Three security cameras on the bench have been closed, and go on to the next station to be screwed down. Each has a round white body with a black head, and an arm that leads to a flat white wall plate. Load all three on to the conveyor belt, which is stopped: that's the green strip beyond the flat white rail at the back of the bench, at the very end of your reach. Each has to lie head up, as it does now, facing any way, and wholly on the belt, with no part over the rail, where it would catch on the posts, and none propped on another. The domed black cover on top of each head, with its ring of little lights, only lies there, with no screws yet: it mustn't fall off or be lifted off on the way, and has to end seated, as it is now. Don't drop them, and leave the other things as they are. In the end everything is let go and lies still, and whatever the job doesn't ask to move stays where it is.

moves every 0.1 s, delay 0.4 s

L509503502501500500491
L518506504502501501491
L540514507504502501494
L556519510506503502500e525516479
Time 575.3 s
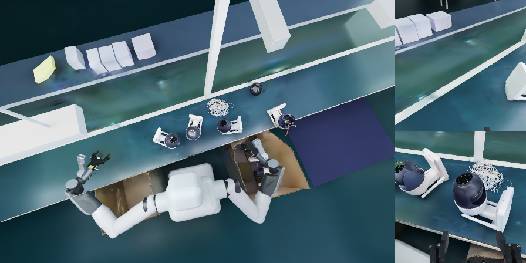C576 R581814309453558567583502556071e592805194 L342811289523557579596500472071e381794178

L569523512507504502500e529517477
L572527511506504502500
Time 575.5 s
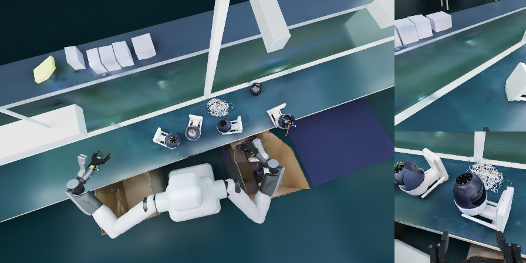C576 R581814309453558567583502556071e592805194 L344812289522556580596501472065e382795177

L574527511506504502500
L574525512506504502500
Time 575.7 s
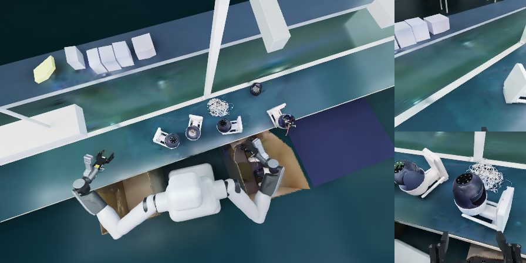C576 R581814309453558567583502556071e592805194 L355815292522552582596505471062e387799173

L574525512507504501500
L574525512507504501500
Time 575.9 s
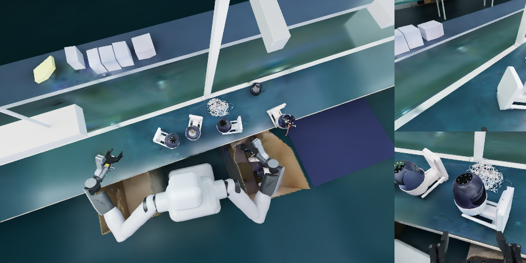C576 R581814309453558567583502556071e592805194 L369820295523549584595509469062e394803169

L571525514506504501500
L567524517506504501500
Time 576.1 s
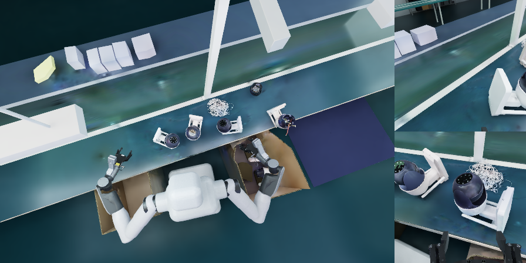C576 R581814309453558567583502556071e592805194 L383825297523546586594513468062e400807166

L547518517504502500500
L529512515
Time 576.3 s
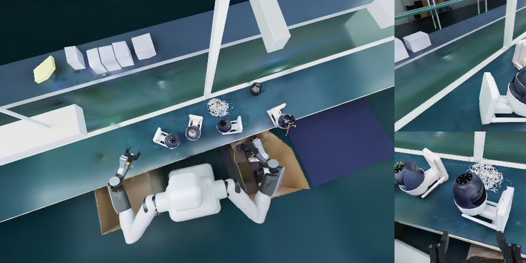C576 R581814309453558567583502556071e592805194 L397830300524542588593517467062e405809165

L511505509
L504502503
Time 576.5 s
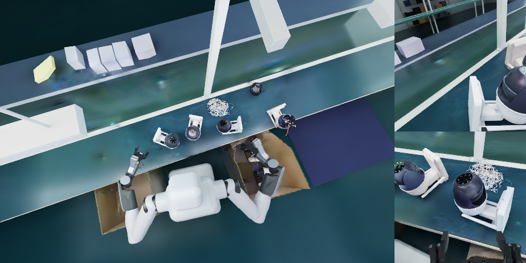C576 R581814309453558567583502556071e592805194 L406834302525540588592519466062e408811164

hold
hold
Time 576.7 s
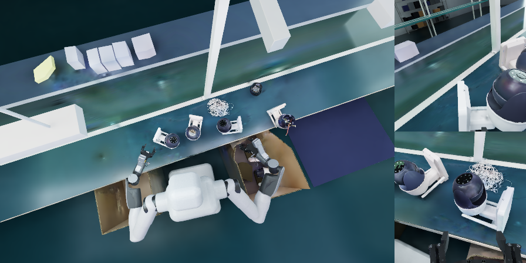C576 R581814309453558567583502556071e592805194 L416838306526537589591520465062e409814166

L502505506
L503510513
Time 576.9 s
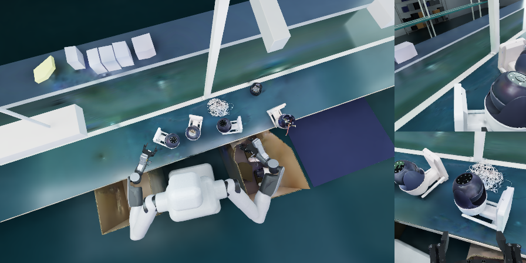C576 R581814309453558567583502556071e592805194 L416838307526537589591520465062e409814167

L507517526
L510522536
L510517532
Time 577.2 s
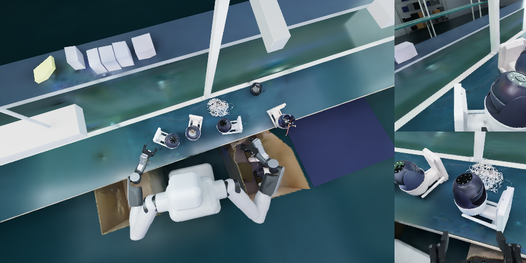C576 R581814309453558567583502556071e592805194 L417839308526537589592520465062e409815168

L508512524
L505507516
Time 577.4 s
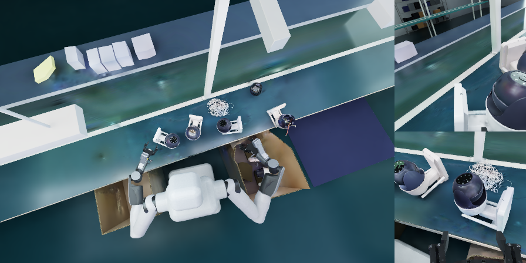C576 R581814309453558567583502556071e592805194 L417841311526537589592520465062e408817171

L504506511
L501502506501500500460
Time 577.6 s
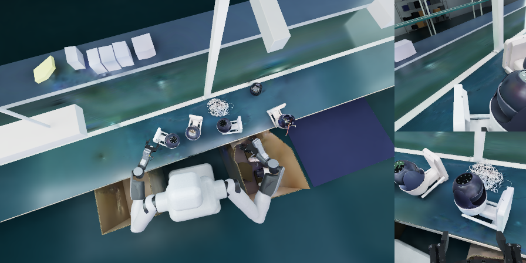C576 R581814309453558567583502556071e592805194 L419846318526537589592520465062e407821177

L500501502501500500460
L500500500500500500460
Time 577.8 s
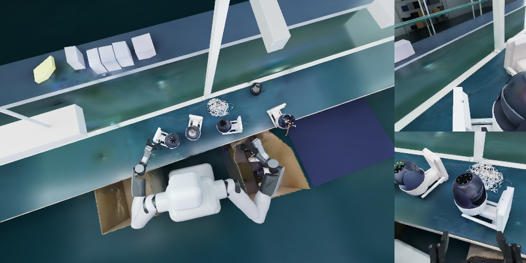C576 R581814309453558567583502556071e592805194 L421848322526537589591520465062e406824182

L500500500500500500470
L500500500500500500472
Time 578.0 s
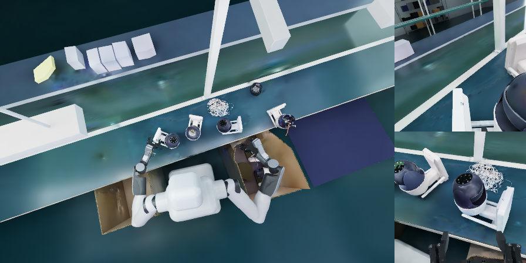C576 R581814309453558567583502556071e592805194 L421849324526537589591520465056e406825183

L500500500500500500472
L500500500500500500472
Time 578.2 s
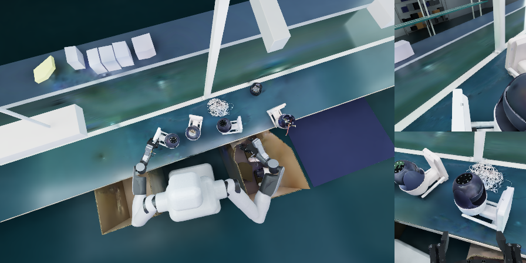C576 R581814309453558567583502556071e592805194 L421849324526537589591520465029e406825183

hold
hold
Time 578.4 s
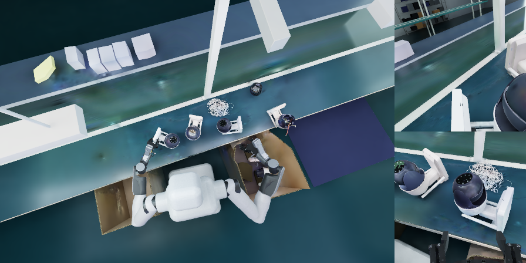C576 R581814309453558567583502556071e592805194 L421849324526537589591520465028e406825183

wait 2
L499494500
L498487501
L485474507500497500490
L474463513501494500490
L455465522503490501490
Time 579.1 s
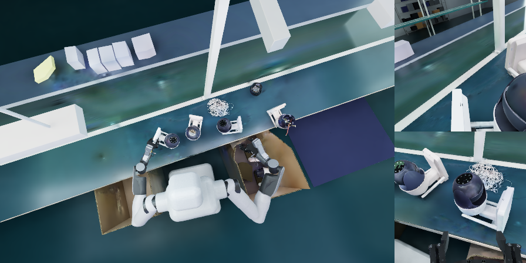C576 R581814309453558567583502556071e592805194 L421849324526537589591520465028e406825183

L443475527503488501490
L435486530502486501490
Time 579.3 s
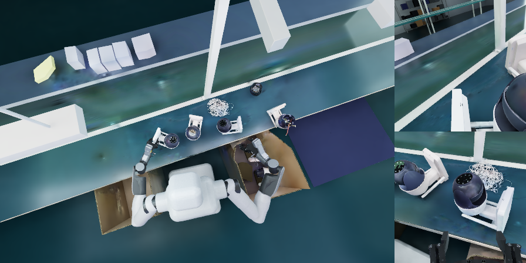C576 R581814309453558567583502556071e592805194 L419847324525539588592518466028e405825184

L435489531502486500490
L436490532502486500490
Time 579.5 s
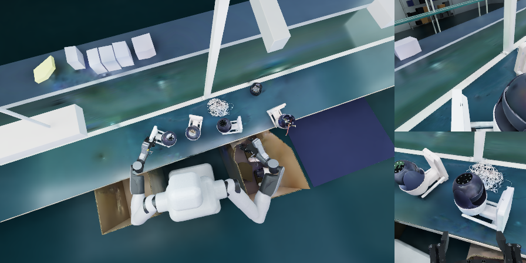C576 R581814309453558567583502556071e592805194 L413842327521539590594519470028e405825187

L436489533502486500490
L437490533502486500490
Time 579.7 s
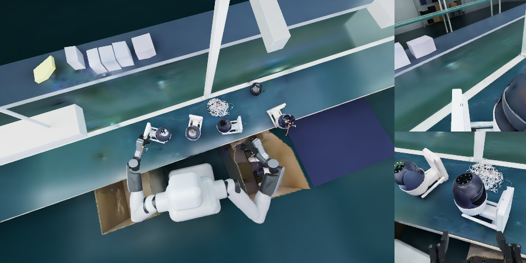C576 R581814309453558567583502556071e592805194 L398839333510539592596520482028e403827193

L438492533502486500490
L438494532502486500490
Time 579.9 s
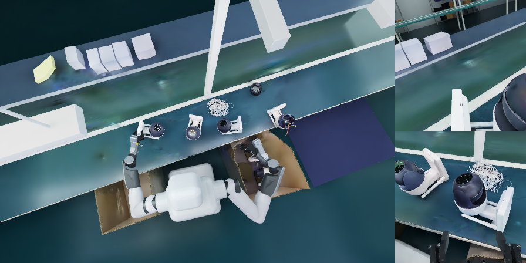C576 R581814309453558567583502556071e592805194 L388839338503539592597519489028e402828198

L438495532502487500490
L438496531502487500490
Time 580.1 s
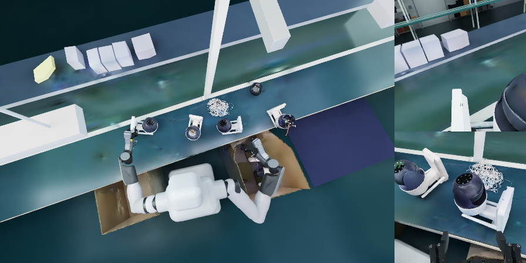C576 R581814309453558567583502556071e592805194 L372838345491538592598520501028e400828208

L437497530502487500490
L438499529502488500490
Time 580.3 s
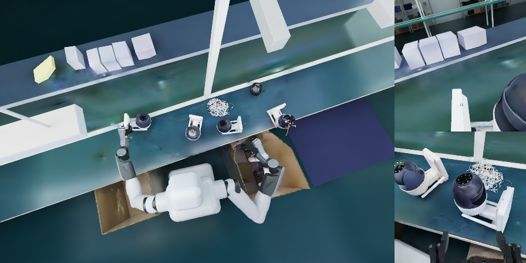C576 R581814309453558567583502556071e592805194 L359838351481539590597520512028e399827216

L438500529502488500490
L447501524501490500490
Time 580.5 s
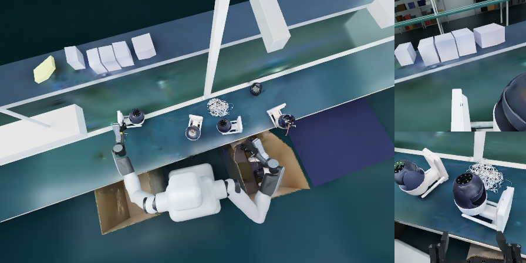C576 R581814309453558567583502556071e592805194 L349839355475539589596520518028e398826223

L458501521501492500490
L473500515502494500490
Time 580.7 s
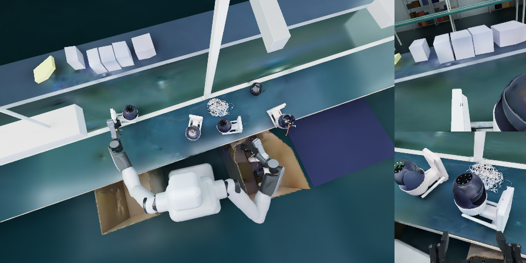C576 R581814309453558567583502556071e592805194 L337841360467538586594520527028e396823232

L484499511502496500490
L492498507
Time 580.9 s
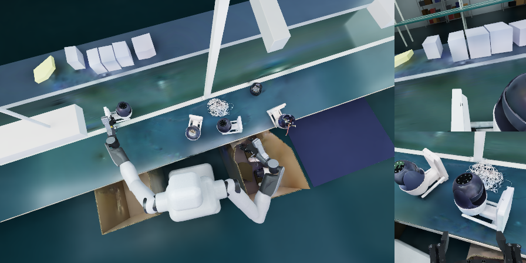C576 R581814309453558567583502556071e592805194 L322843366459539582591520536028e395815244

L495498505
L498495504
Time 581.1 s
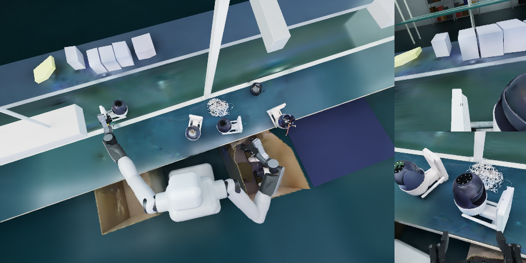C576 R581814309453558567583502556071e592805194 L315845369455538580589520541028e394810251

L500494504
L501493504
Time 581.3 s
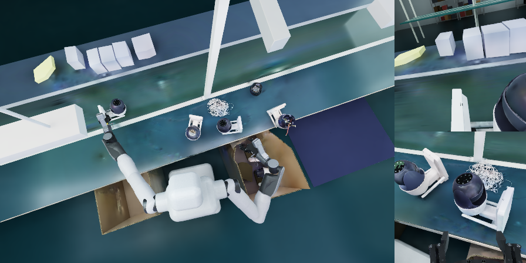C576 R581814309453558567583502556071e592805194 L314846370453538580588520542028e394807254

L500492503
L500492503
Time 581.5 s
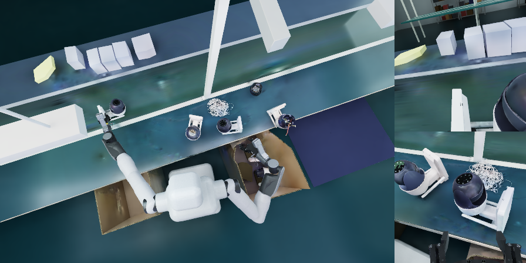C576 R581814309453558567583502556071e592805194 L313847370453538580588520542028e394806255

L500492503
L500495502
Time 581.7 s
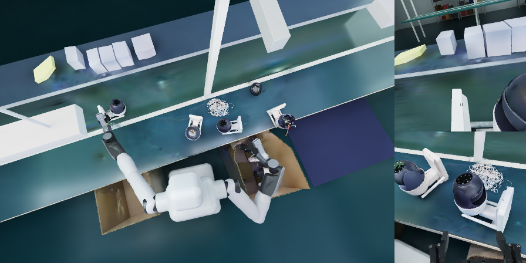C576 R581814309453558567583502556071e592805194 L313847370453538580588520542028e394806255

L500496502
L500497501
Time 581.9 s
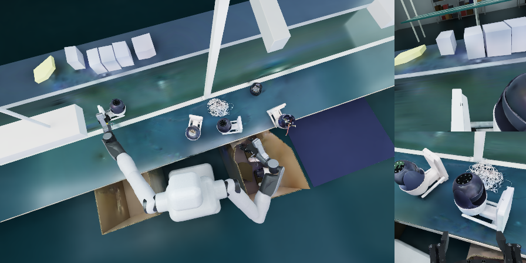C576 R581814309453558567583502556071e592805194 L313846370453538580588520542028e394806255

hold
hold
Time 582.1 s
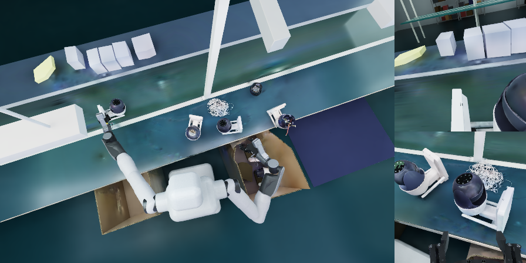C576 R581814309453558567583502556071e592805194 L313846370453538580588520542028e394806255

L500502499
L500502499
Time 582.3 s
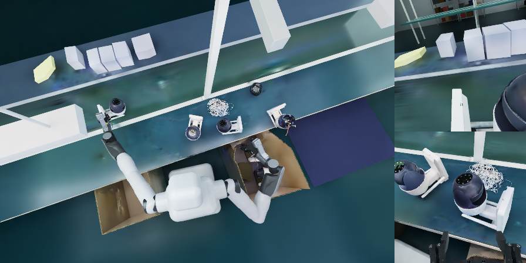C576 R581814309453558567583502556071e592805194 L313845371453537580588520542028e394806255

hold
hold
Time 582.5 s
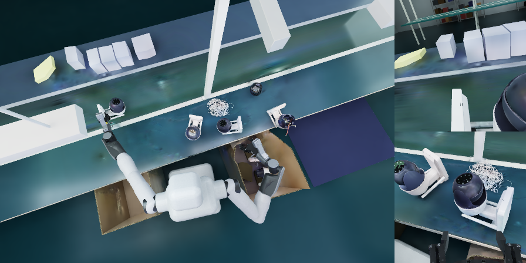C576 R581814309453558567583502556071e592805194 L313844371453537581588520542028e394805255

hold
hold
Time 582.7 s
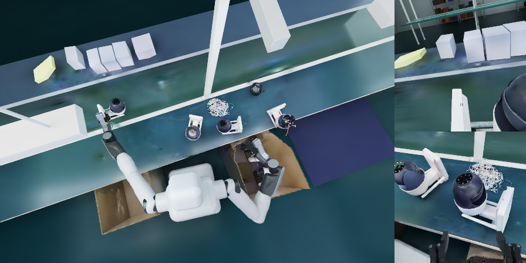C576 R581814309453558567583502556071e592805194 L313845371453537580588520542028e394806255

L500505500
L500510500
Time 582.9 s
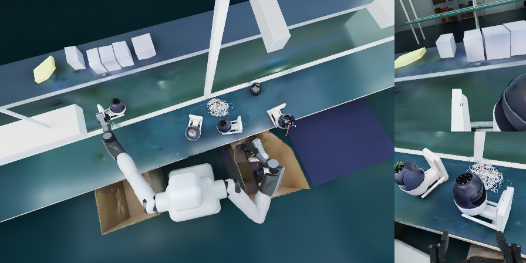C576 R581814309453558567583502556071e592805194 L313845371453537580589520542028e394806255

L500511501
L501509502
L501505502
L501504501
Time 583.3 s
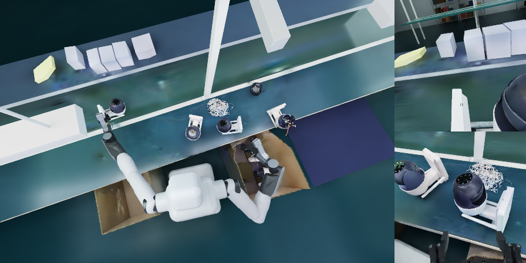C576 R581814309453558567583502556071e592805194 L313847370453537580588520542028e394805256

L501501502500500500524
L501500502500500500524
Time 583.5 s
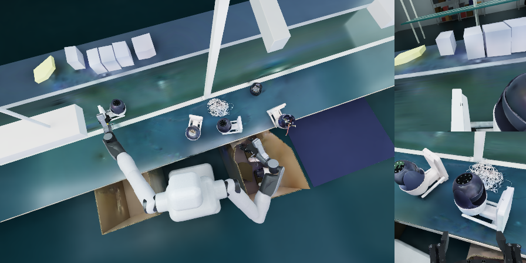C576 R581814309453558567583502556071e592805194 L313849370453537580588520542028e394804257

L501500501500500500521
L501505498499500500505
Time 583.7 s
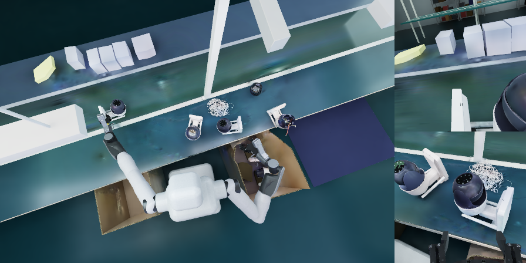C576 R581814309453558567583502556071e592805194 L313850370453537580588520542028e394803258

L501506498
L501507498
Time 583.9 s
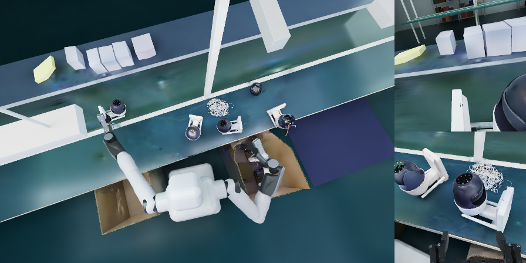C576 R581814309453558567583502556071e592805194 L313849371453536581588520542038e394802258

L501505499
hold
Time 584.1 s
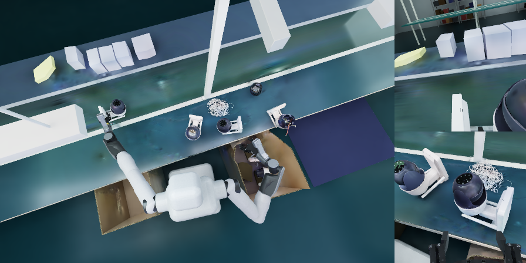C576 R581814309453558567583502556071e592805194 L313848371453535581588520542051e394802259

hold
hold
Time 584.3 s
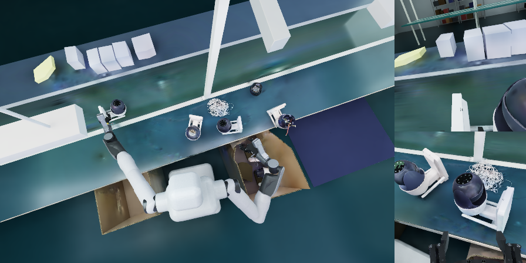C576 R581814309453558567583502556071e592805194 L313849371453536581588520543051e394802259

hold
L501499499
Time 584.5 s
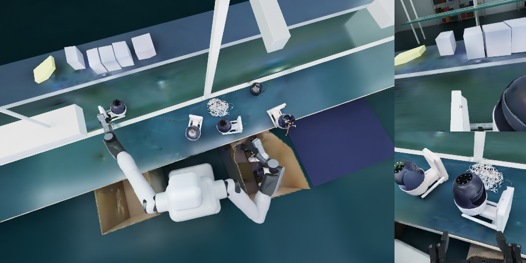C576 R581814309453558567583502556071e592805194 L313850371453537580588520542051e394802259

L501499498
L501499496
L501499495
L503494490500500500510
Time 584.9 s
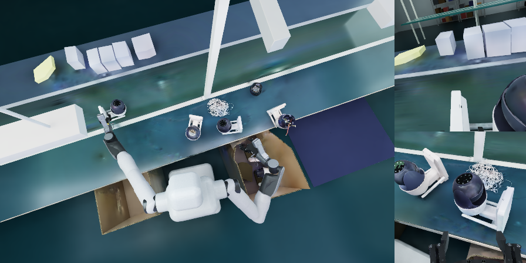C576 R581814309453558567583502556071e592805194 L314849371453536581588520542051e395803258

L506490484500500500510
L512482475500500500507
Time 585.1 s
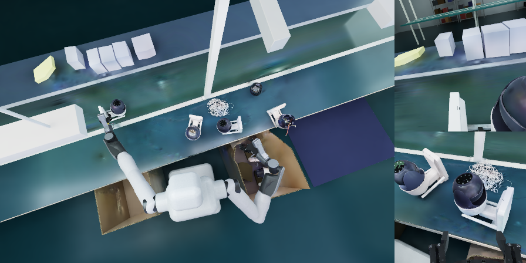C576 R581814309453558567583502556071e592805194 L314849371454537581589520542051e395805257

L517476469
L532474469499505501500
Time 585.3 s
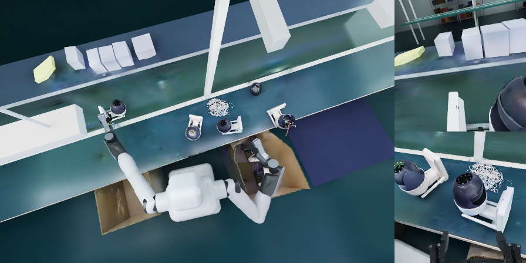C576 R581814309453558567583502556071e592805194 L316848370454537581589519542054e395808253

L545475472497511500500
L559482483495519500500
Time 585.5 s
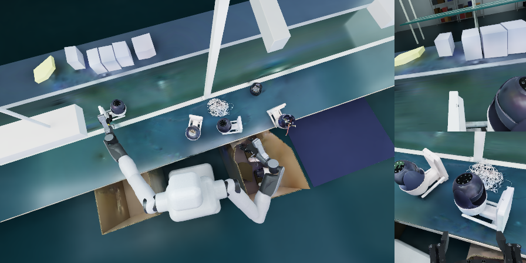C576 R581814309453558567583502556071e592805194 L317846367454537581589519542060e395813248

L565487492494523501500
L570493498492525501500
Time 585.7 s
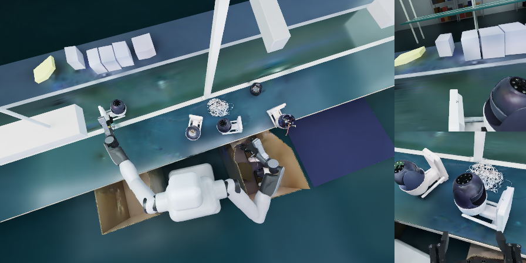C576 R581814309453558567583502556071e592805194 L324839360456538581590519540061e396820237

L571495501492527501500
L570495503492527502500
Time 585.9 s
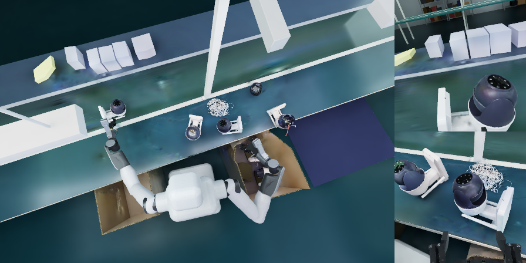C576 R581814309453558567583502556071e592805194 L336835356467541585594519527061e395822230

L569497503492527503500
L570495505493527503500
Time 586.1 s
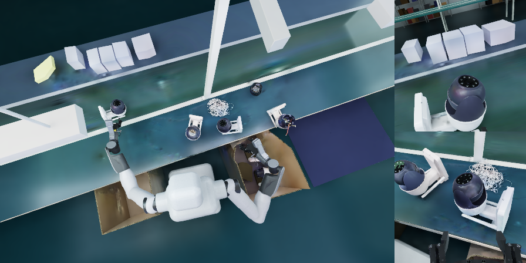C576 R581814309453558567583502556071e592805194 L351833356483545588598520508061e392821225

L569494505493527504500
L570493506494528505500
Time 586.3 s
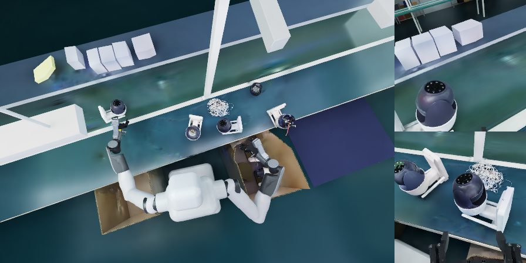C576 R581814309453558567583502556071e592805194 L362833357496549587598521493061e389819224

L569493506494527505500
L568494506494527505500
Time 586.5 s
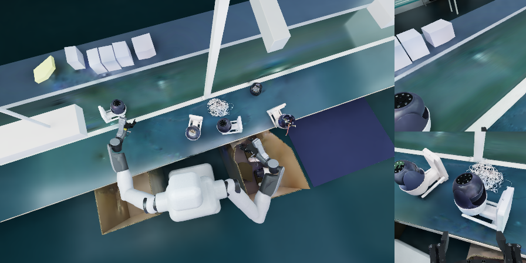C576 R581814309453558567583502556071e592805194 L377833357513554583594521472061e387816225

L571493507495528505500
L570493508496527506500
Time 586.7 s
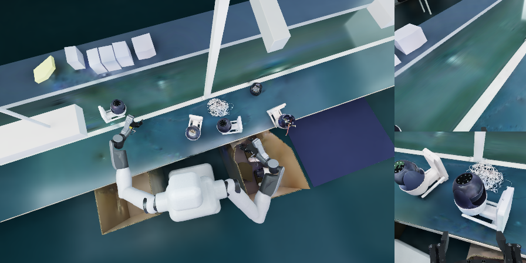C576 R581814309453558567583502556071e592805194 L392832358527558576586521453061e385813229

L571493508496527506500
L571493507497528507500
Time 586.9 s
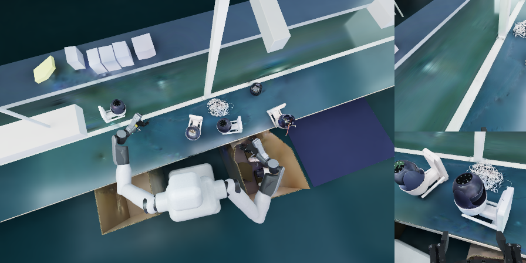C576 R581814309453558567583502556071e592805194 L406831359539563567574521436061e384809235

L572493507498528507500e524468549
L572495507498527507500e531465549
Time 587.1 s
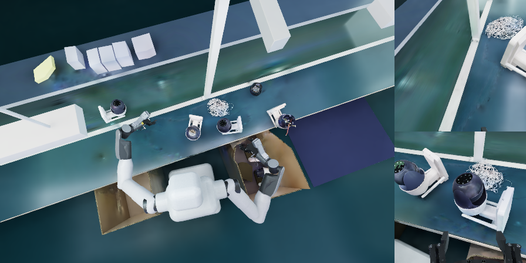C576 R581814309453558567583502556071e592805194 L420831360549567555559521422061e386806244

L568497507498527509500
L566500506499525507500
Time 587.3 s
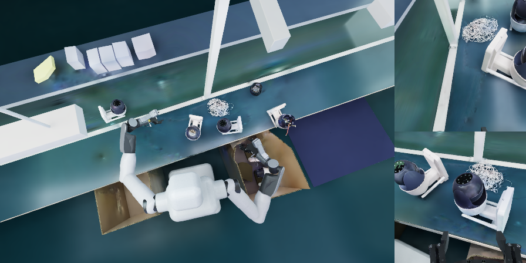C576 R581814309453558567583502556071e592805194 L435830361556571543541521411061e390802253

L563502506499523507500
L540507505499515506500e543465526
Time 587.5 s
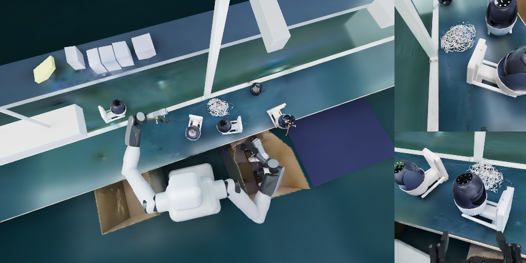C576 R581814309453558567583502556071e592805194 L453829362560575527516521404061e398795266

L521508506501507505500
L505507503
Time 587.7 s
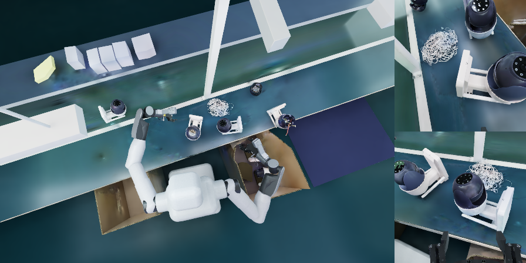C576 R581814309453558567583502556071e592805194 L468829363561578515496521402061e407787275

L502503500
hold
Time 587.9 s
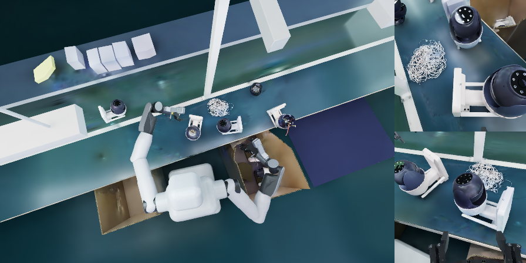C576 R581814309453558567583502556071e592805194 L479830364560580506483520404061e416781280

hold
L503509500
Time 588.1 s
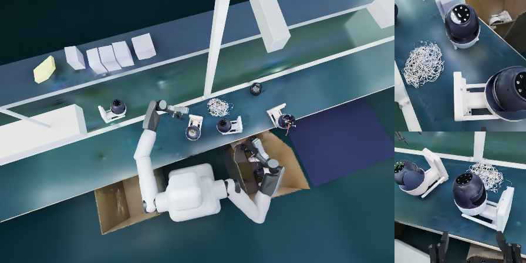C576 R581814309453558567583502556071e592805194 L479831364558581506481520404061e419779282

L508516500500499500500
L516531500
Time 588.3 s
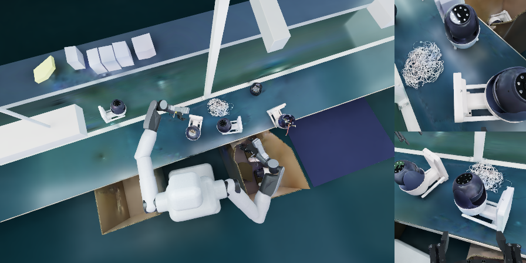C576 R581814309453558567583502556071e592805194 L480831364558581506481520404061e420779282

L522542502
L519537500
L514525499
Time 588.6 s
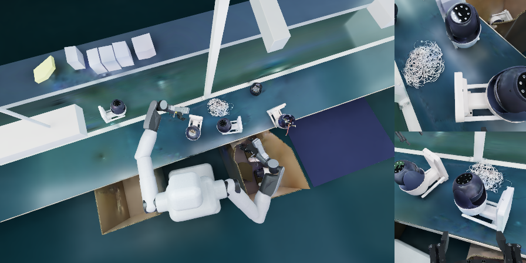C576 R581814309453558567583502556071e592805194 L481834365558581507482521404061e421780282

L507514501
L505510500
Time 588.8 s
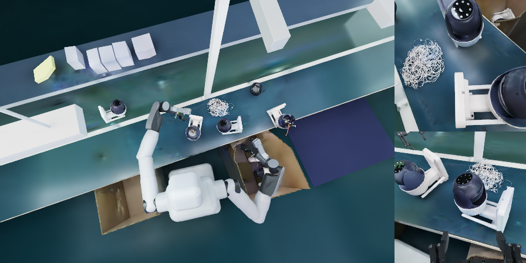C576 R581814309453558567583502556071e592805194 L485842366558581507482521404061e425782283

L502505500499499500460
L501502499499500500460
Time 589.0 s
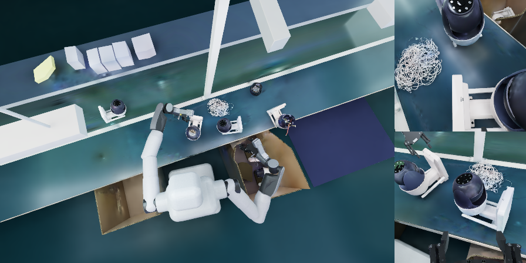C576 R581814309453558567583502556071e592805194 L488847366558581507482521404061e430784283

L501501499499500500460
L501500499500500500470
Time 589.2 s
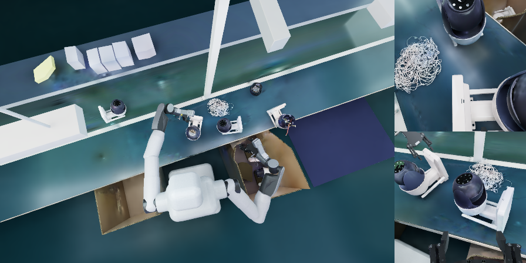C576 R581814309453558567583502556071e592805194 L489849366558581506482521404061e433784283

L501500500500500500472
L501500500500500500472
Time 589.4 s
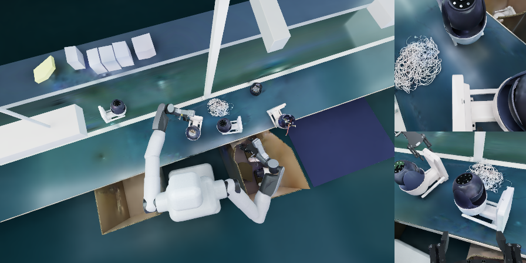C576 R581814309453558567583502556071e592805194 L489849366558581506482520404039e433784283

L500500500500500500472
hold
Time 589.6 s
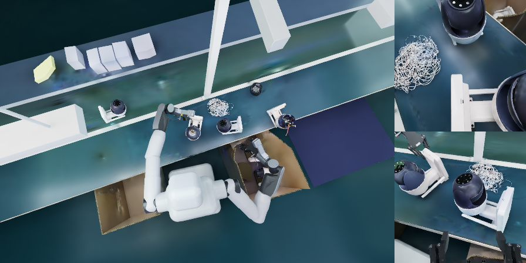C576 R581814309453558567583502556071e592805194 L489849366558581506482520404028e434784283

hold
hold
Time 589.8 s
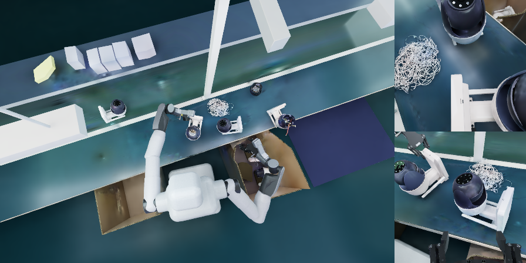C576 R581814309453558567583502556071e592805194 L489849366558581506482520404028e434784283

hold
L499494500
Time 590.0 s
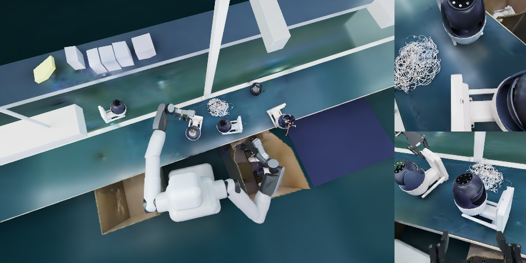C576 R581814309453558567583502556071e592805194 L489849366558581506482520404028e434784283

L498487501500498500490
L485477504500492500490
L474468507501486500490
L454470511501477499490
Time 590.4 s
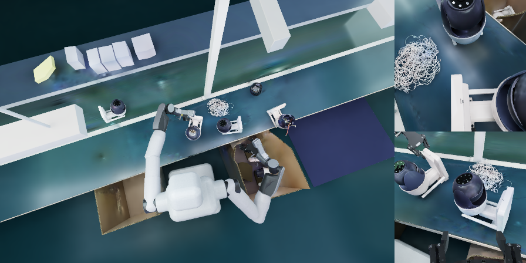C576 R581814309453558567583502556071e592805194 L489849366558581506482520404028e433784283

L443474512501471499490
L436484512501468500490e447502474
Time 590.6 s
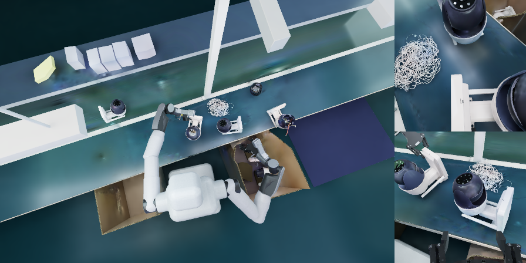C576 R581814309453558567583502556071e592805194 L487846366557582508487519403028e427784282

L438488511501468499490e458504475
L438492510501468500490
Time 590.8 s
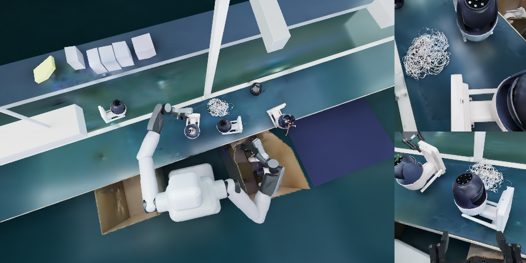C576 R581814309453558567583502556071e592805194 L479840369555582518503519402028e416784279

L438493511500468499490
L441493511500468499490
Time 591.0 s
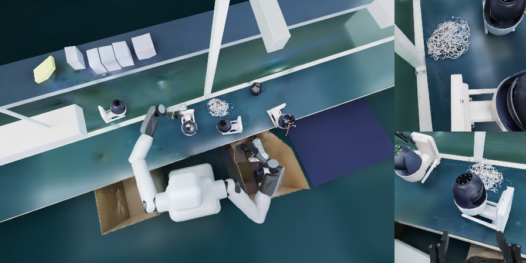C576 R581814309453558567583502556071e592805194 L465837372549582531527520406028e405785275

L441494513501467499490
L442498512501468499490
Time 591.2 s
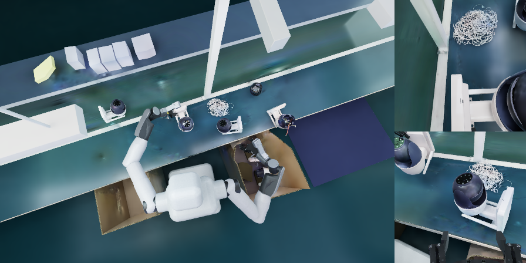C576 R581814309453558567583502556071e592805194 L455837373542582539544520412028e400786271

L442501511501468498490
L443503511501467498490
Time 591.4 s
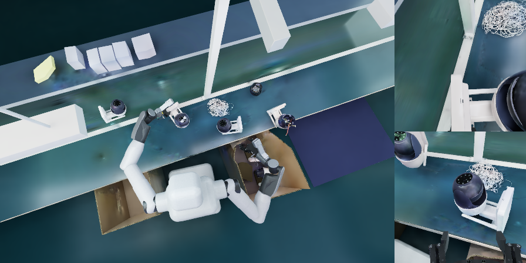C576 R581814309453558567583502556071e592805194 L439836377528582550568520429028e395789267

L445505511501468498490
L445507511501468497490
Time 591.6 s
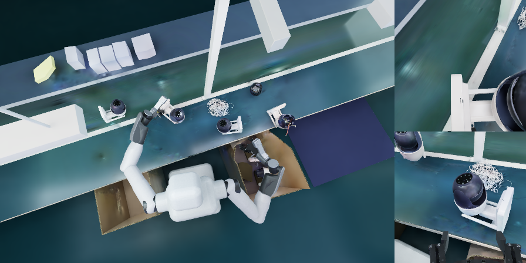C576 R581814309453558567583502556071e592805194 L429836378518582554579521443028e395792265

L440507512500467499490
L443506512501468499490
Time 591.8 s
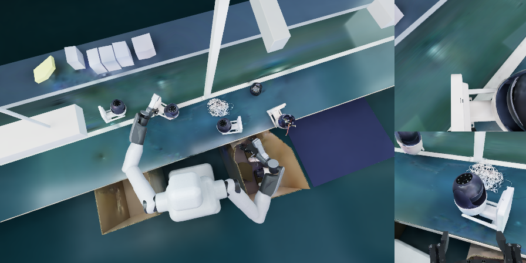C576 R581814309453558567583502556071e592805194 L415837380503582558591522464028e397796265

L452507513502470498490
L468507510501480498490
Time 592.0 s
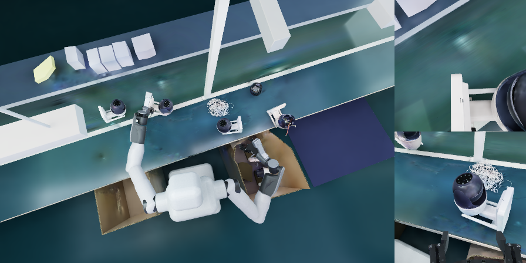C576 R581814309453558567583502556071e592805194 L404839382491582557597521487028e401798266

L481504507501488498490
L492500506502494499490
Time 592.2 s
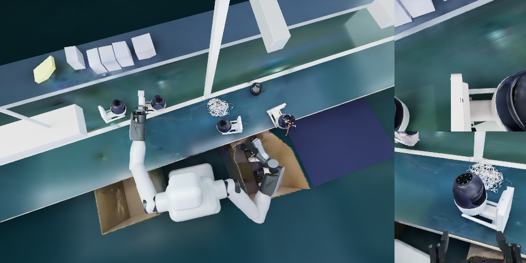C576 R581814309453558567583502556071e592805194 L390841384476582553597522510028e406797270

L496498504501497500490
L499497505e502490504
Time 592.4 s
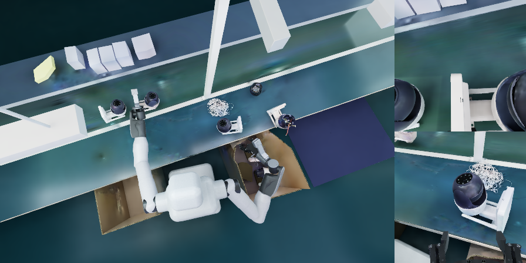C576 R581814309453558567583502556071e592805194 L379845386465582546592521532028e413793276

L501494505
L500492505
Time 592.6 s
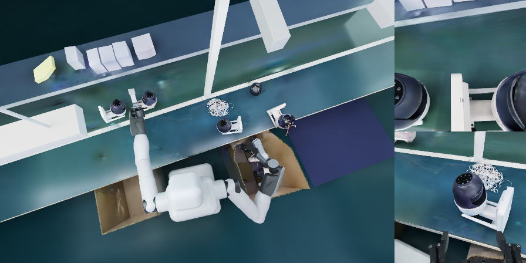C576 R581814309453558567583502556071e592805194 L376846386464582545591520536028e415789278

L500493504
L500494504
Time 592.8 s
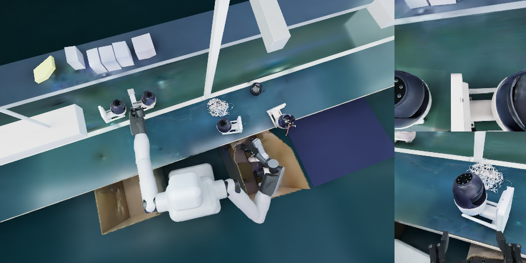C576 R581814309453558567583502556071e592805194 L376847386464582544591520537028e416788279

L501494504
L500495503
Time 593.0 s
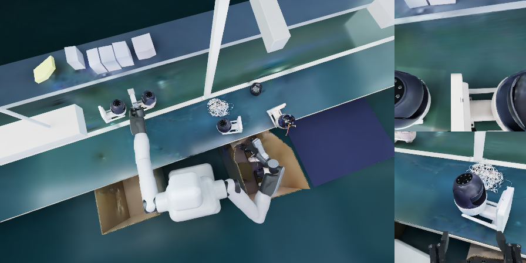C576 R581814309453558567583502556071e592805194 L376847386464582544591520537028e416787279

L500497502
hold
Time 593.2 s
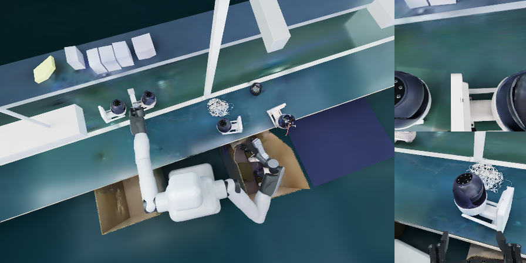C576 R581814309453558567583502556071e592805194 L376847386464582544591520537028e416787279

hold
hold
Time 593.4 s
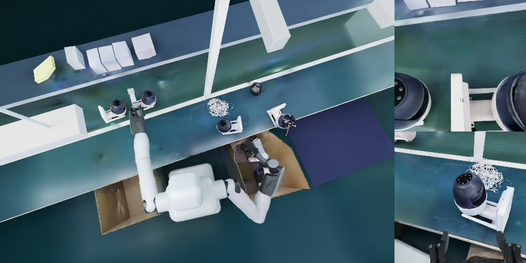C576 R581814309453558567583502556071e592805194 L376846387464582545591520537028e416787279

L501506500
L501513500
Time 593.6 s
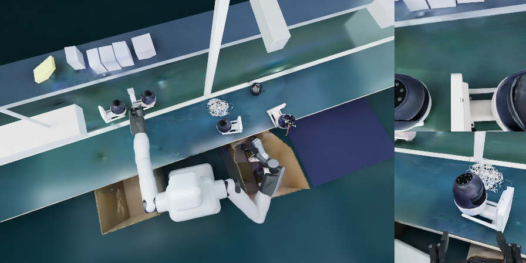C576 R581814309453558567583502556071e592805194 L376845387463582545591520537028e416786279

L501515499
L500514498
L500506500
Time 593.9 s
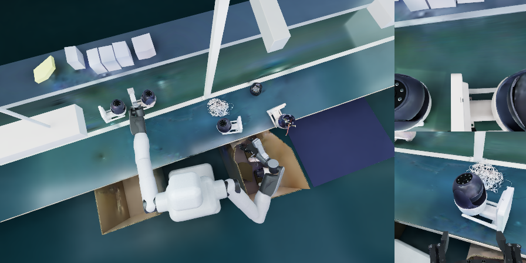C576 R581814309453558567583502556071e592805194 L376846387463581545591520537028e416786279

hold
hold
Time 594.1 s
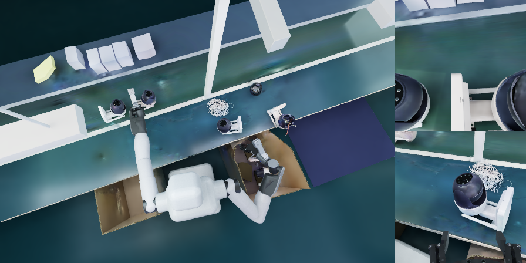C576 R581814309453558567583502556071e592805194 L376848387464581545591520537028e417786279

hold
hold
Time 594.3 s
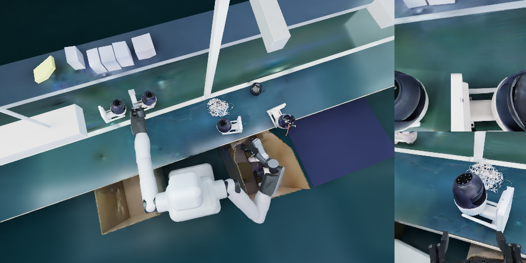C576 R581814309453558567583502556071e592805194 L376851387463582545591520537028e418786280

hold
L500500500500500500524
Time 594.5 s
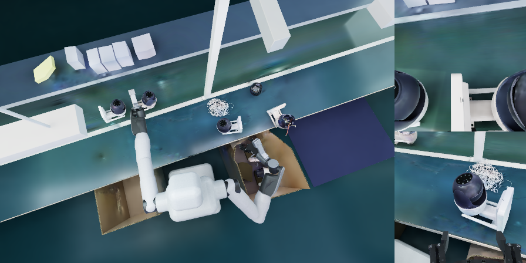C576 R581814309453558567583502556071e592805194 L376850387463581545591520537028e418786280

L500500500500500500524
L500501499500500500521
L500504497499500500505
L499505496
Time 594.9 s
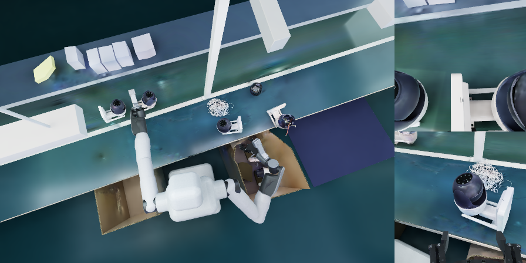C576 R581814309453558567583502556071e592805194 L376850387463581545591520537029e418786280

L498504497
L499502498
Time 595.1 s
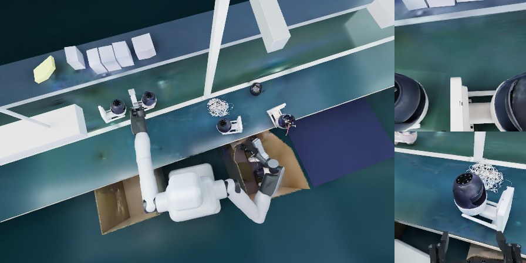C576 R581814309453558567583502556071e592805194 L377849389463581546591520537050e418786280

L500498499
L502495499
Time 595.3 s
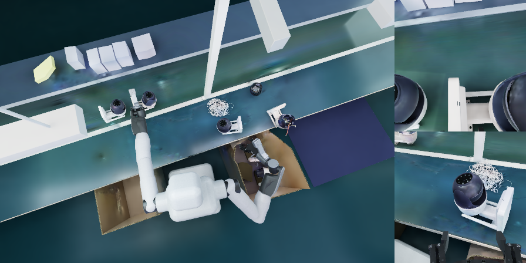C576 R581814309453558567583502556071e592805194 L377849388463581546591520537051e418786280

L505486496
L508477494
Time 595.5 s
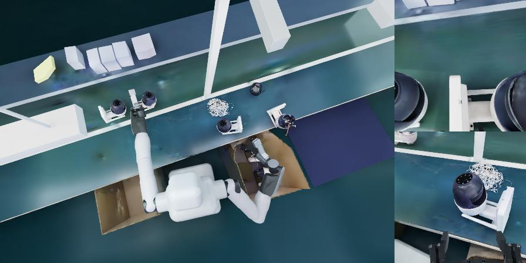C576 R581814309453558567583502556071e592805194 L376850387463581545591520537051e418786280

L513459492
L518447489
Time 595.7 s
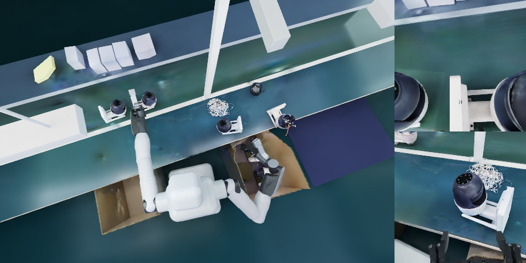C576 R581814309453558567583502556071e592805194 L377849387463581545591520537051e417788279

L515455493
L507469495
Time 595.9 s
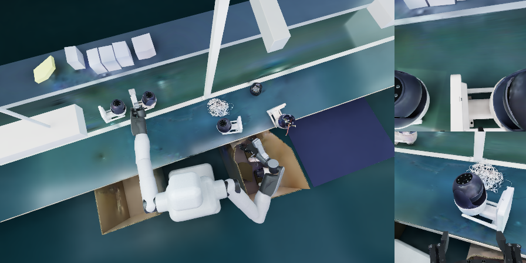C576 R581814309453558567583502556071e592805194 L378846386463582544590521537051e415790278

L500486496
L498492500
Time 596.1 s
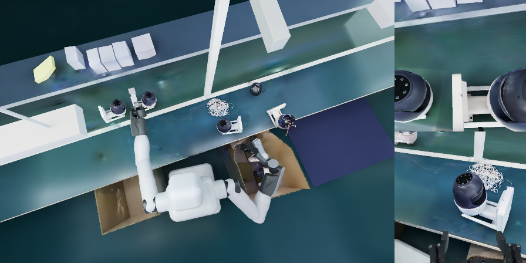C576 R581814309453558567583502556071e592805194 L382835383464582544591520538051e413793276

hold
hold
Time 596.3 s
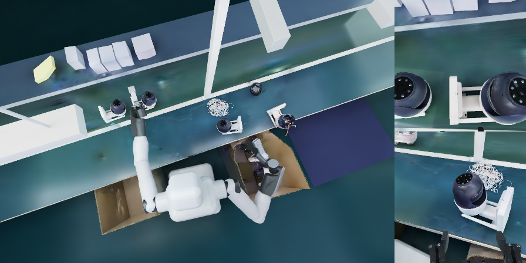C576 R581814309453558567583502556071e592805194 L384830382465582545591518537051e412793275

hold
hold
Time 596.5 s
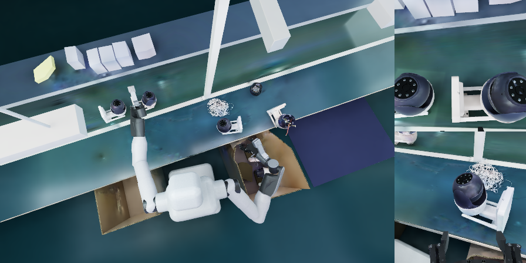C576 R581814309453558567583502556071e592805194 L384827382464581545591520537051e410792275

R501507504503504500492
R502513509505508499492
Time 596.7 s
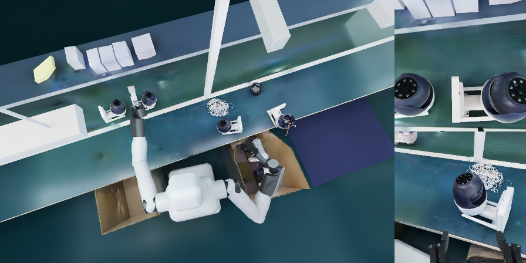C576 R581814309453558567583502556071e592806194 L384827382464581545591520537051e410792275

R503527516511516498494e460522483
R504538523516522496500e440529480
R501546525515524496500
R498545528515524495500
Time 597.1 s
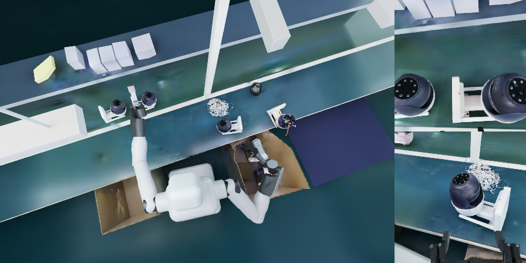C576 R582816311457557570585500552066e589807193 L384827382464581545591520537051e410792275

R495532525510514498500
R492522520504505501500e496508508
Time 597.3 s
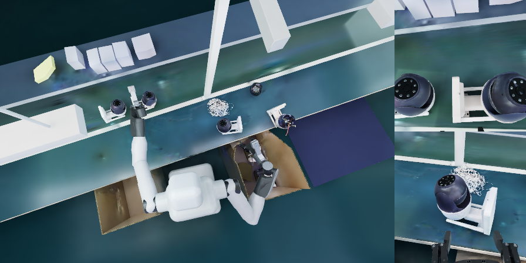C576 R585824317474549583593489535063e577814189 L384827382464581545591520537051e410792275

R499508512e509501504
R497503504
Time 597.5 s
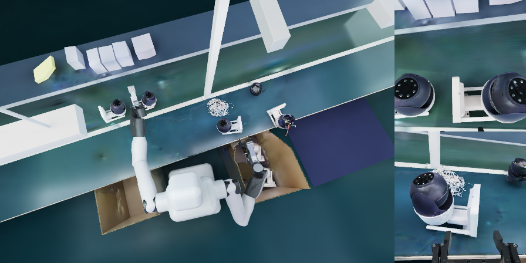C576 R587831321489543590596482521063e568818188 L384827382463581545591520537051e410792275

hold
hold
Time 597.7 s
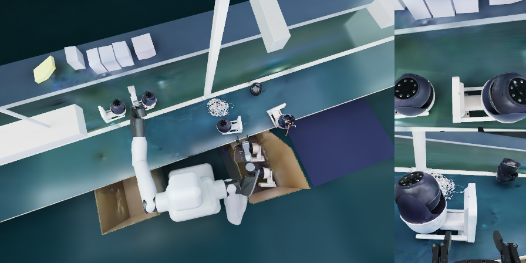C576 R586838327498537593597480510063e562821189 L384827382463581545591520537051e410792275

hold
R500505507
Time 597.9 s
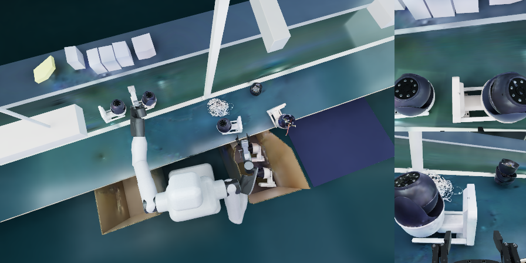C576 R585838328497537593597480511063e563821189 L384827382463581545591520537051e410792275

R500508514
R499514527
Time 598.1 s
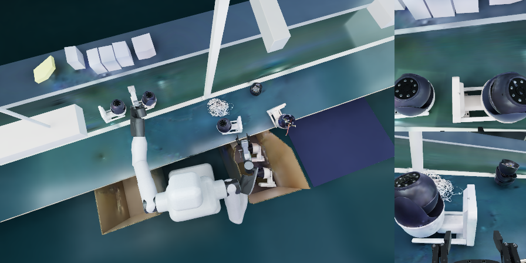C576 R585838328497537593597480511063e563821189 L384827382463581545591520537051e410792275

R499519538
R499517534e515513529
R499511526e512508522
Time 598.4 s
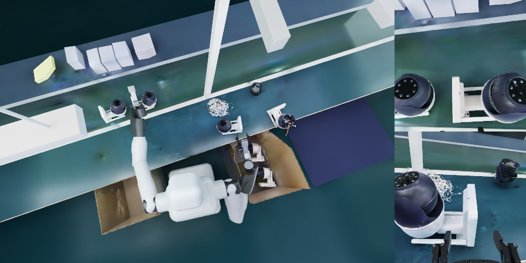C576 R585840330497537593597480511063e564823192 L384827382463581545591520537051e410792275

R499507516
R499505512
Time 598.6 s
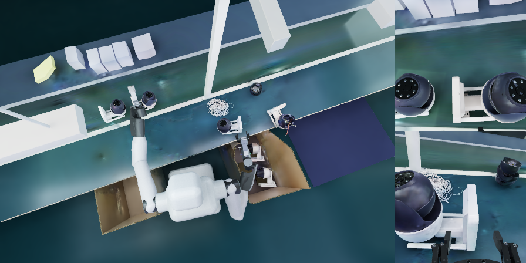C576 R586843335498537593597480511063e566825196 L384827382463581545591520537051e410792275

R500502506501500500460
R500500502500500500460
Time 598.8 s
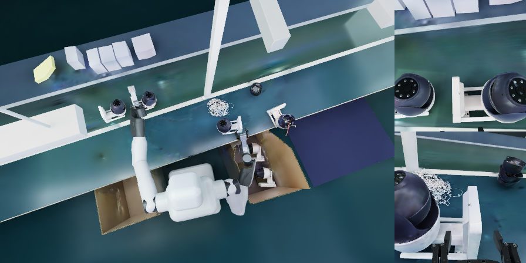C576 R586847342498537593597480511063e569828202 L384827382463581545591520537051e410792275

R500500500500500500460
R500499501500500500469
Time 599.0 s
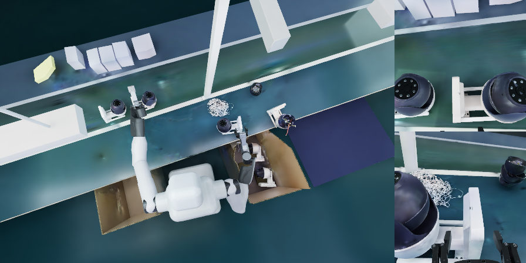C576 R585848344497537593597480511063e570828204 L384827382463581545591520537051e410792275

R500499501500500500473
R500499501501500500473
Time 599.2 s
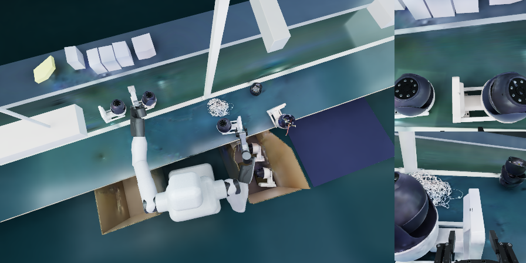C576 R585848345497537593597480511031e570829205 L384827382463581545591520537051e410792275

R500499500501500500473
hold
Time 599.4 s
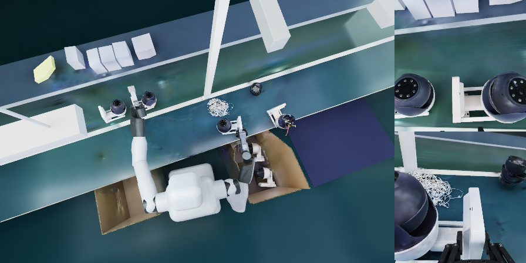C576 R585848345497537593597480511028e570829205 L384827382463581545591520537051e410792275

hold
hold
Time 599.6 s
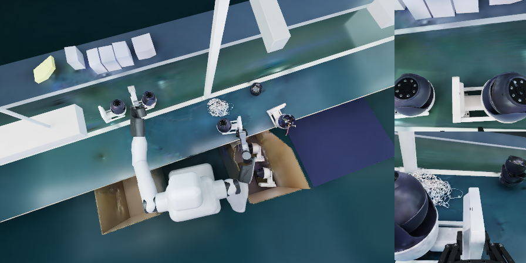C576 R585848345497537593597480511028e570829205 L384827382463581545591520537051e410792275

hold
R498492501
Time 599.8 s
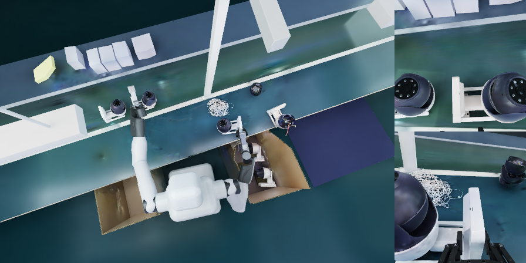C576 R585848345497537593597480511028e570829205 L384827382463581545591520537051e410792275

R497484502
R483469509501498500490
R470458516501497500490
R451457525502494500490
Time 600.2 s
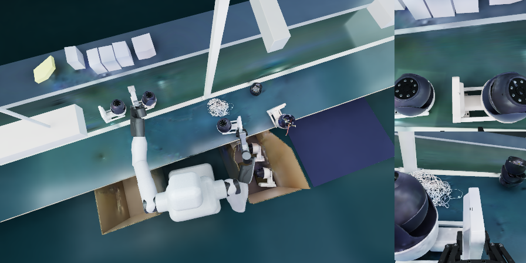C576 R585848345497537593597480511028e570829205 L384827382463581545591520537051e410792275

R440462531503493500490
R433470533503492500490
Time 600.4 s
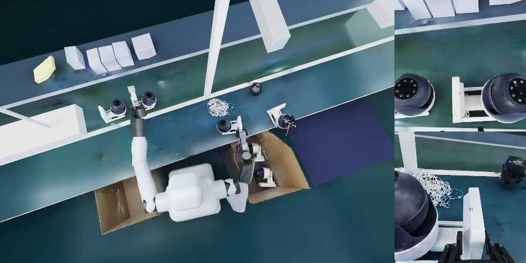C576 R584845345498539592597481511028e571829206 L384827382463581545591520537051e410792275

R431475533503492500490
R430482534502492500490
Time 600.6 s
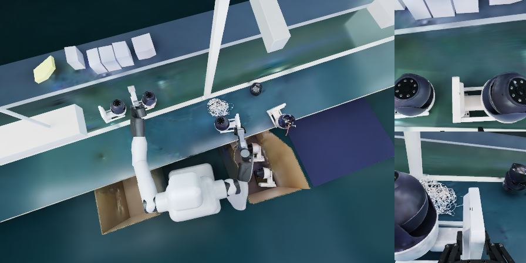C576 R575837350495539592597481514028e572831211 L384827382463581545591520537051e410792275

R430486534502492501490
R432491537502493501490
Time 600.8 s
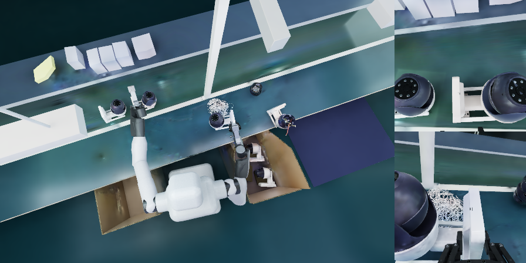C576 R566834354492539592597480517028e572833217 L384827382463581545591520537051e410792275

R434495539501494501490
R438500544501496501490
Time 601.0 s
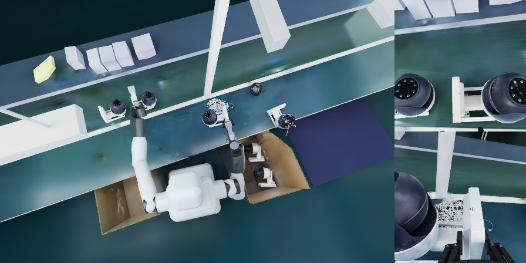C576 R549830362486538591595480523028e570835228 L384827382463581545591520537051e410792275

R440502548501497500490
R445504553
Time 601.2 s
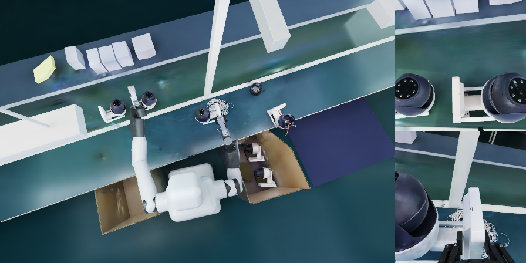C576 R539829367483538591594480526028e567836236 L384827382463581545591520537051e410792275

R449504557
R454505560
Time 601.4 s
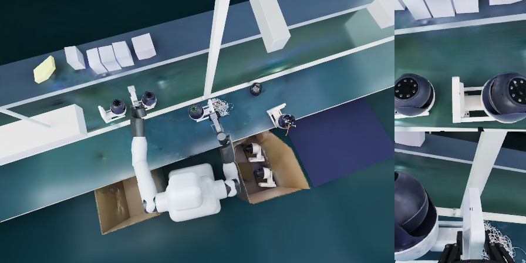C576 R526830375480538590593480529028e562837245 L384827382463581545591520537051e410792275

R456506561502500501490
R461507559501501501490
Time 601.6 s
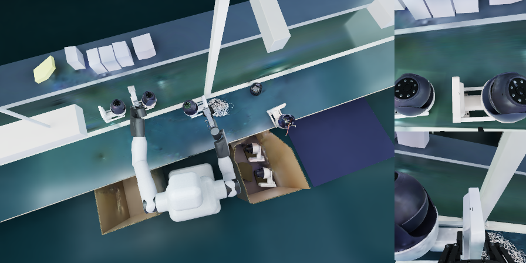C576 R512833387478539590593480531028e553836257 L384827382463581545591520537051e410792275

R465507556501502501490
R472505547e477457543
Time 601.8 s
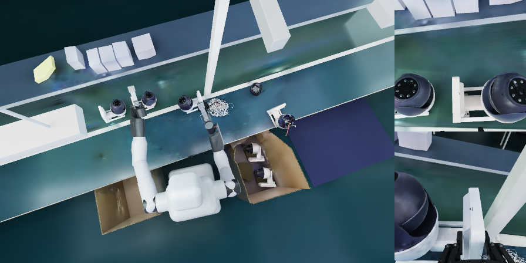C576 R506835396478538590593480531028e548833265 L384827382463581545591520537051e410792275

R478505538500501500490e481455538
R488502526
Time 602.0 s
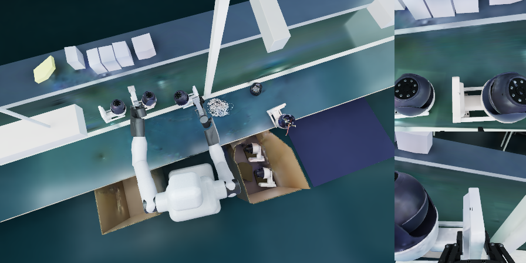C576 R496839411479538590593480530028e539826276 L384827382463581545591520537051e410792275

R492499516
R493498509
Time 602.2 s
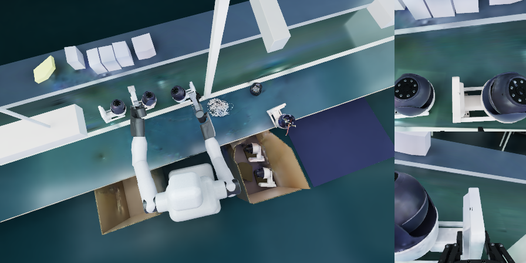C576 R490842420479537590594481529028e533818285 L384827382463581545591520537051e410792275

R497499506
R498497504
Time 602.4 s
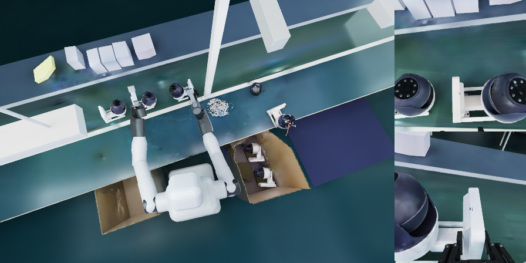C576 R488844426481538590594480528028e530811290 L384827382463581545591520537051e410792275

R498495502
R498494502
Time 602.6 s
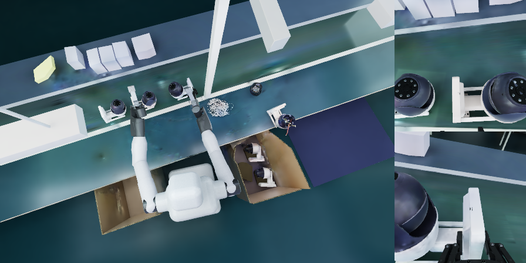C576 R487845427481538590594480528028e528807293 L384827382463581545591520537051e410792275

R498494502
R499494502
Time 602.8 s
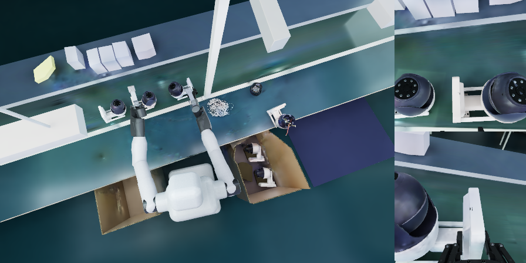C576 R487845428481538590594480528028e528806293 L384827382463581545591520537051e410792275

R498494502
R499495501
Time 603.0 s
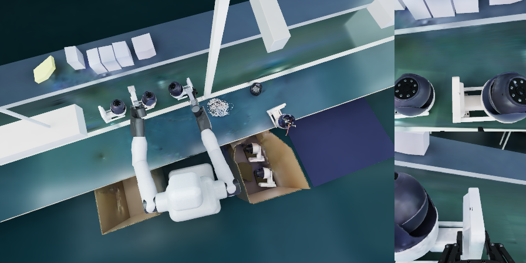C576 R487845428481538590594480528028e528806294 L384827382463581545591520537051e410792275

R499497501
hold
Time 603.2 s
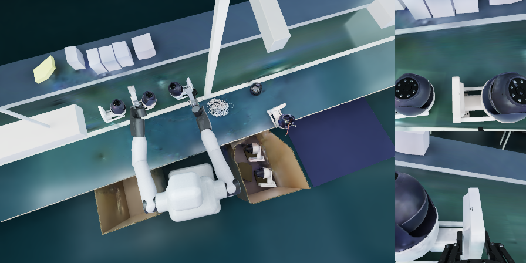C576 R487845428481538590594480528028e528806294 L384827382463581545591520537051e410792275

hold
hold
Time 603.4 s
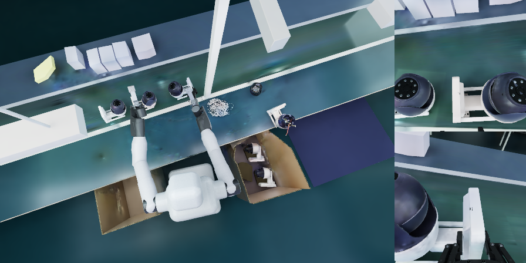C576 R486844428481537591594480528028e528805294 L384827382463581545591520537051e410792275

hold
R500505500
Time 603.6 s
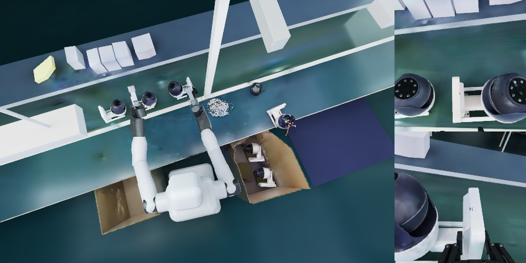C576 R486844428481538591594480528028e528805294 L384827382463581545591520537051e410792275

R500511500
R500514499
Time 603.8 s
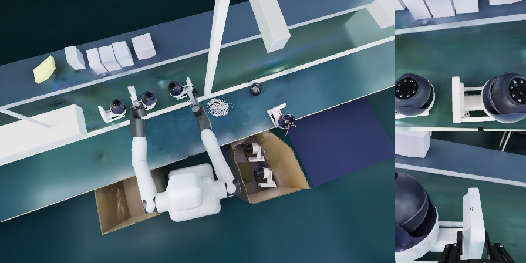C576 R486844428481538591594480528028e528805294 L384827382463581545591520537051e410792275

R500512499
R500507500
R501505500
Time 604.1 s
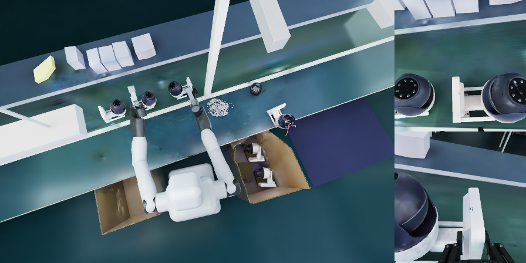C576 R486846428481537591594480528028e527804294 L384827382463581545591520537051e410792275

R501503500
hold
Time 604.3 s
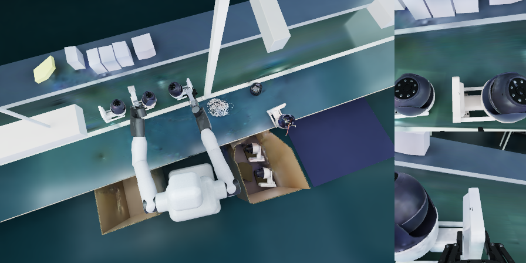C576 R486848428481537591594480528028e527804294 L384827382463581545591520537051e410792275

hold
hold
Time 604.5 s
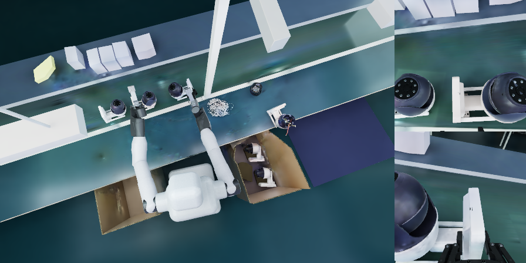C576 R486849428481537591594480528028e526802295 L384827382463581545591520537051e410792275

hold
R500501500500501500525
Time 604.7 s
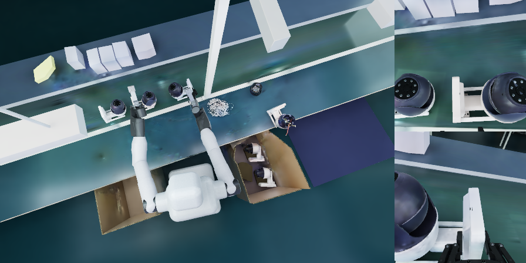C576 R486849428481537591594480528028e526802295 L384827382463581545591520537051e410792275

R500500500500501500525
R500501500500500500521
R502506498499500500505
R502507498
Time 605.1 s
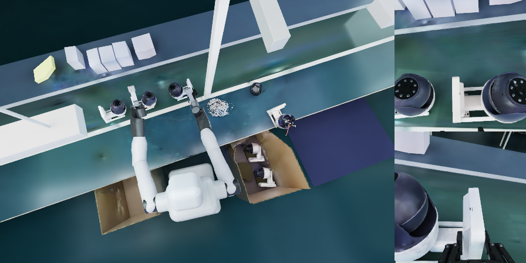C576 R486849428481537591594480528029e526802295 L384827382463581545591520537051e410792275

R501504499
hold
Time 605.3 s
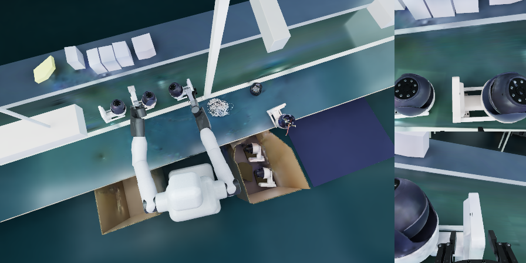C576 R486848429481536591594480528049e526802295 L384827382463581545591520537051e410792275

R500498500
R500498499
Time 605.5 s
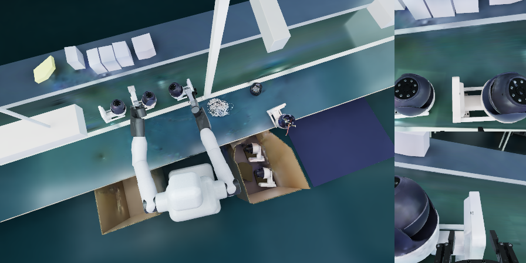C576 R486849428481536591594480528051e526802295 L384827382463581545591520537051e410792275

R501499497
R502500496
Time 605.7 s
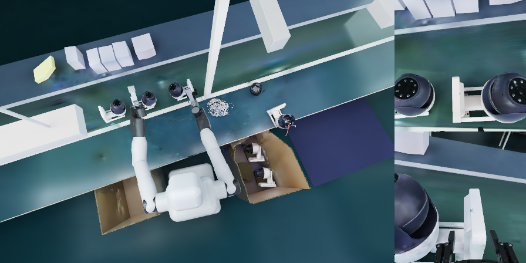C576 R486849428481537591594480528051e526802295 L384827382463581545591520537051e410792275

R502497493
R502494490
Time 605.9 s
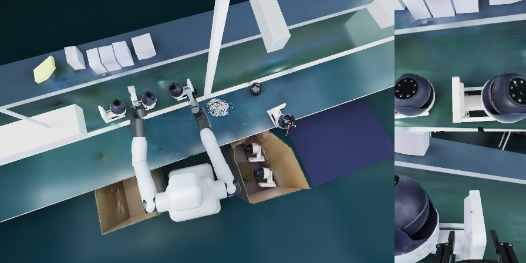C576 R486849428481536591594480528051e526802295 L384827382463581545591520537051e410792275

R502487480
R504483472
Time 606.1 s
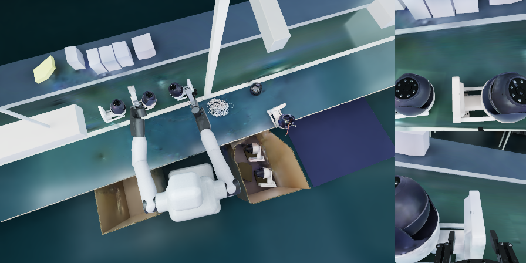C576 R486848428481536591594481528051e527805294 L384827382463581545591520537051e410792275

R504478466e527533475
R505477463e528527477
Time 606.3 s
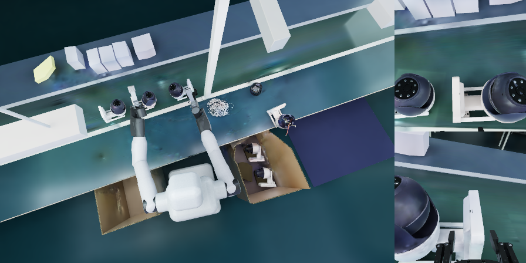C576 R487847426481537591594481527051e528808292 L384827382463581545591520537051e410792275

R504481470
R502487479
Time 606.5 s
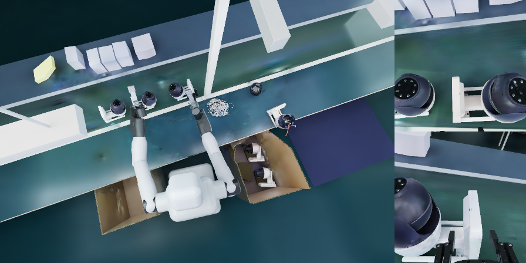C576 R487844422481537591594481527051e531814288 L384827382463581545591520537051e410792275

R501495489
R500499496
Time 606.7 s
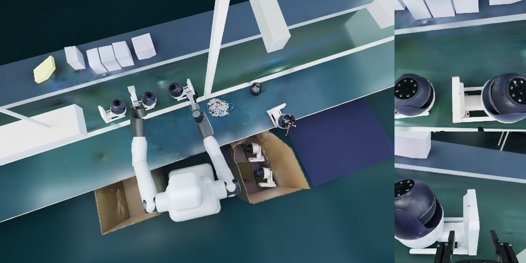C576 R489838414481537591594481527051e536822282 L384827382463581545591520537051e410792275

hold
hold
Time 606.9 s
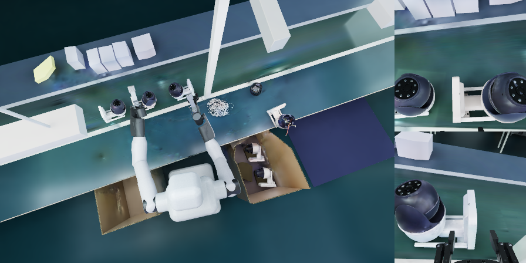C576 R489835409481537591594480527051e539824279 L384827382463581545591520537051e410792275

hold
hold
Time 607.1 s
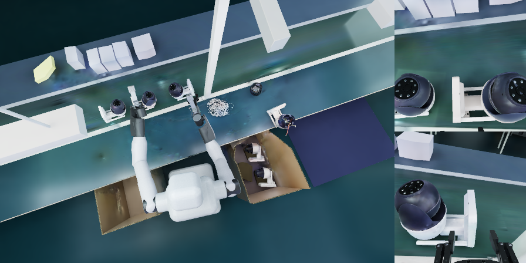C576 R489834409481536591594481528051e539825278 L384827382463581545591520537051e410792275

hold
hold
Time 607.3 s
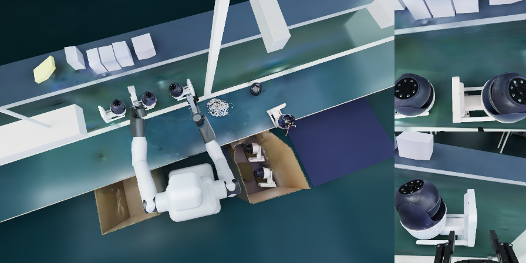C576 R489834408481536591594481528051e539825278 L384827382463581545591520537051e410792275

hold
hold
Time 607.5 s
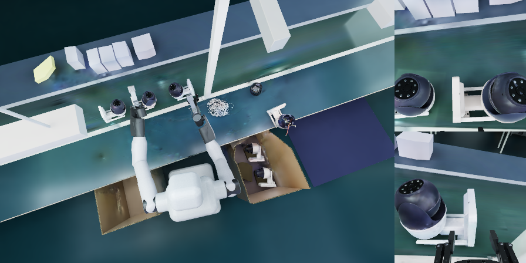C576 R489834408481536591594481528051e539825278 L384827382463581545591520537051e410792275

hold
hold
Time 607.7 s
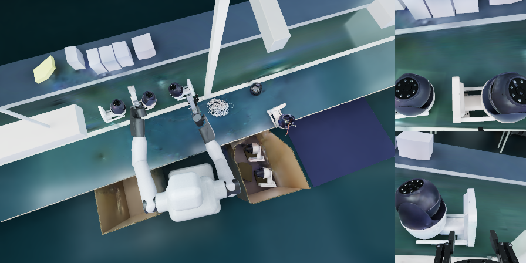C576 R489834408481536591594480528051e539825278 L384827382463581545591520537051e410792275

hold
hold
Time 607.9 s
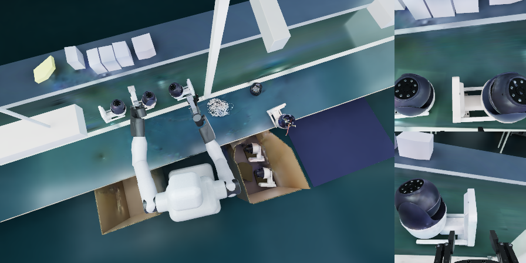C576 R489834408481537591594480528051e539825278 L384827382463581545591520537051e410792275

hold
hold
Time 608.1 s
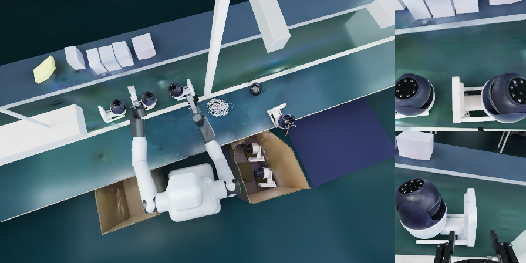C576 R489834408481537591594480528051e539825278 L384827382463581545591520537051e410792275

hold
hold
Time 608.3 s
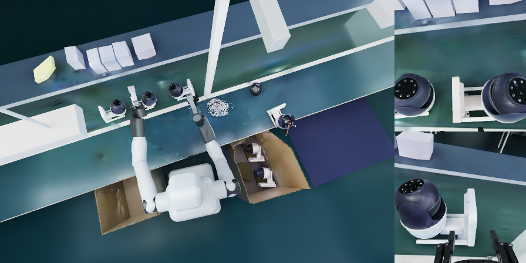C576 R489834408481537591594480528051e539825278 L384827382463581545591520537051e410792275

done
